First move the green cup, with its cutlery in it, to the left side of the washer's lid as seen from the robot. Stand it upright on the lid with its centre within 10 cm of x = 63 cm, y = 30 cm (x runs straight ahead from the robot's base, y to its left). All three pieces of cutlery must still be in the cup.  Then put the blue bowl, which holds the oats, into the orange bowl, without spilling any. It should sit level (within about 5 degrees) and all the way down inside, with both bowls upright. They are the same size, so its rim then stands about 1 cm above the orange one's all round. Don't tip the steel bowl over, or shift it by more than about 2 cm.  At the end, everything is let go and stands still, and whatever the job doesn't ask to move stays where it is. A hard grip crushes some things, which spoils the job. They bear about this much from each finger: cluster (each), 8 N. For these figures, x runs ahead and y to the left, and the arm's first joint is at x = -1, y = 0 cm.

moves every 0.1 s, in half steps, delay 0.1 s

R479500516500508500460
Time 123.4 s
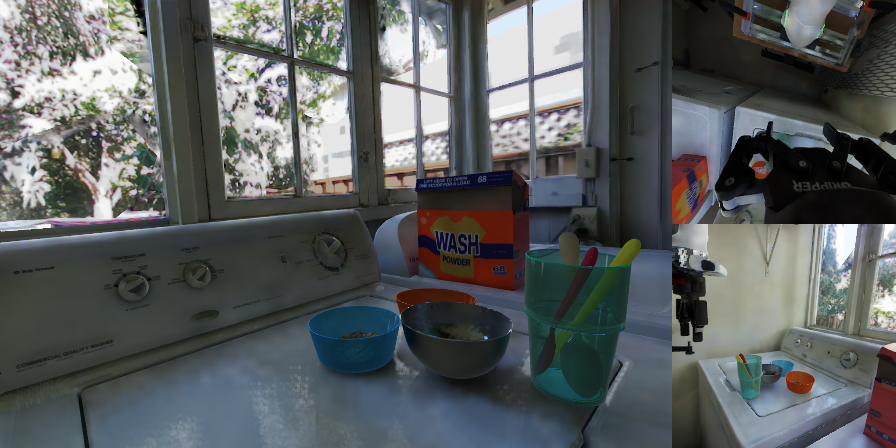C504 R590500303500600500440500420084e672439217

R458500533501514503460
R434500550501524503460
R417496562501532503460
R408494567499536502469
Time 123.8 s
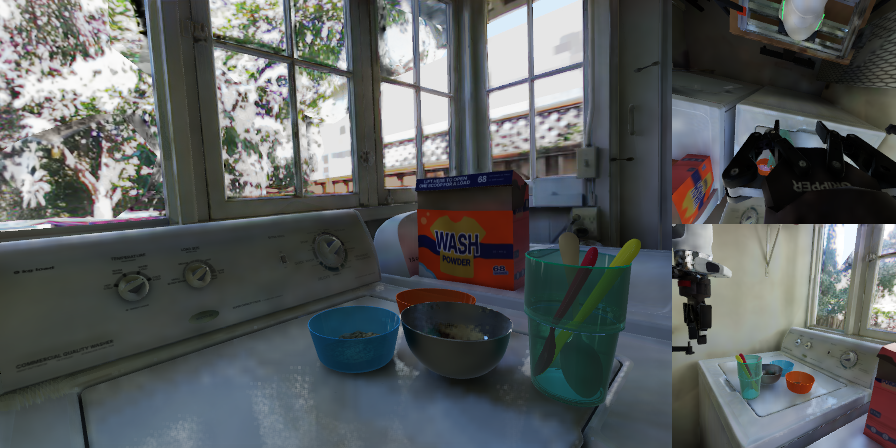C504 R585501306499600501435500424059e669436219

R430494553497528501478
R429494555497530501486
R426494557498534504500
R422492560500536504500
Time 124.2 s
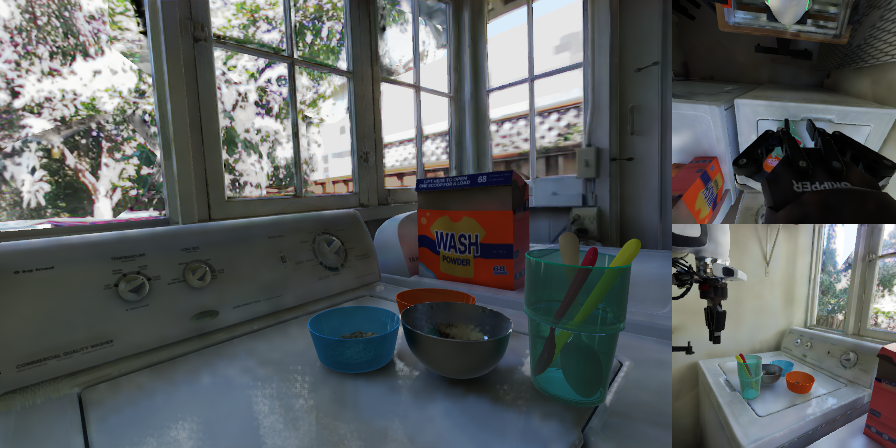C504 R576502313499600501425500434032e660430227

R416496564500538504500
R415500566500538504500
R416502564498536504500
R435502548498528504500
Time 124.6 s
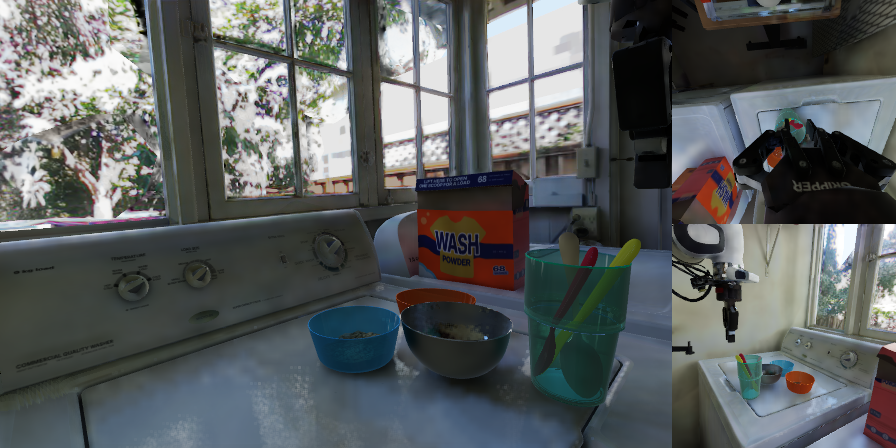C504 R566502321497600503415499448032e651427234

R444508542498524504500
R452512535498522504500
R458514531500520504500
R463514527500516504500
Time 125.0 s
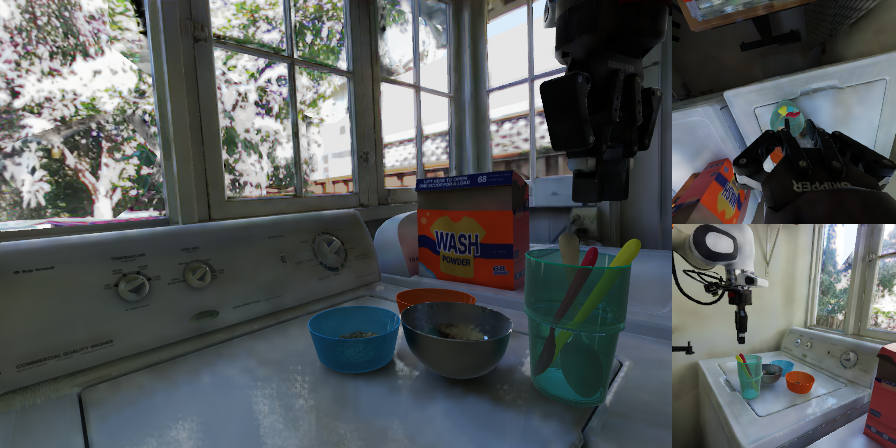C504 R559505327497600502410498457032e645425240

R467512522500514504500
R471508519500512504500
R474506516500512504500
R474504516498512504500
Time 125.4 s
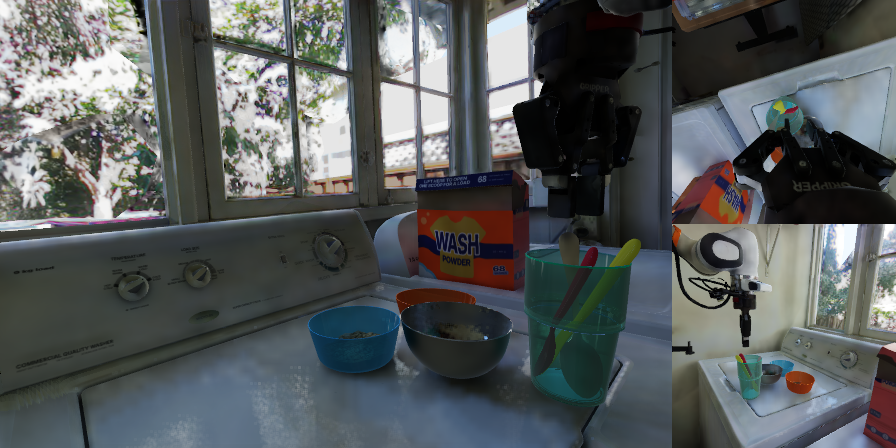C504 R555508330496600503407498462032e642425243

R475504515498510504500
R475504515498510504500
R479500512500508504500
R484496510500506504500
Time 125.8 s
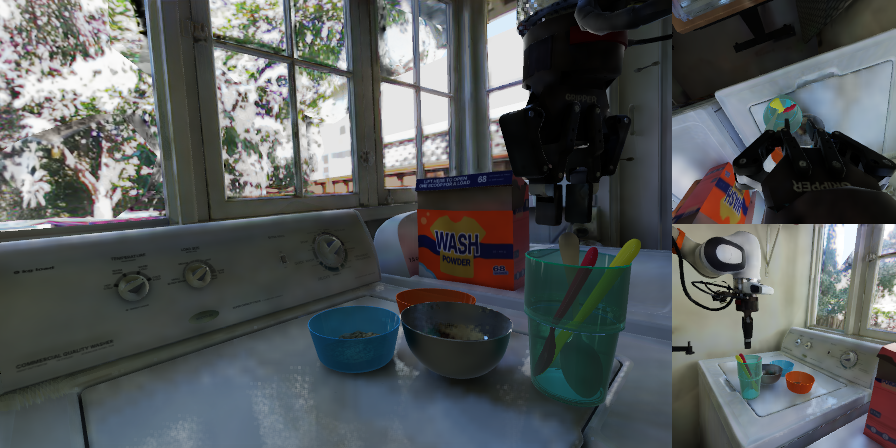C504 R554509331496600503406497466032e640424245

R488494507501506503500
R488492506
R488492506
R488492506
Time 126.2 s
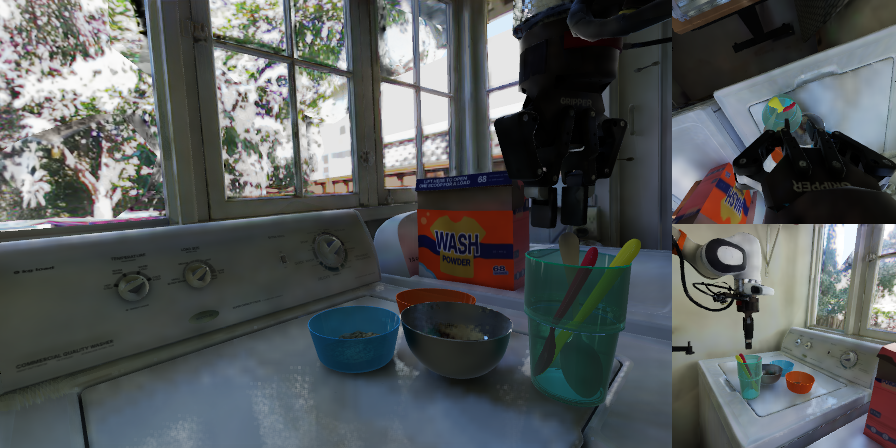C504 R553510331496600503406497467032e640424245

R491494505
R494496504
R496500503
hold
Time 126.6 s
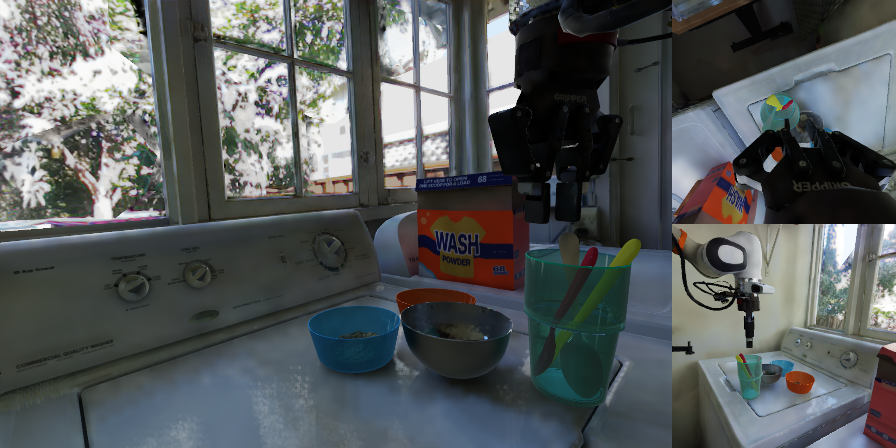C504 R552509332495600503405496468032e639424245

hold
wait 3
R495520496
R488538492
R491540491
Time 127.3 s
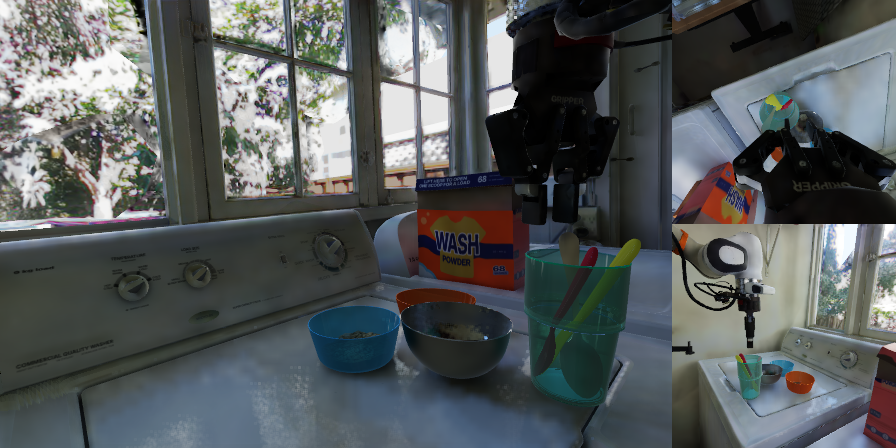C504 R551509332495600503405496468032e638424246

R494548490
R500548491
R502544492
R503540493
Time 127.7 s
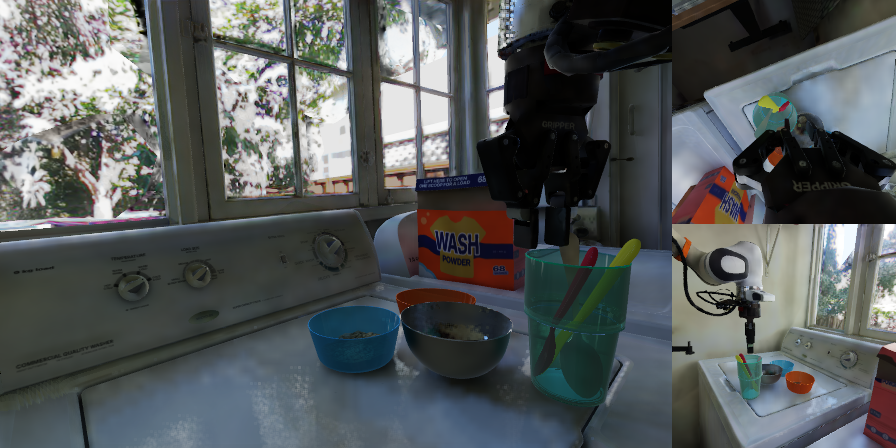C504 R549515332495600503405496468032e637424248

R503534493
R504530491
R504528491
R504526491
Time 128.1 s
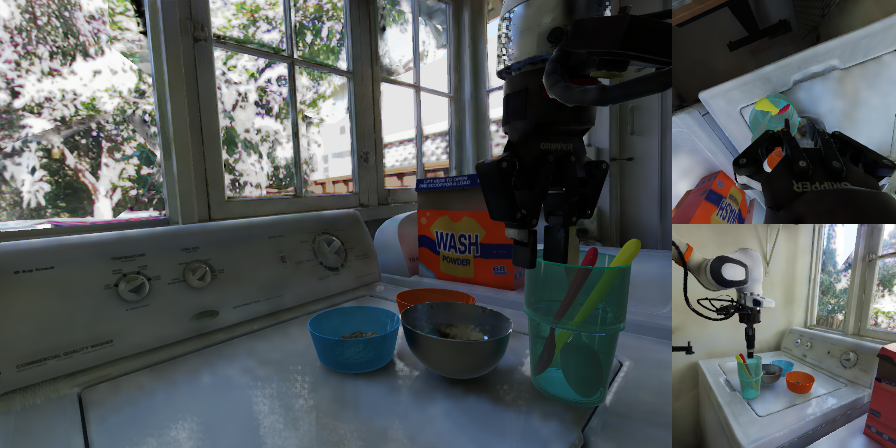C504 R549519332495600503405496469032e636424249

R503526490
R504522491
R504516491
R506512492
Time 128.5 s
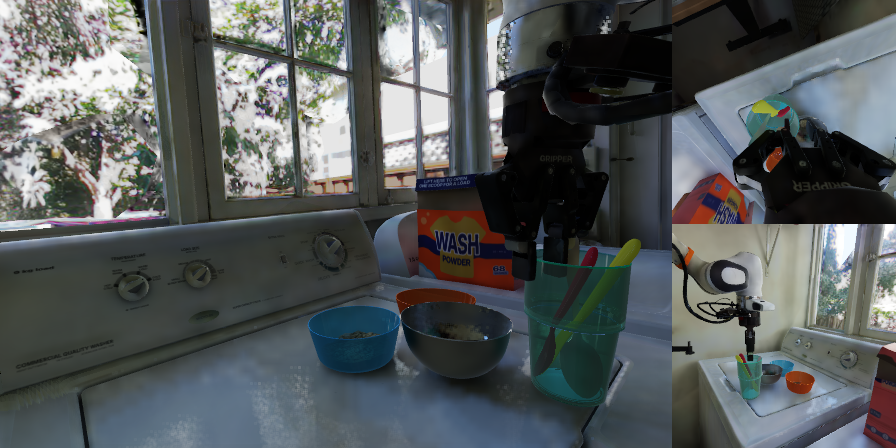C504 R549522332495600503405496469032e635424249

R506508492
R506506492
R506506492
R506506492
R503502493
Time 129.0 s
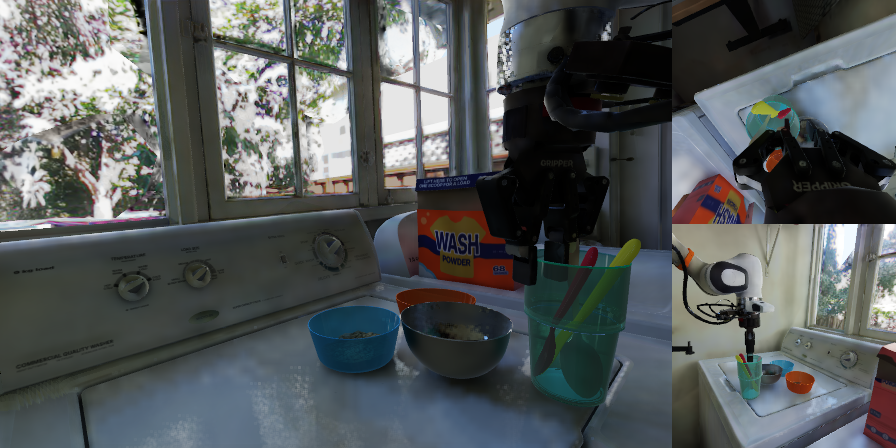C504 R549523332495600503405496469032e635424249

R503500493
R503496495
R502494496
R503496499
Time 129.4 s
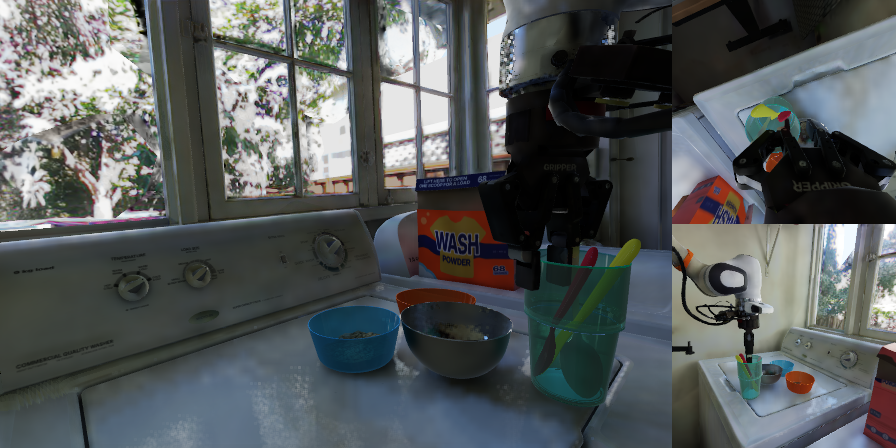C504 R549524331495600503405496468032e635424249

hold
hold
hold
hold
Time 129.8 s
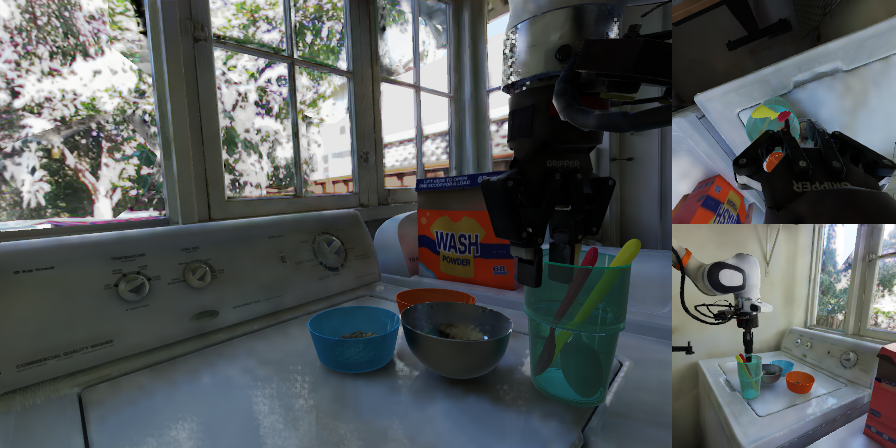C504 R549523331495600503405496468032e636424248

hold
hold
hold
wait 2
R499500502498498499469
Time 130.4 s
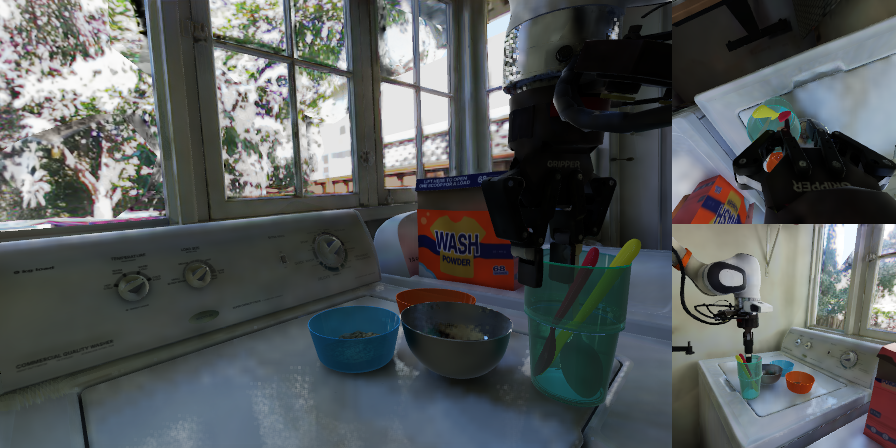C504 R549523331495600503405496469032e636424248

R499500502498498499469
R499500502498498499471
R499500502498498499480
R497500501498498499489
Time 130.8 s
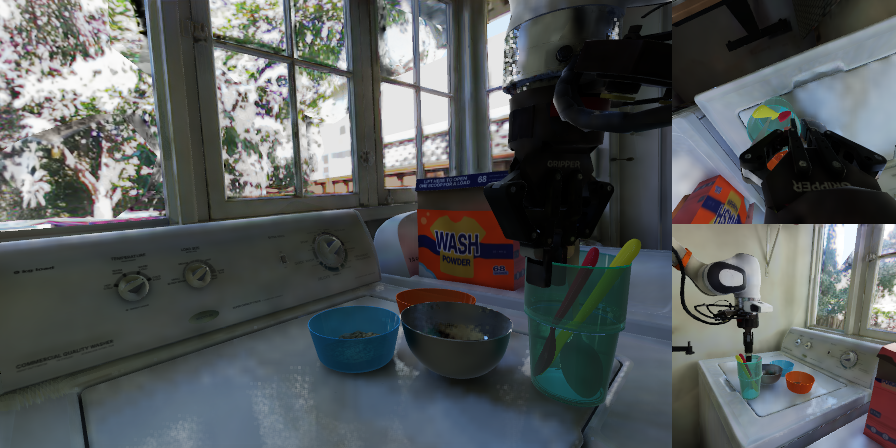C504 R549523331495600503405496469008e636424248

hold
hold
hold
hold
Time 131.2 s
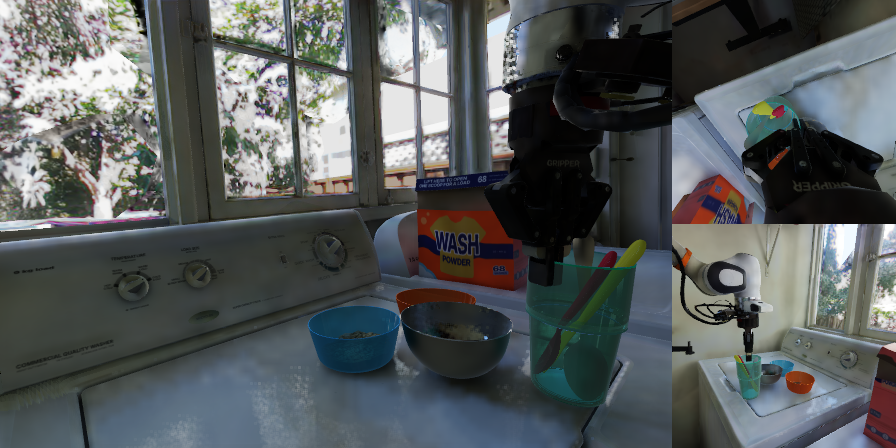C504 R549523331495600503405496468004e636424249

hold
hold
hold
R500488500
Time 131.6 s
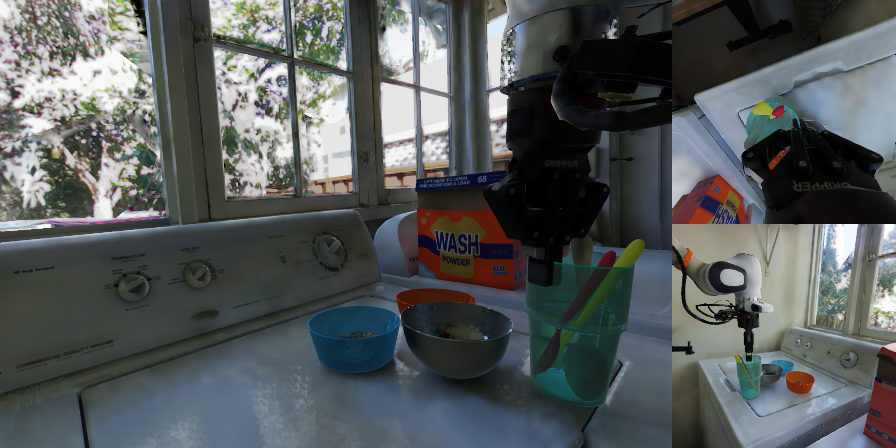C504 R549523331495600503405496468004e636424249

R500474500
R500448500
R500422500
R500430500
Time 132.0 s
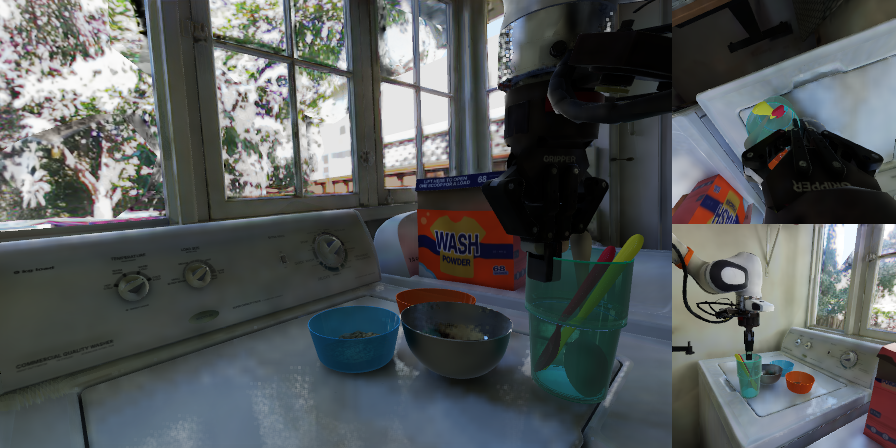C504 R549521331496600502405497468004e635424249

R503446499
R506466496
R507480495
R508484493
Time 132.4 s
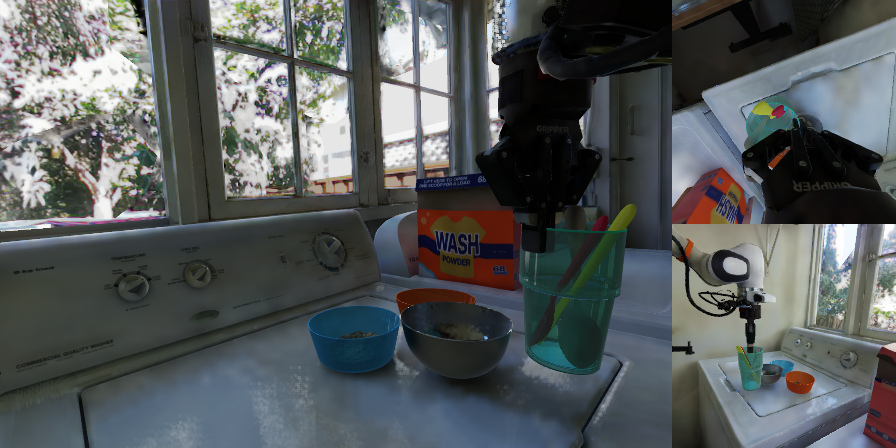C504 R548515332496600502405497468004e636424249

R507484495
R505486494
R504492495
R502500496
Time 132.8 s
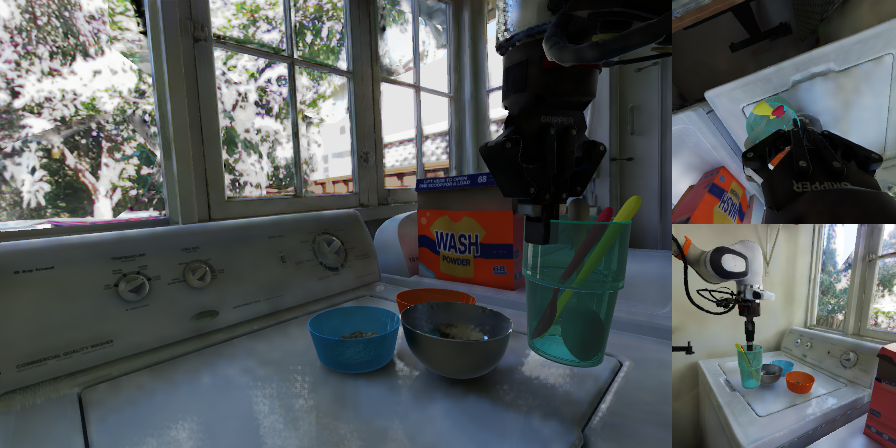C504 R549513331495600502405496468004e637424248

R501504498
R501508498
R501508498
R500506500
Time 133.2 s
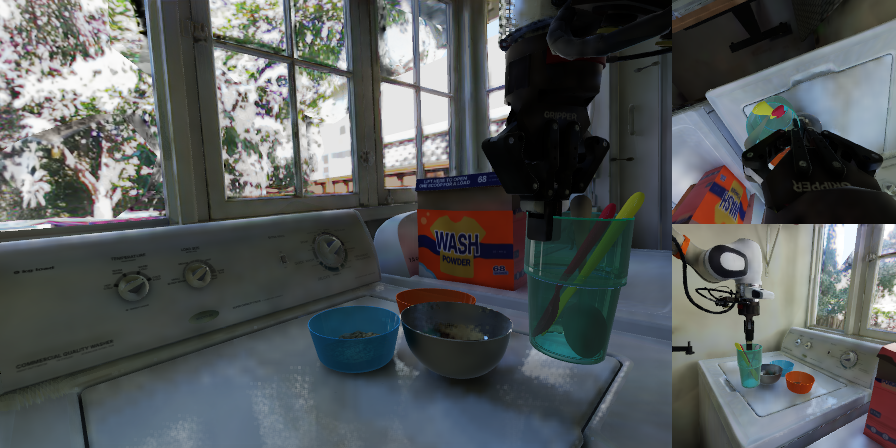C504 R549513331495600502405496468004e637424247

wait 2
R496500503
R496500503
R496500503
R496500503
R496500503
hold
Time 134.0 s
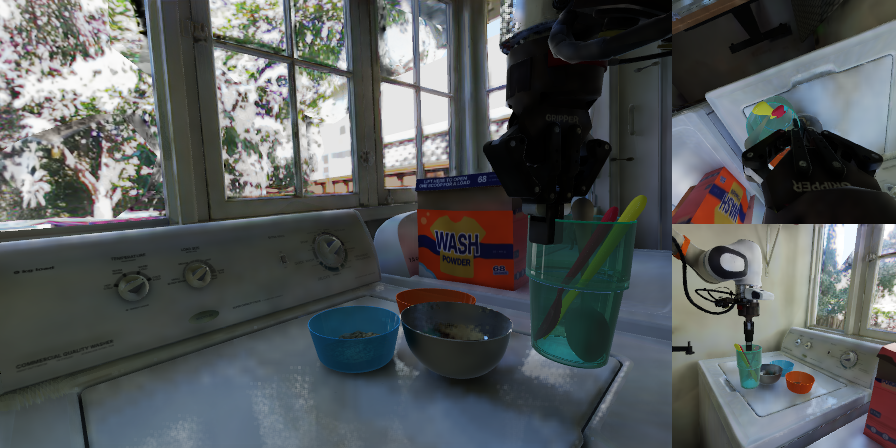C504 R549513331495600502405496468004e637424247

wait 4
R498476499
R498450499
R486408498
R477372493499500497497
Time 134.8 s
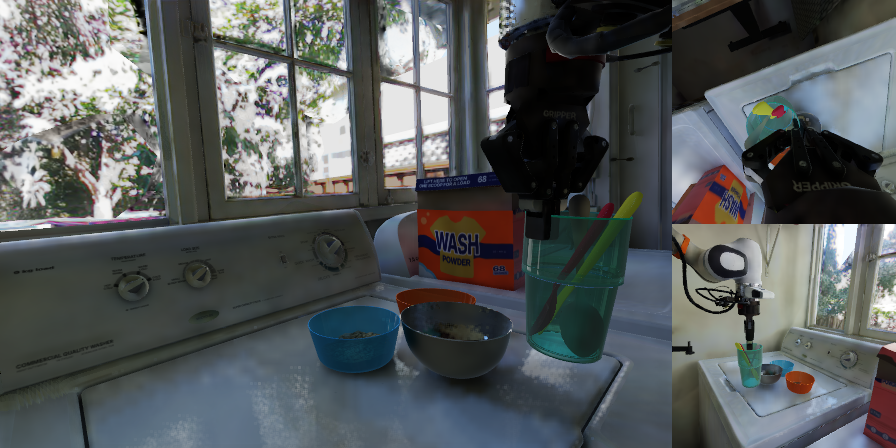C504 R549511331494600503405496468004e637424247

R451392487
R426426482498502495497
R412468480497504492497
R402500482494504490497
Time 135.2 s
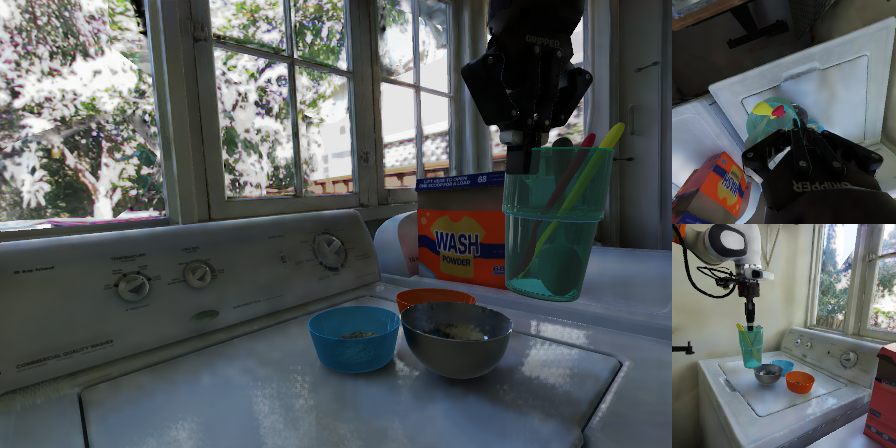C504 R542496329493600505406495466004e637424247

R399516489494504488497
R401520494496504489497
R428514503498504490497
R429512504499504488497
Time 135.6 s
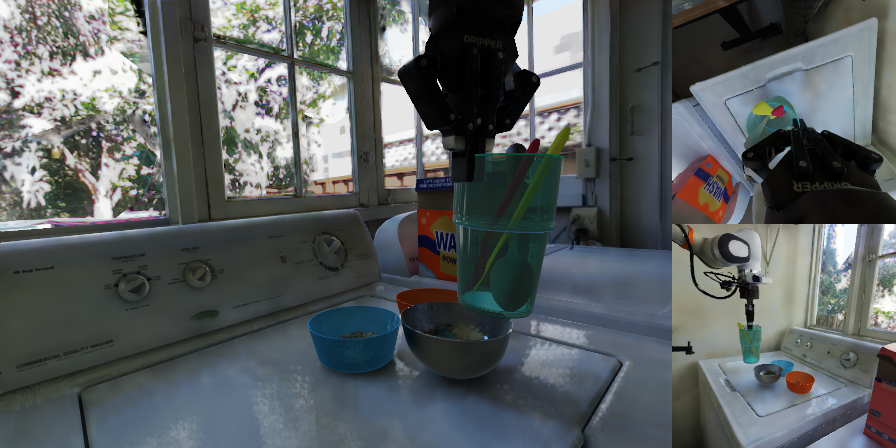C504 R528498325493600502406494466004e630425253

R427508505501504489497
R415510501501504489497
R432506503503504490497
R428510501501504489497
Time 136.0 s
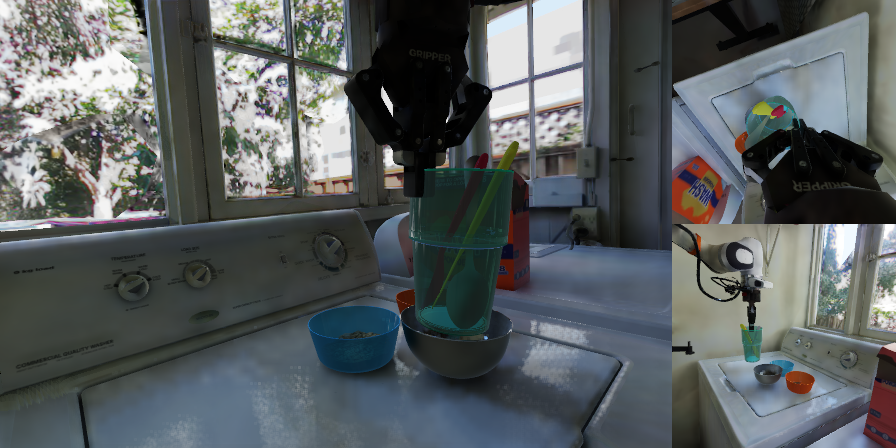C504 R517501323494600501406495466004e623426259

R426512502501504489497
R415514501501504489497
R434510504503504490497
R429514504503506490497
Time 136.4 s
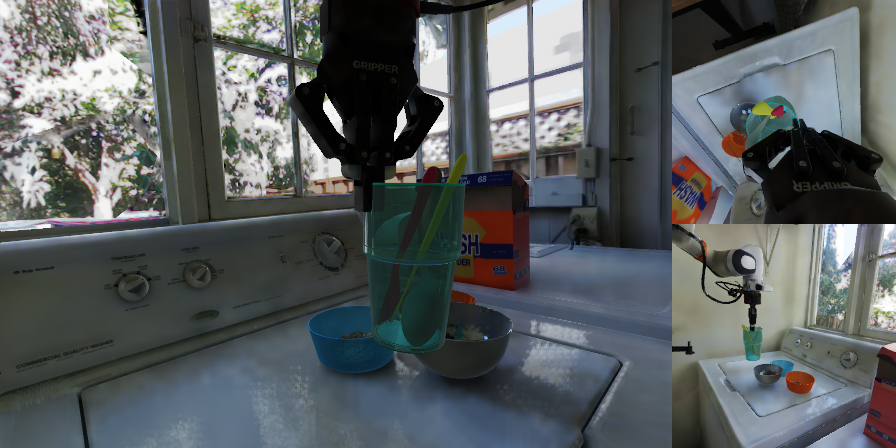C504 R506503321495600501406496466004e616429264

R425516504503506490497
R415520501501506489497
R434516504501504489497
R429522504503504490497
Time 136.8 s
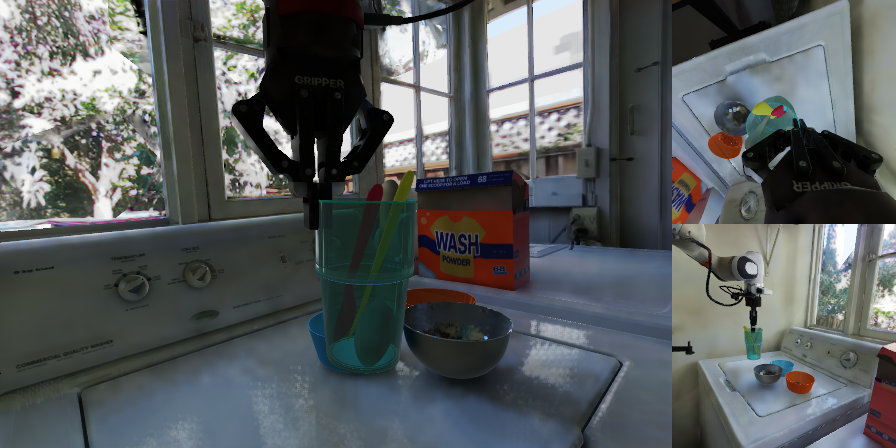C504 R495506319496600501406497466004e608433269

R427528505503506490497
R420532504503506490497
R436524505502506492497
R446534507502506492497
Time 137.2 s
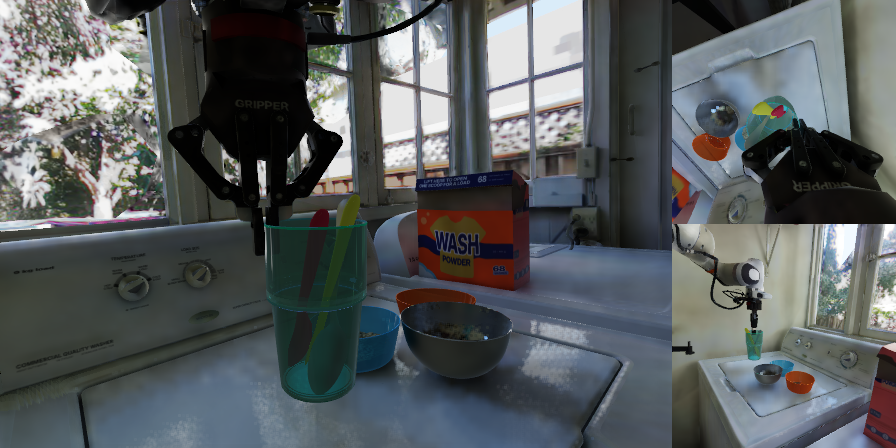C504 R485510317497600501406498466004e599439273

R459538511502506492497
R467538513503506493497
R473536514503506493497
R476530513503506493497
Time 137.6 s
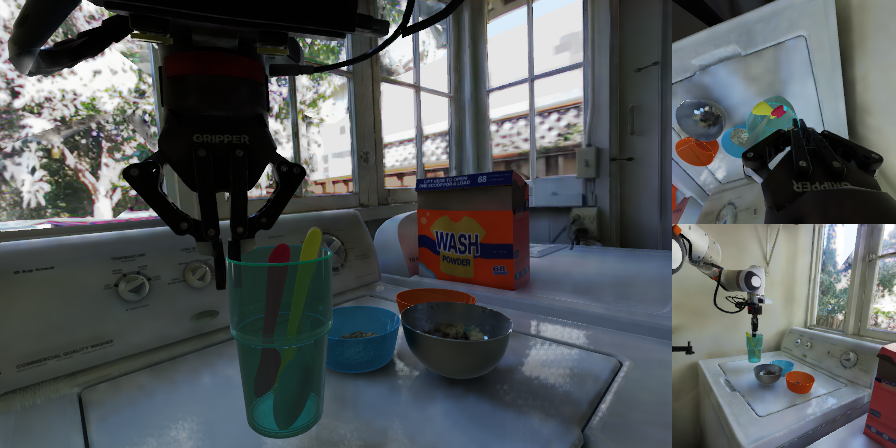C504 R479516316498600500406498466004e593444276

R479524512505504494497
R482518514505504494497
R489518514504506495497
R495518515504506495497
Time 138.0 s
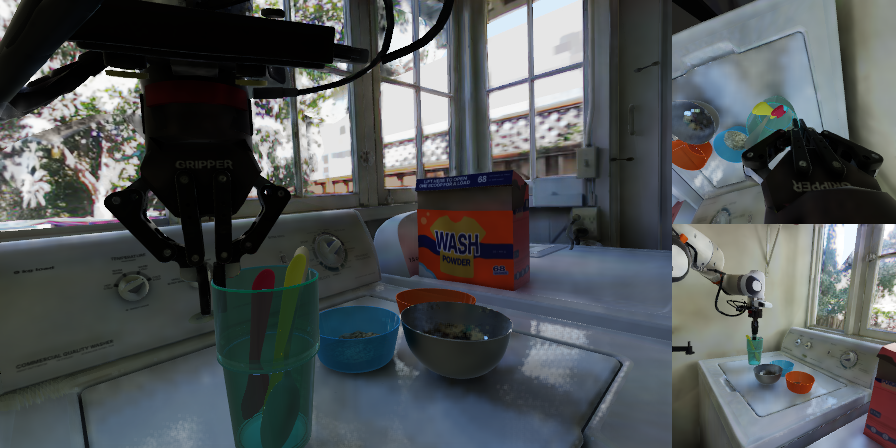C504 R476520316499600499406499466004e590447277

R498518517504506495497
R498518517506506496497
R498514519506506496497
R498514517506504496497
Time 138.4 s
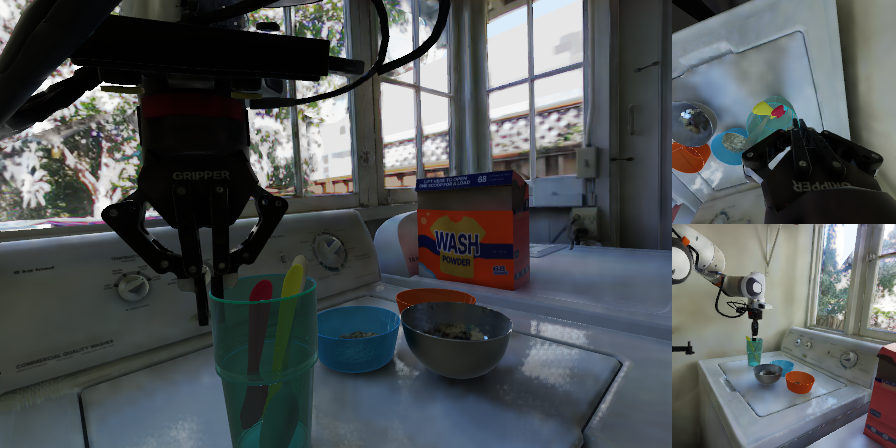C504 R475522316500600499406499466004e589448277

R498514517506504496497
R498514517506504496497
R498512517506504496497
R498512517506504496497
R499512515505504498497
R499512515504504497497
R500512513
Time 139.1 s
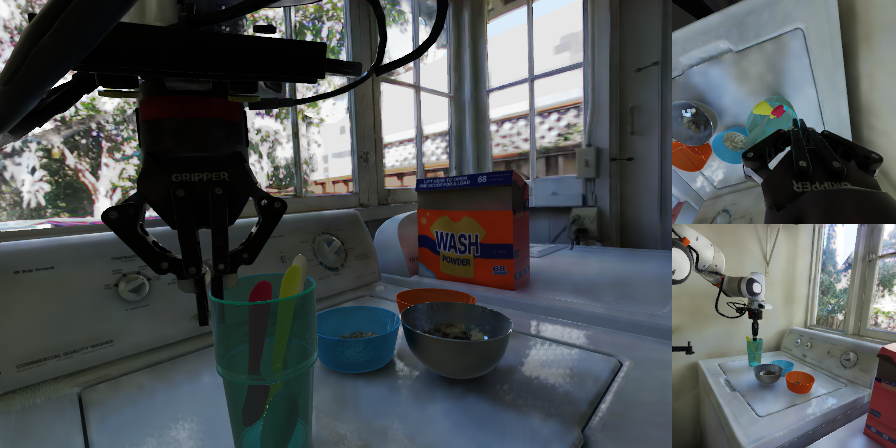C504 R475522316500600501406500467004e589448277

R500510509
R502510505
R503510504
R504510502
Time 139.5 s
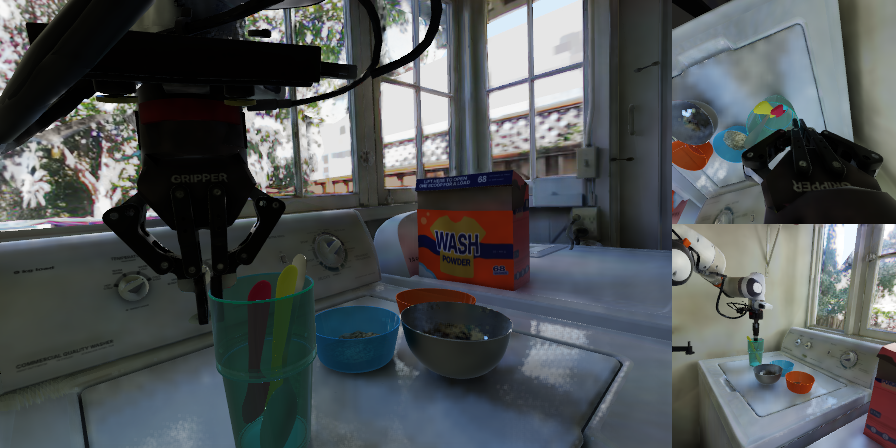C504 R475522317500600502405500468004e588448277

R504510502
R504510502499498497529
R504510502499498497529
R504510502499498497527
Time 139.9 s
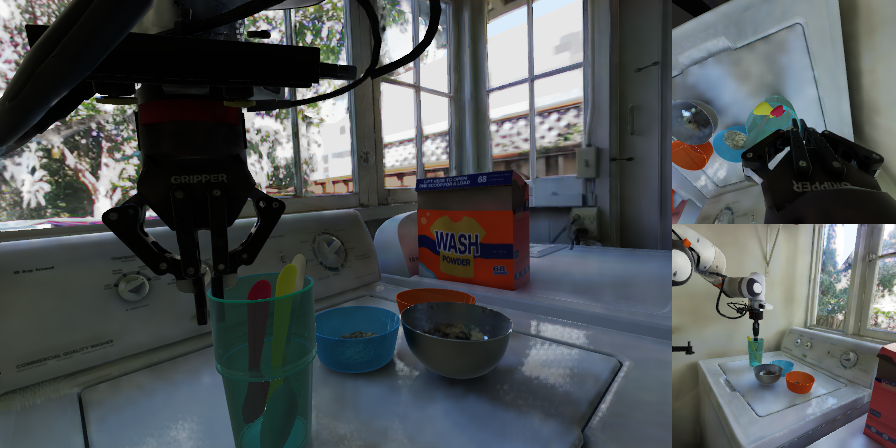C504 R475523318500600502405501468010e588449278

R503500499498500499518
R501488498499500502510
R501482498
R502484496
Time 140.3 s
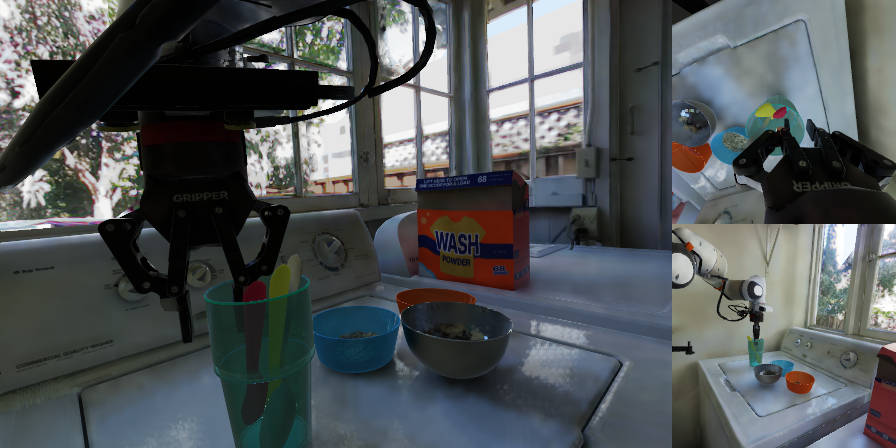C504 R475525318501600502405502468032e587450278

R504488495
R507492495
R508496493
R508498493
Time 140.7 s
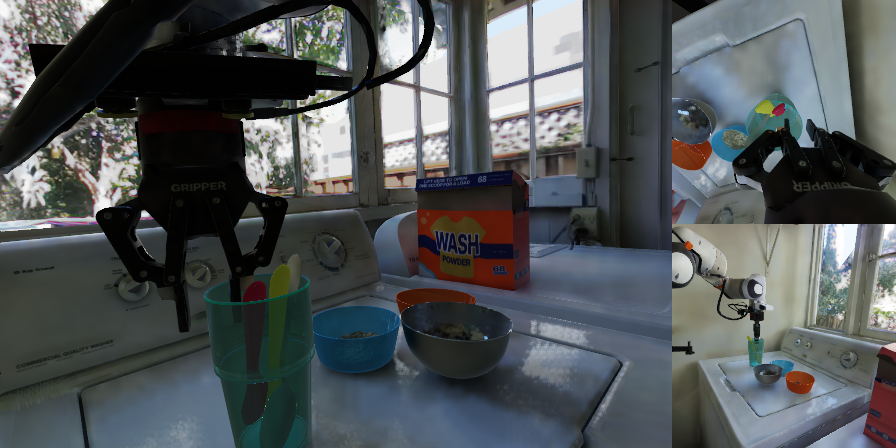C504 R474524319500600502405501468032e587449278

R508502493
R508504493
R508478493
R507450495
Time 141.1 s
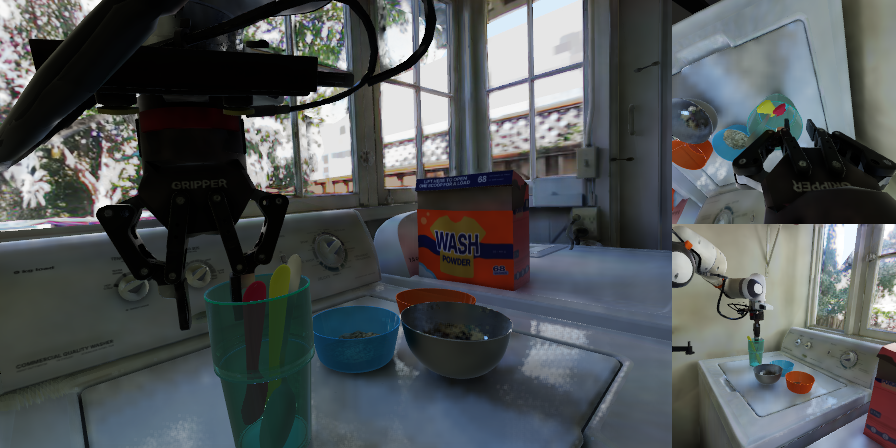C504 R475523318501600502405501468032e588449278

R507404503497494501500
R506368512496486503500
R515390538495476506500
R524428560492470507500
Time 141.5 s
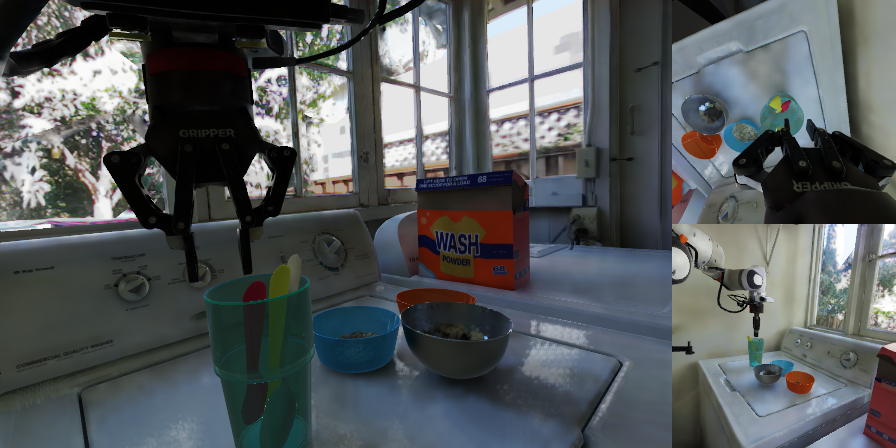C504 R477511319501600502406502465032e589447277

R527472568490470506500
R532510577490468506500
R532532576489466508500
R529538569489466508500
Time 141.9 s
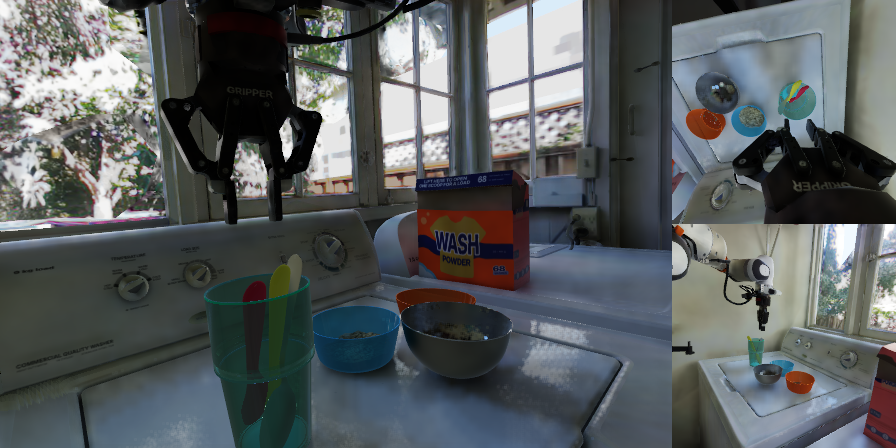C504 R483504328499600498413498451032e593446280

R527544568490466511500
R528544571492464512500
R522540564492466512500
R523542567492466512500
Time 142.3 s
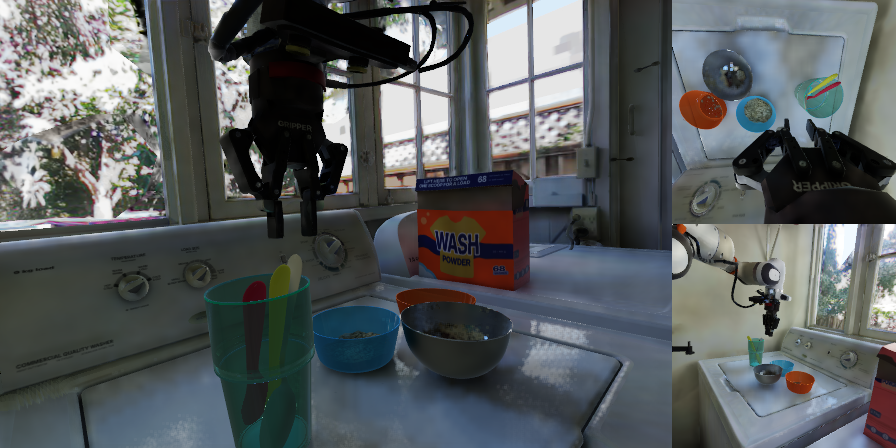C504 R490510339497600493423493437032e596446284

R522542570491464514500
R515540565494466513500
R517544570493466514500
R517546575493464514500
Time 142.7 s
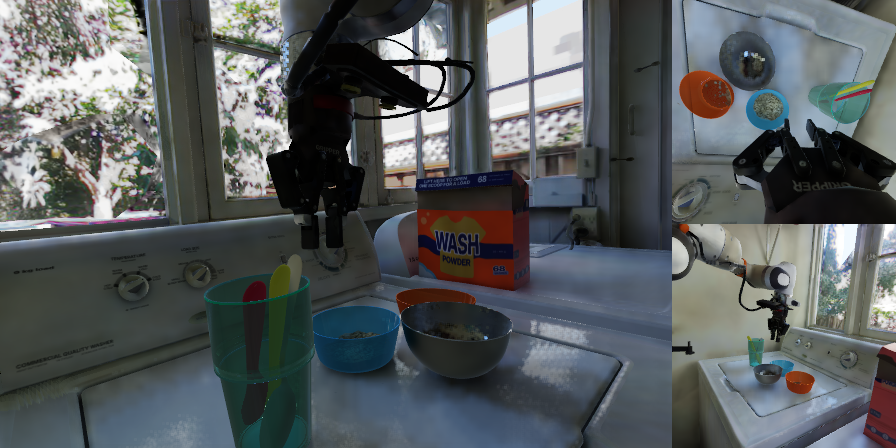C504 R497514348496599488436488424032e599447289

R515544571493468514500
R516546577493468514500
R515548580493468514500
R511546579493468514500
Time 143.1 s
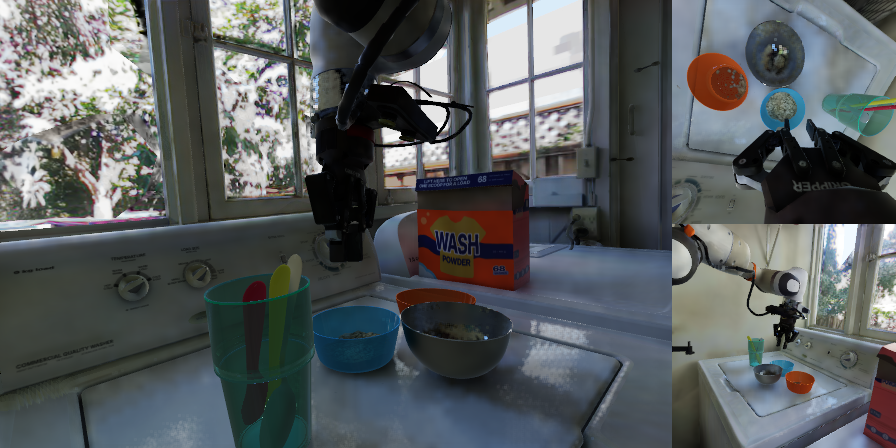C504 R504521357495598483450483415032e600449294

R499534562495476511500
R496534554495482511500
R493530543496484509500
R494530539495486506500
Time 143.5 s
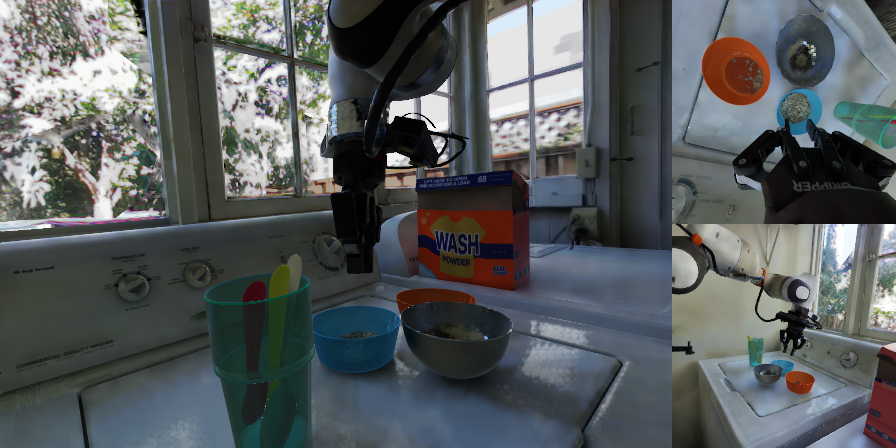C504 R508526365494598480462480410032e601453299

R495528538495488506500
R493524537495490506500
R494522535497492505500
R493520532497492505500
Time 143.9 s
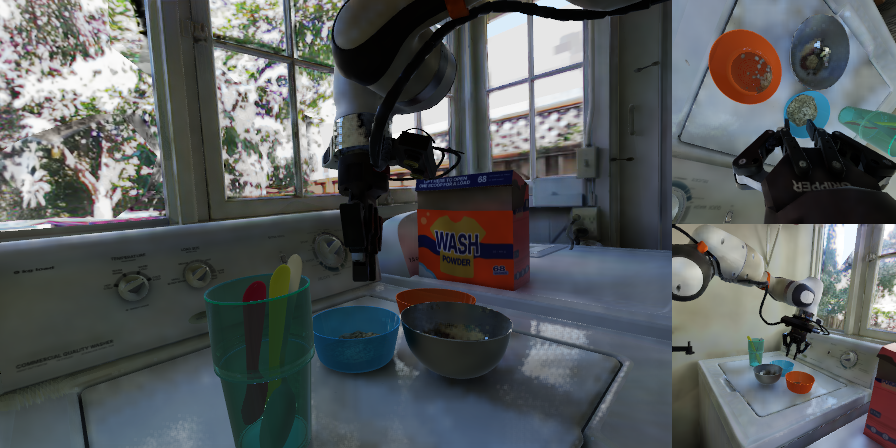C504 R509530369494597478468477408032e600456301

R493518528497494505500
R493518528497494505500
R493518528497494505500
R492514525498496504500
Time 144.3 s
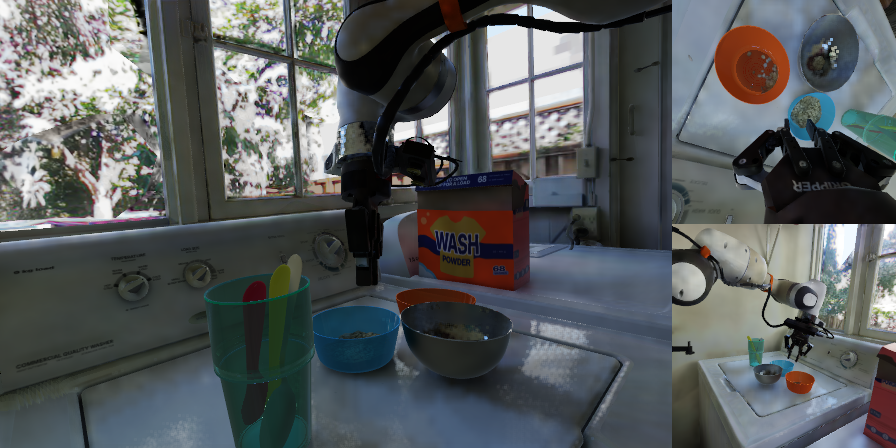C504 R510532371494597477471476407032e600458303

R490510522
R490508517
R488506516
R489506514
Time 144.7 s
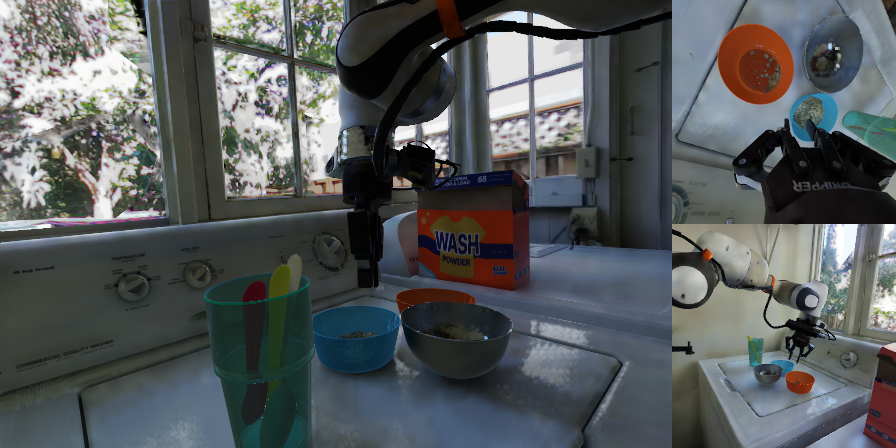C504 R510533372494597476472476407032e600460304

R489506514
R490506515
R493504514
R497500512
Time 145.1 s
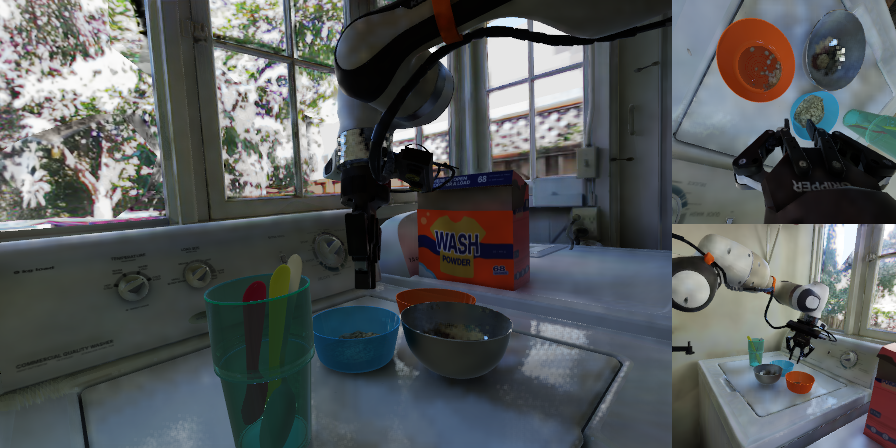C504 R509533372493597476473475407032e599461305

R499498506
R501496503
R502496501
R503498499
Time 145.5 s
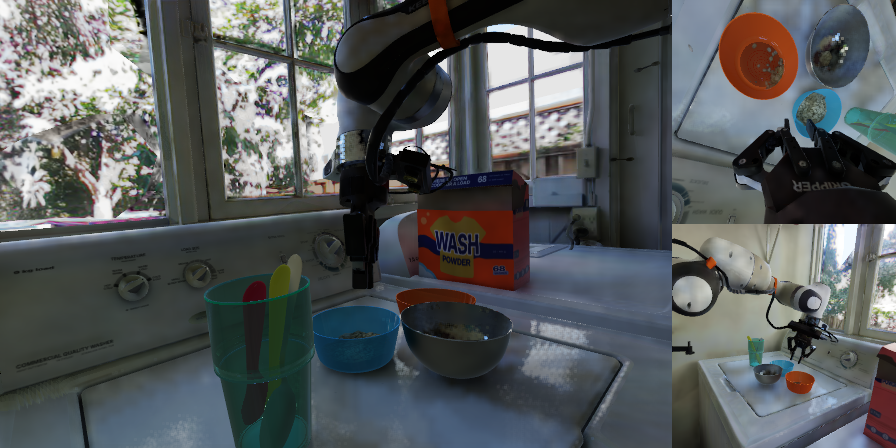C504 R509533374492597476473475407032e599463306

hold
R504502497
R504502497
R504502497
R504502497
R504502497
R504502497
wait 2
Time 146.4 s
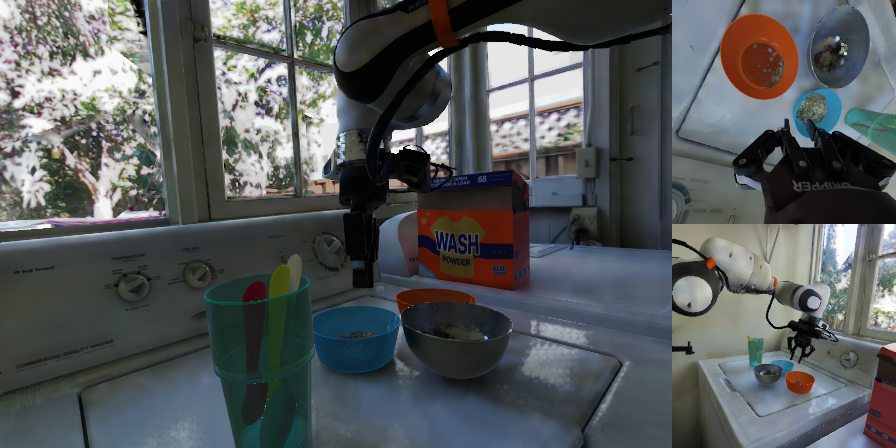C504 R509533374493597476473475407032e599463306

hold
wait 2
R502496501
R501508498
R499520497499500502500
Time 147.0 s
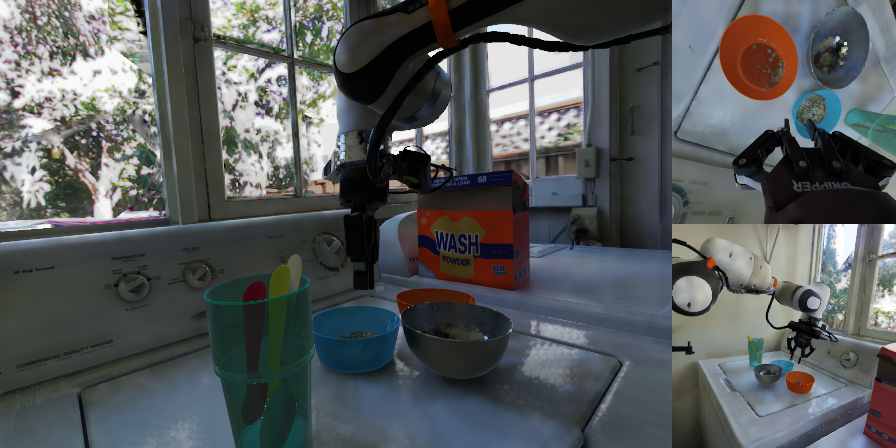C504 R509534373493597476473475407032e599463306

R499520497
R496524498
R495524497
R493522497
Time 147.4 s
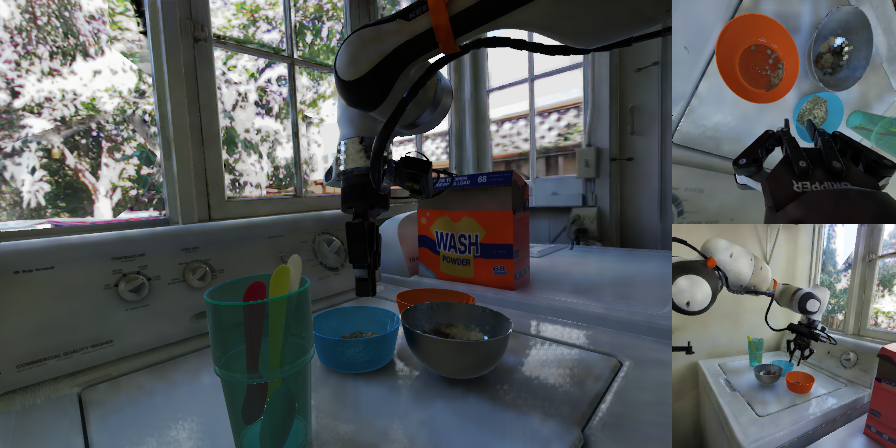C504 R510536373494597475473475407032e599462306

R493520497
R493518497
R493518497
R493516497
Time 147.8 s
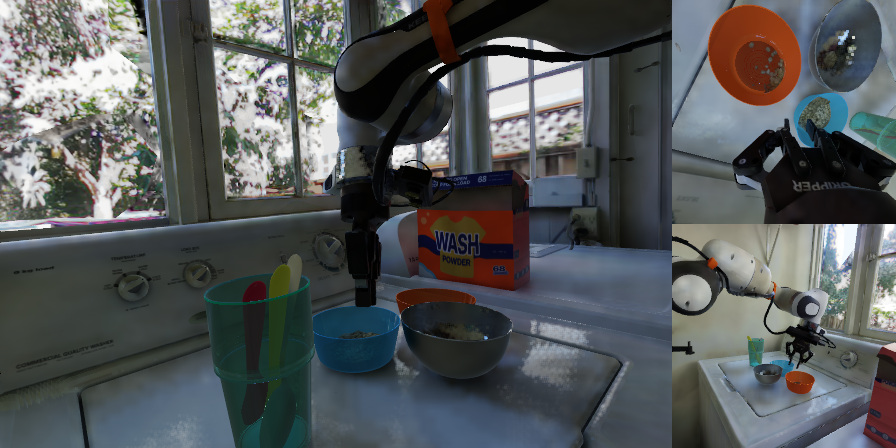C504 R509540372494597475473474407032e599462306

R495510497
R496504500
R495500502
R495498502
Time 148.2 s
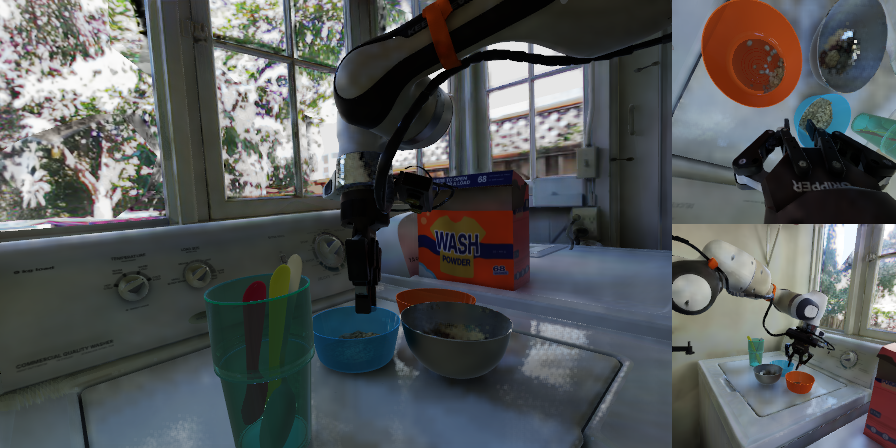C504 R509542371494597475473474407032e599462306

R495498502
R496500500
R496500500
hold
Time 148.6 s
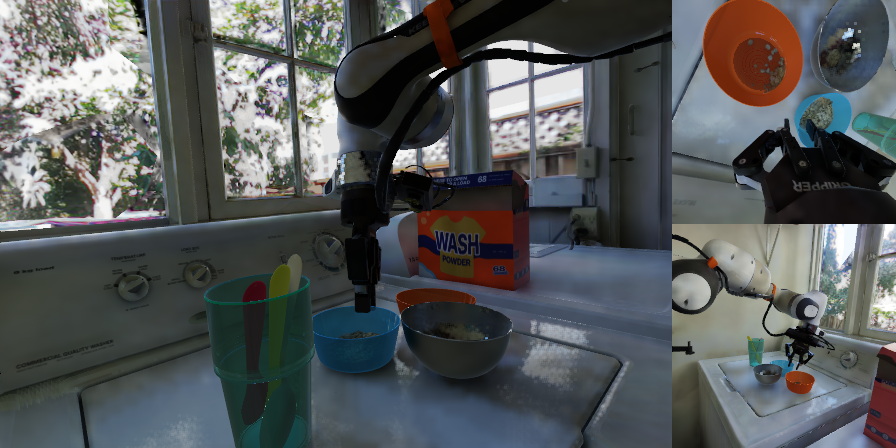C504 R509541372493597476473475407032e599462305

hold
hold
hold
hold
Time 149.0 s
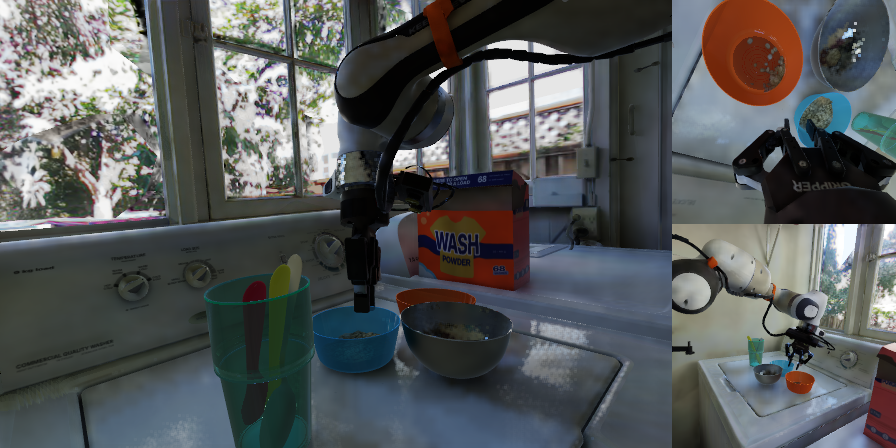C504 R509541372493597476473475407032e599462305

hold
hold
hold
R500500500500500500468
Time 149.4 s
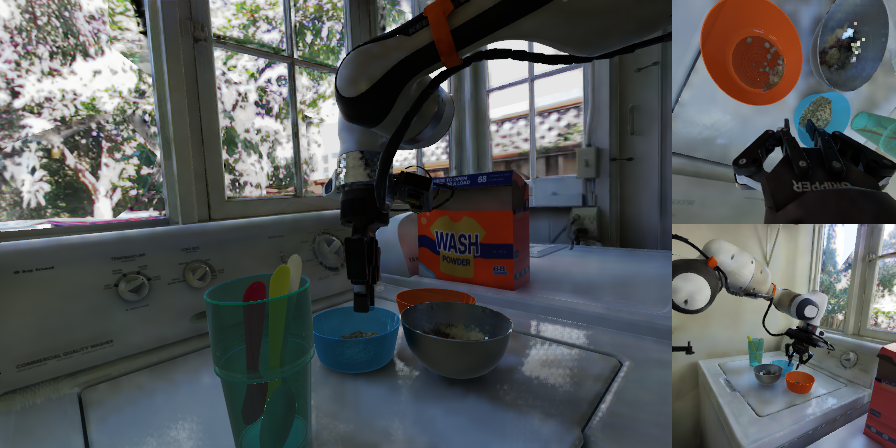C504 R509541372492597475473474407032e599462306

R500500500500500500468
R500500500500500500471
R500500500500500500480
R500500500500500500489
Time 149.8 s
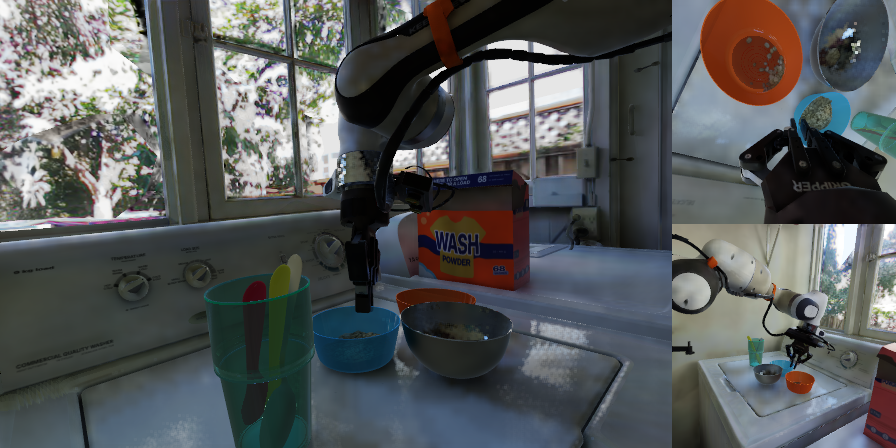C504 R508541372492597475473474407008e599462306

hold
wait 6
R496486503
R492472503
R491446505
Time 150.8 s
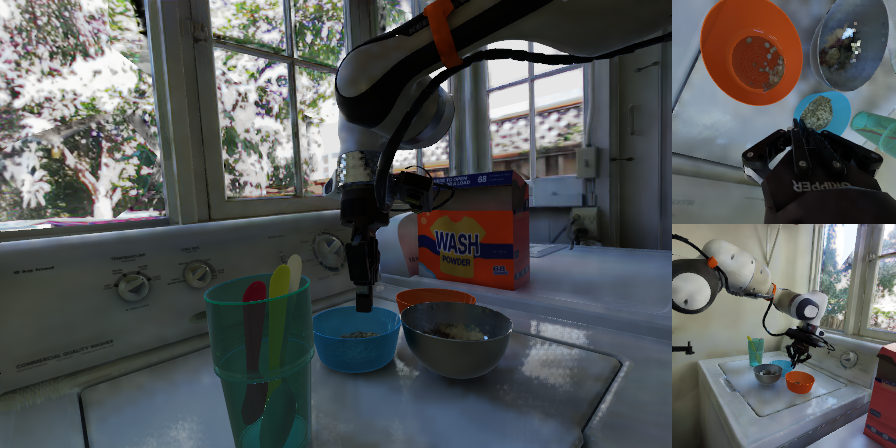C504 R508541372492597475473474407003e599462305

R491424505
R493434501
R495452497
R495476496
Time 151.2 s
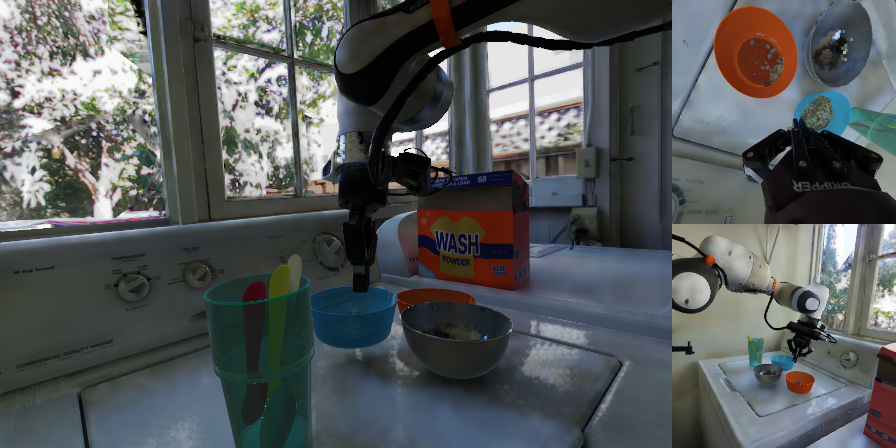C504 R508533373491597476474475407003e599461305

R497492496
R497496496
R497496496
R496498498
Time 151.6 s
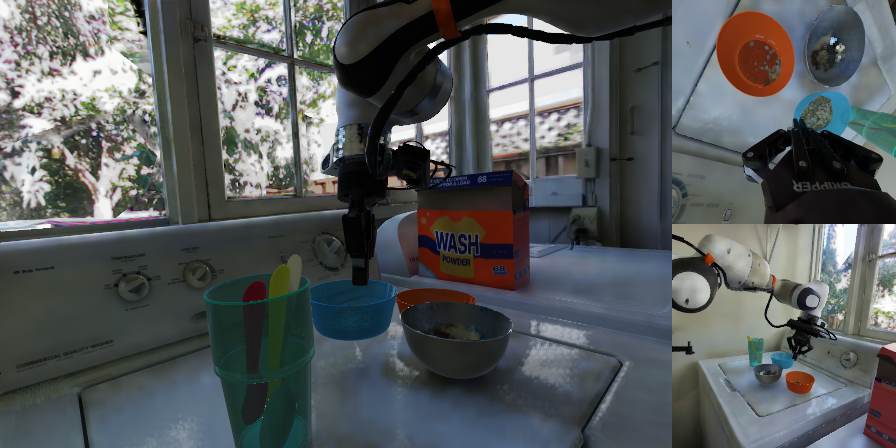C504 R508531372491597476474475407003e599461305

R495500502
R494504504
R496504505
R498502504
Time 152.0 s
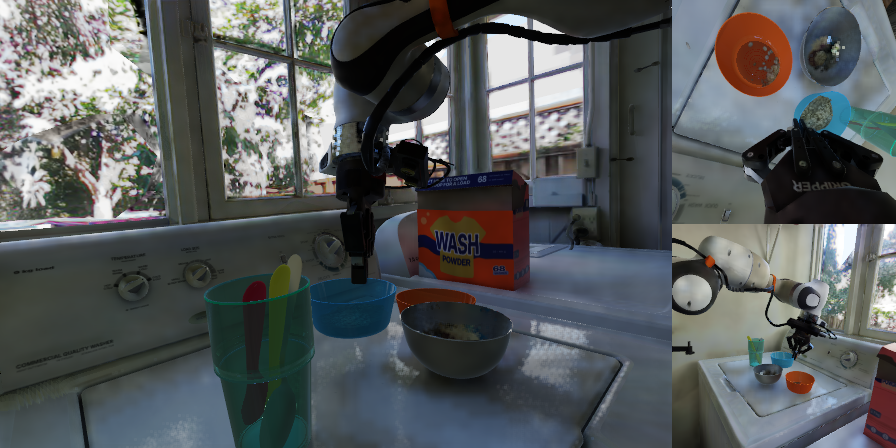C504 R507531372492597475474474407003e598463305

hold
hold
hold
hold
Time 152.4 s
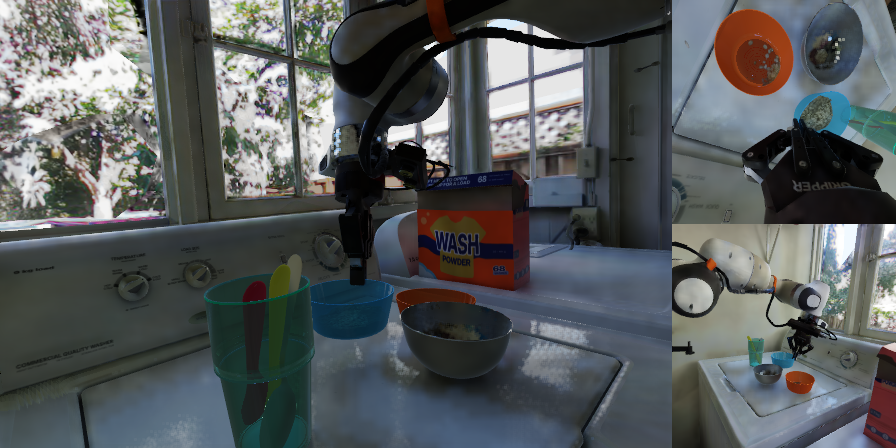C504 R507531373492596475473474407003e598464305

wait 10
R505478498500506500497
R507458499500510500497
R527428509500520500497
R547406518497528501497
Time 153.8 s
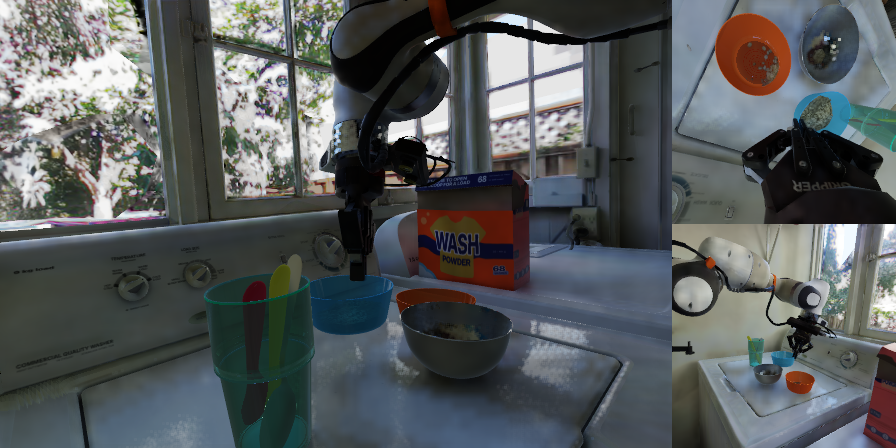C504 R507529373492597476470474408003e598462305

R570420529496532503497
R585442536494534504497
R584472534494530504497
R586500528494530504497
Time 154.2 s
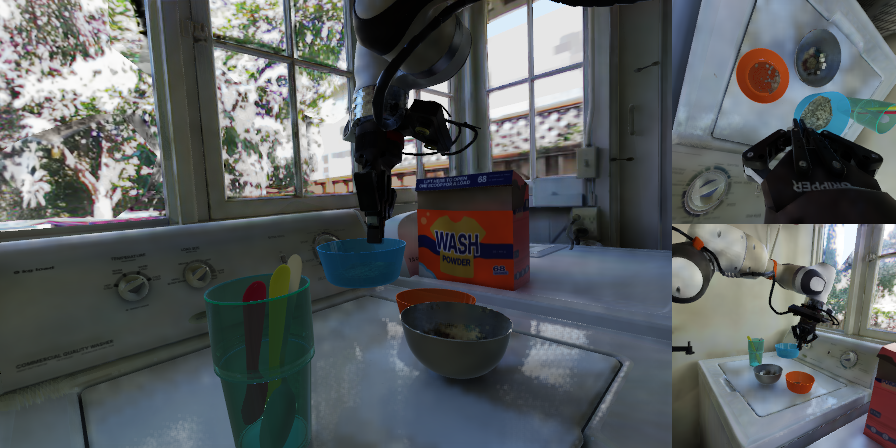C504 R516517378488597478457475413003e603457304

R584518525494532504497
R577524524496530505497
R578528527497530505497
R576528526499530506497
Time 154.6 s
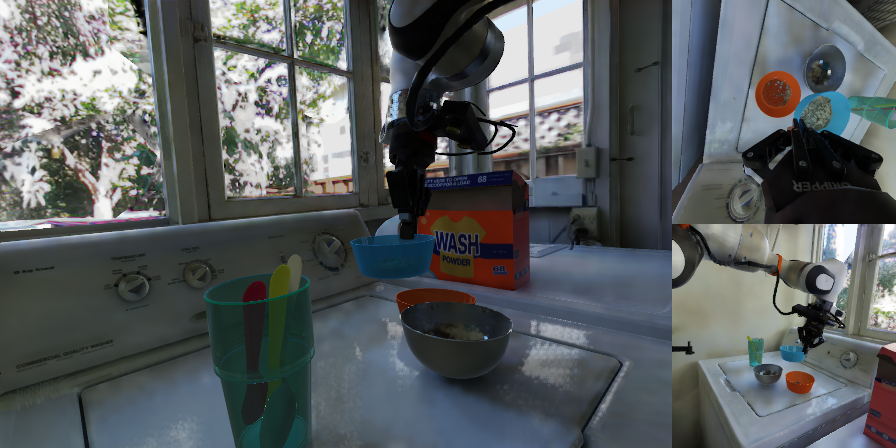C504 R529518383486596477445473421003e610451303

R569526522499528506497
R551520514499522506497
R538522509499516506497
R525522508502514505497
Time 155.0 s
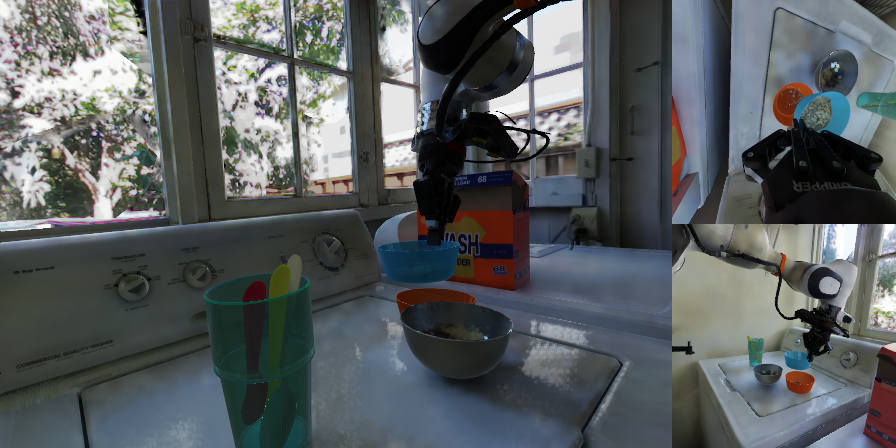C504 R540521387483596478436472428003e616448301

R521524508502512505497
R516522508502510505497
R514518507501508507497
R512516508501508507497
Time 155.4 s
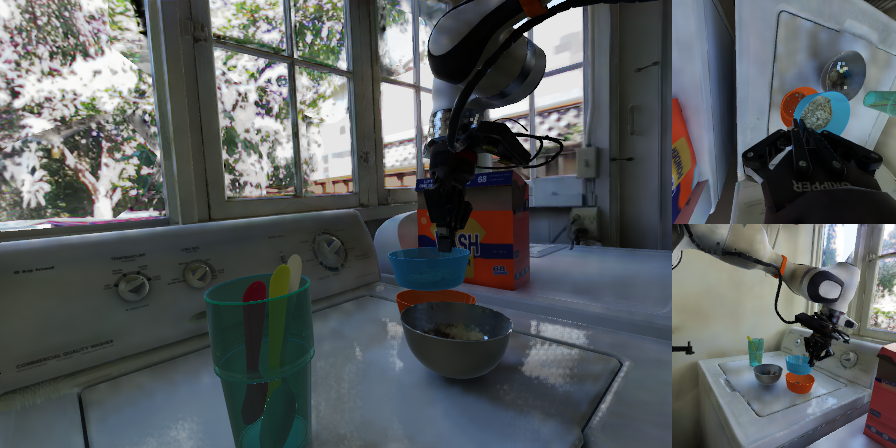C504 R544525388482596478433472431003e617446301

R510514507501506507497
R510512507502506505497
R507512508502506505497
R505508507501506507497
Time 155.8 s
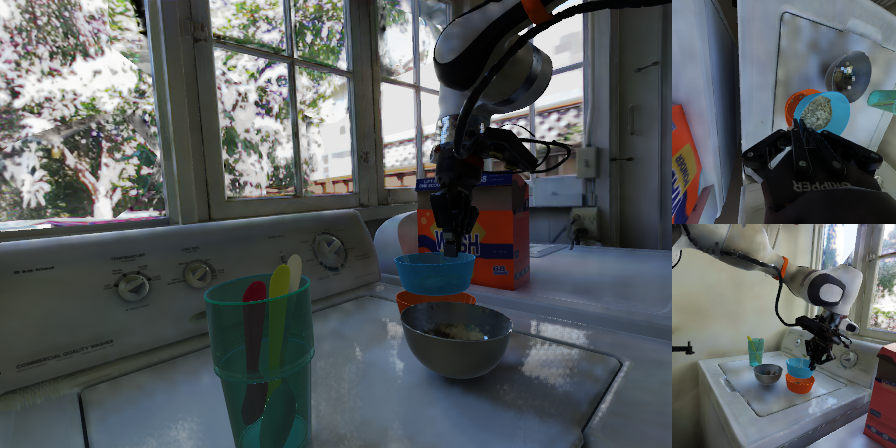C504 R547527389482596478431472433003e618446301

R500506504503504508497
R497502505503504508497
R496500503504502506497
R495500502502502505497
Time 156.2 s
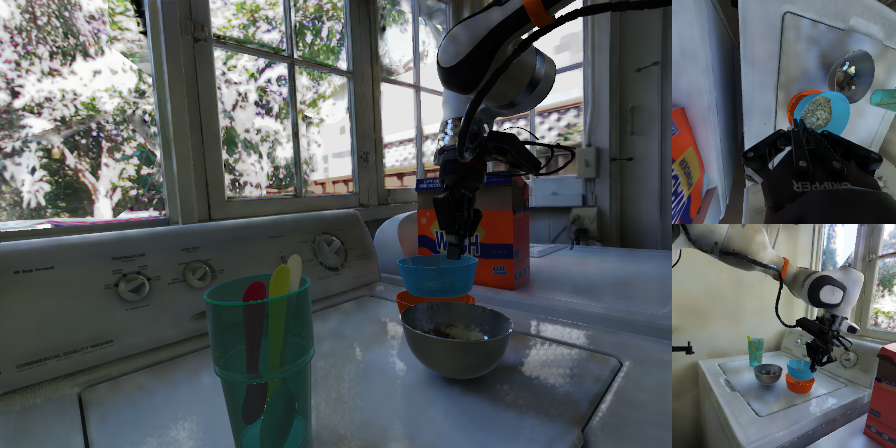C504 R548528390481596479431471434003e619446301

R494500504502502505497
R495500502
hold
hold
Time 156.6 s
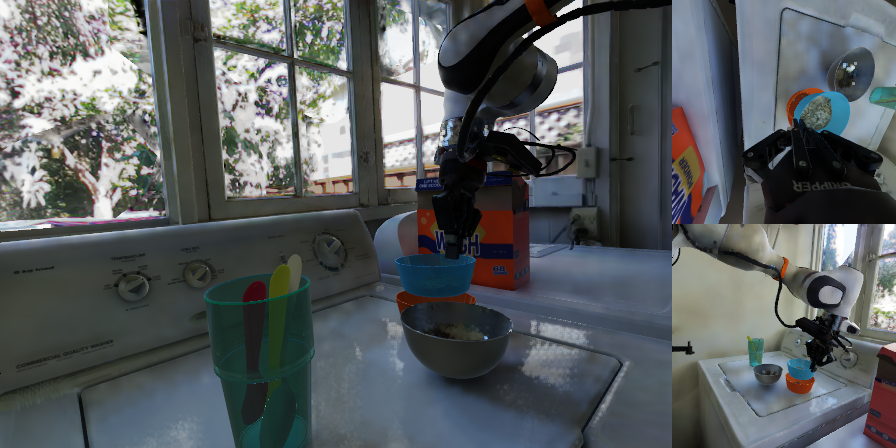C504 R547528390479596480430471435003e619445300

hold
hold
hold
hold
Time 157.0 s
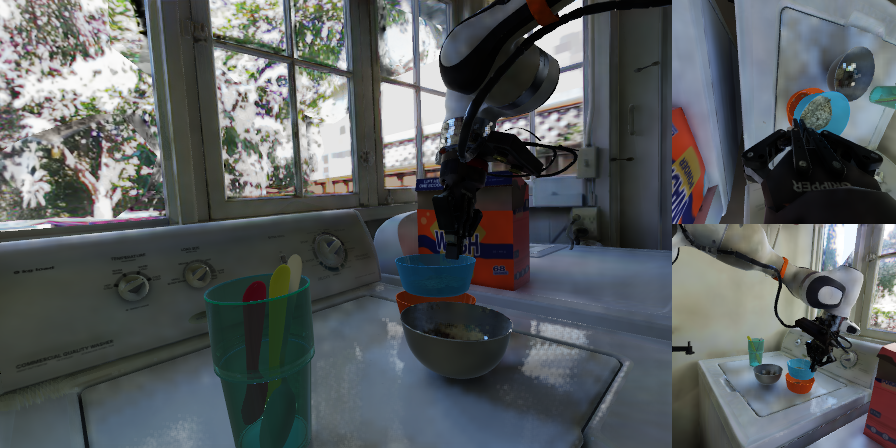C504 R547528390479596480430471435003e619445300

R498520499498498504497
R499538497
R499542497497500505497
R498544499
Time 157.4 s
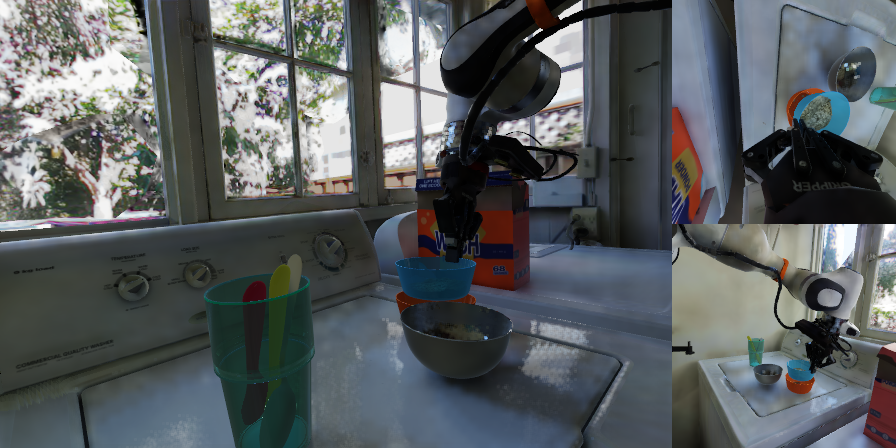C504 R547530390478595479431469434003e619445300

R497540501
R495536502
R494532504
R491530505
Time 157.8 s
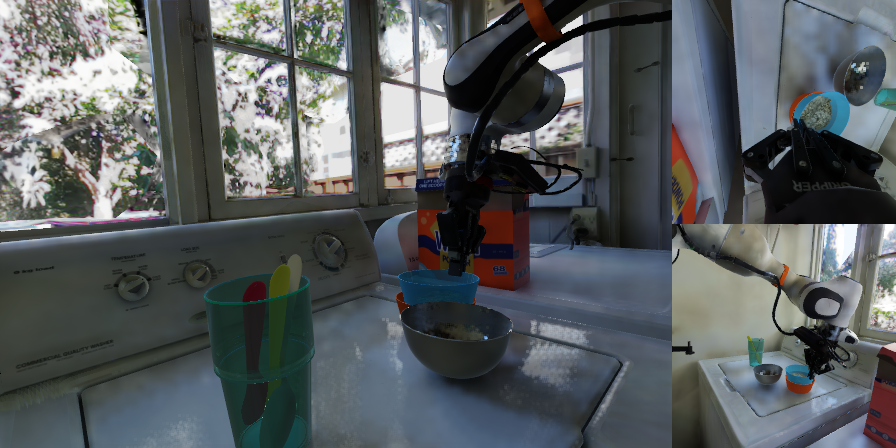C504 R548535389476595479431468435003e620445300

R493528505
R491528505
R490528506
R490522506
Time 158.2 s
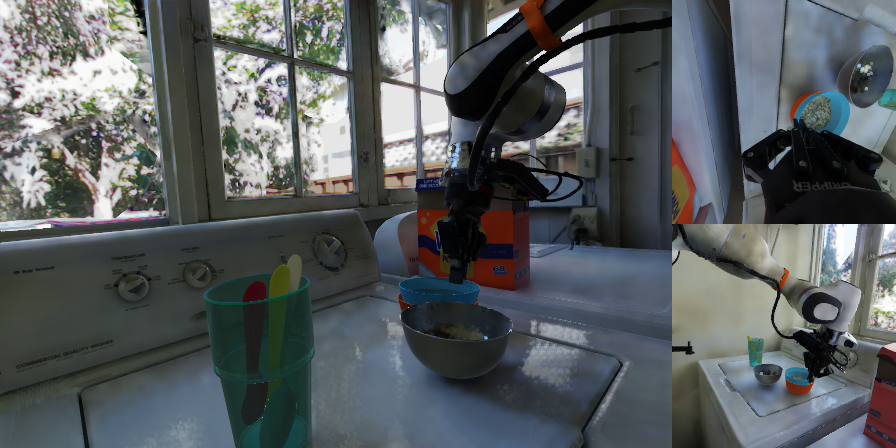C504 R548538389476595479431468435003e620445300

R490518506
R490512506
R490510506
R490508506
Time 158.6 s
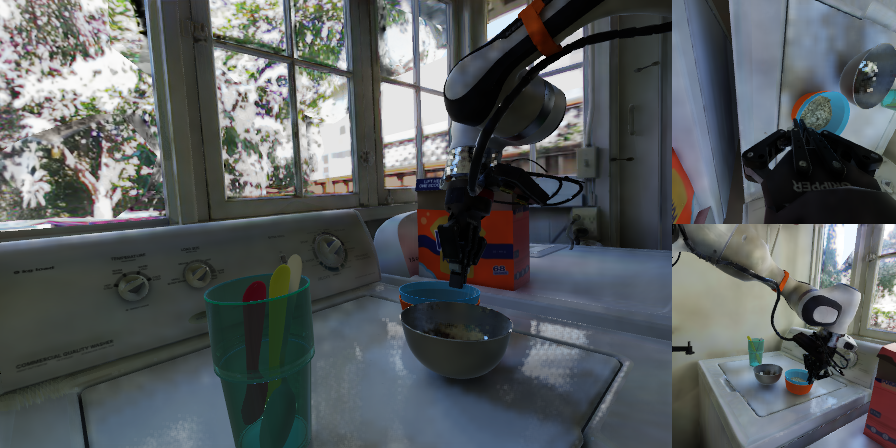C504 R548539389476595479431468435003e620446301

R490508506
R492508507
R492506507
R492504507
R493504505
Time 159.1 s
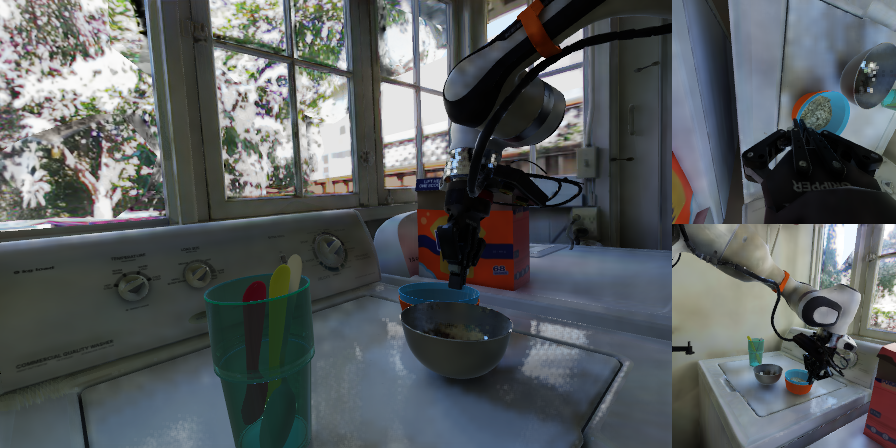C504 R547540389476595479431468435003e619446301

R496504505
R498504504
hold
R503504499
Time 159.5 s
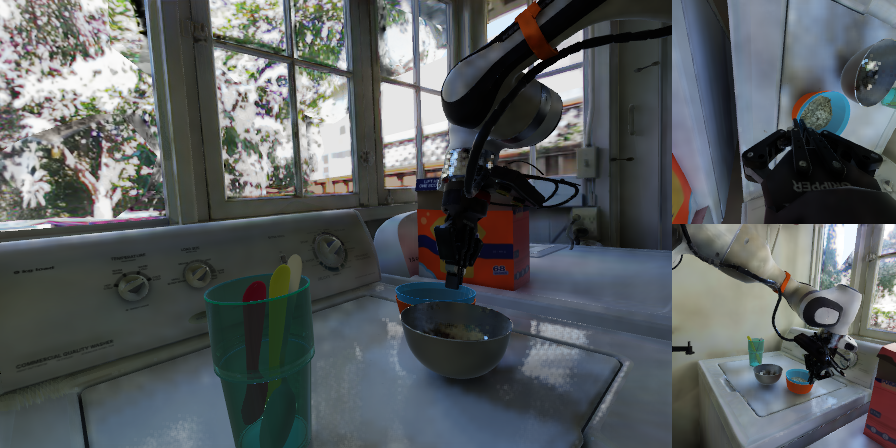C504 R547540390476595479432468435003e619447302

R504504497
R504504497
R504504497
R504502497500500500540
R504500497500500500540
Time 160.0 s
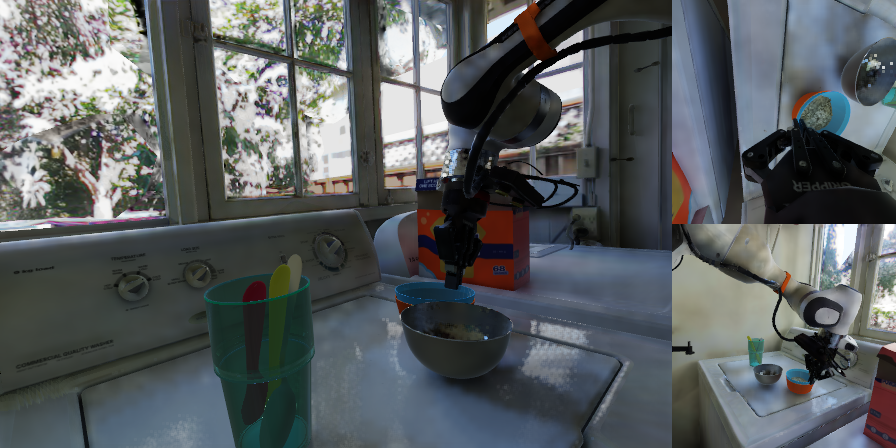C504 R546540390475595479432468435004e619447302

R504496497500500500540
R505488498500500500540
R506468501500500500540
R507452503502500501540
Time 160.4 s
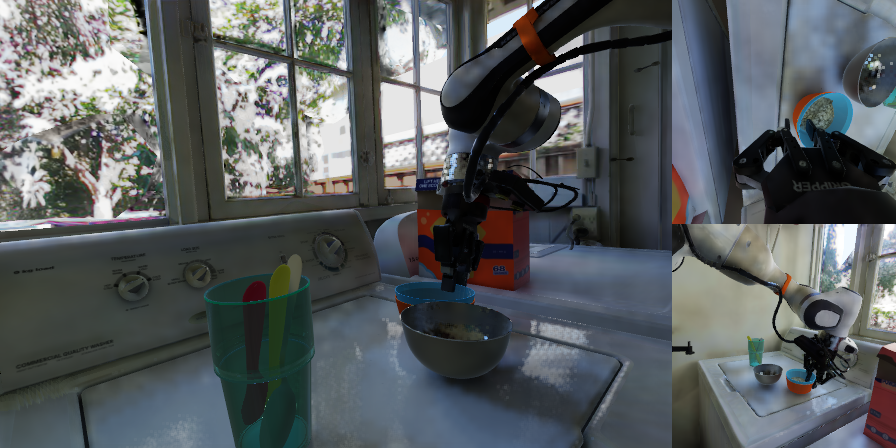C504 R546542390476595478431467435035e619447303

R512424503500500500540
R517402502500500500536
R521386501498500499528
R526380501498502499520
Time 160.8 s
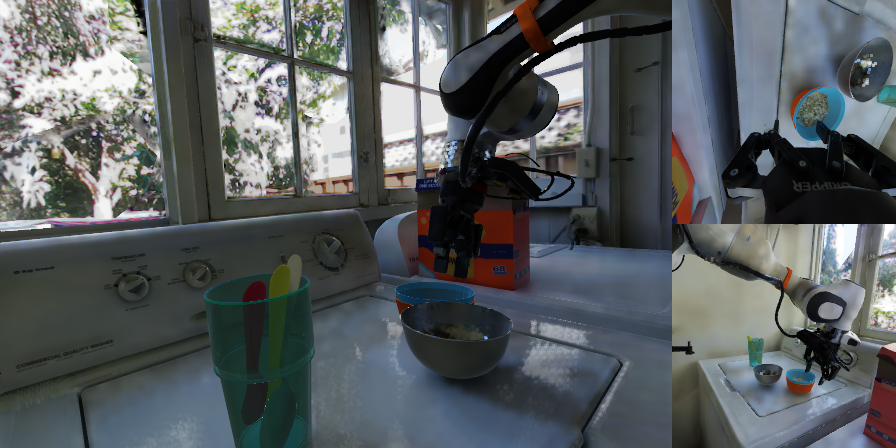C504 R546535392475594479432467434069e619447302

R526396497499502497511
R522416495
R520444492
R516464490
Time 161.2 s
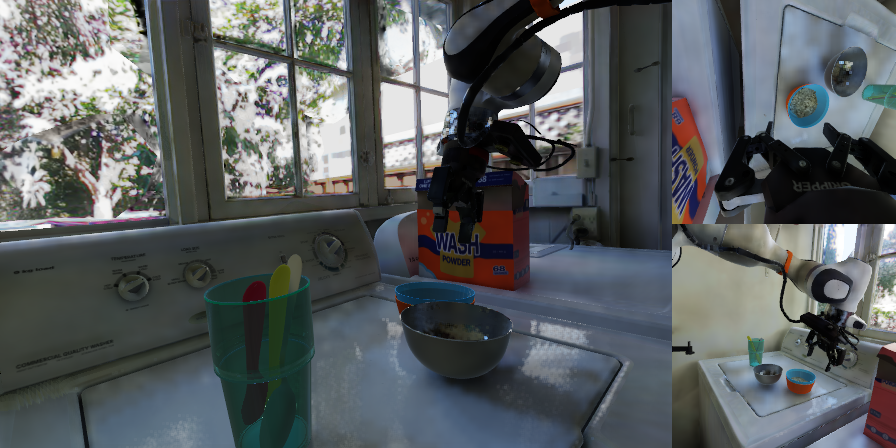C504 R548522393474594479433467433084e620446301

R517476488
R517482488497504496500
R517482488
R516482490
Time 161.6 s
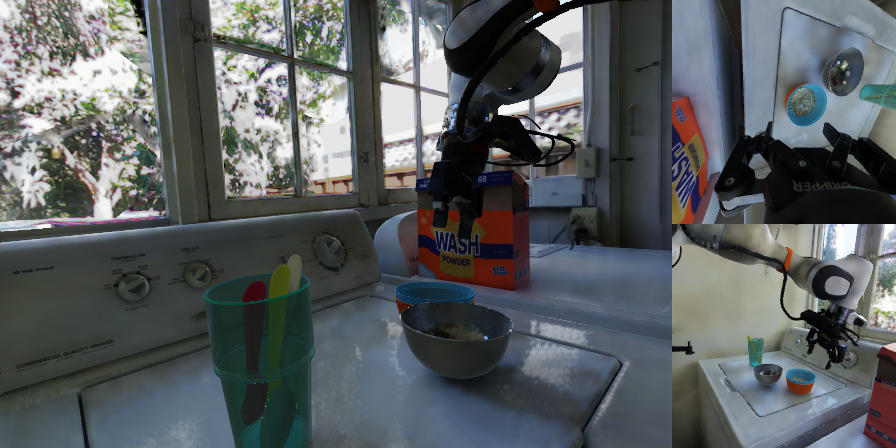C504 R548521393474594479433467433084e620446301

R513482491
R511484492
R505488494
R503496495
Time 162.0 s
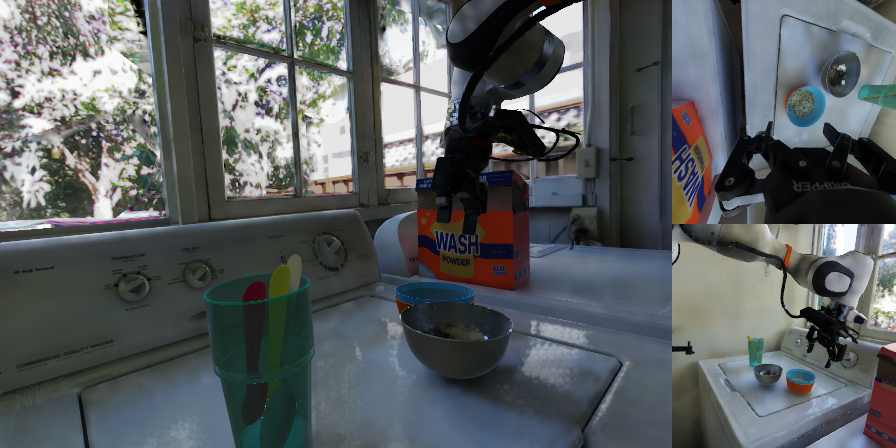C504 R549518392475595479432467435084e620445301

R500502496
R499506497
R499508497
R499506497
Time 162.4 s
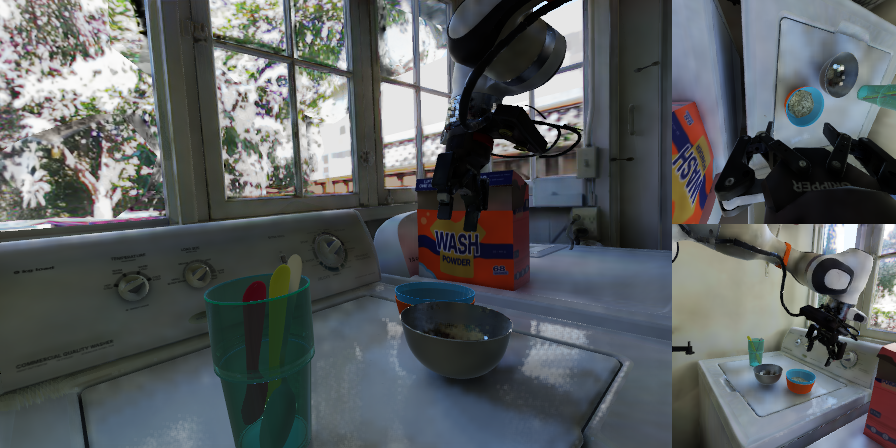C504 R550518392475595479432468435084e621445300

R498504499
R500502500
hold
hold
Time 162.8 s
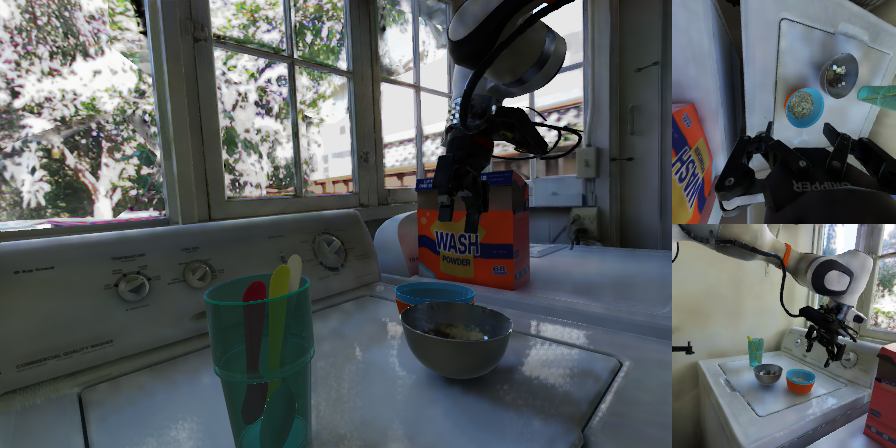C504 R550518392476594478431467435084e621445300

hold
hold
hold
hold
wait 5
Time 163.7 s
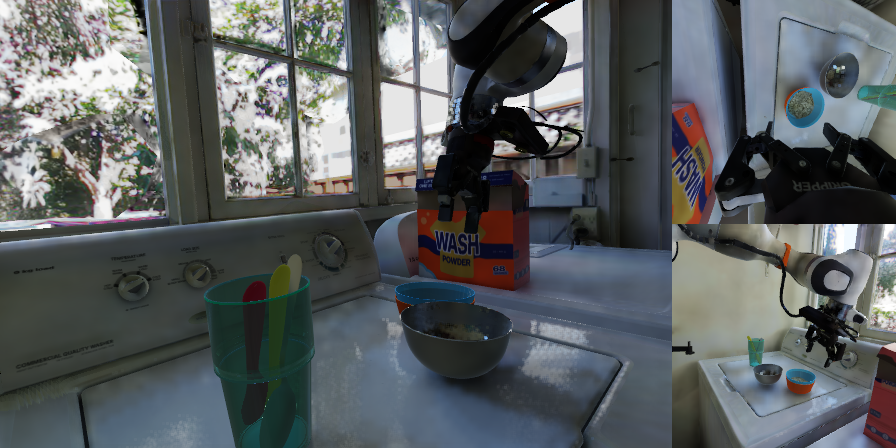C504 R550518392475595479431467435084e621444300

hold
hold
hold
hold
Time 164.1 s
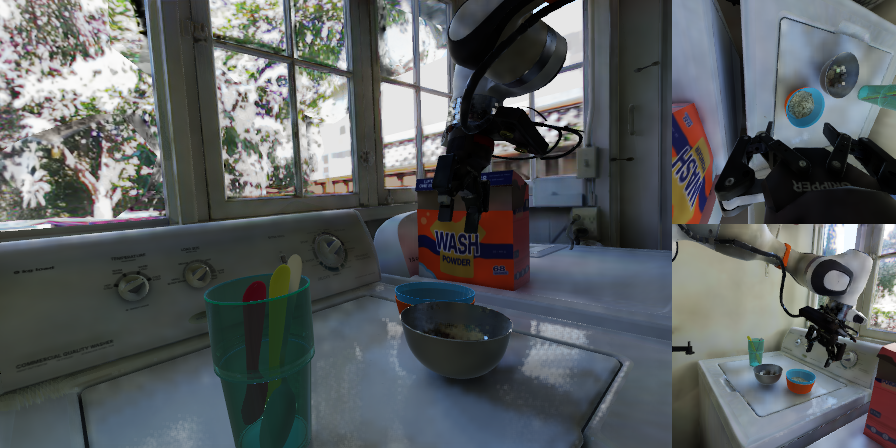C504 R550518392475595479431467435084e621444300

done
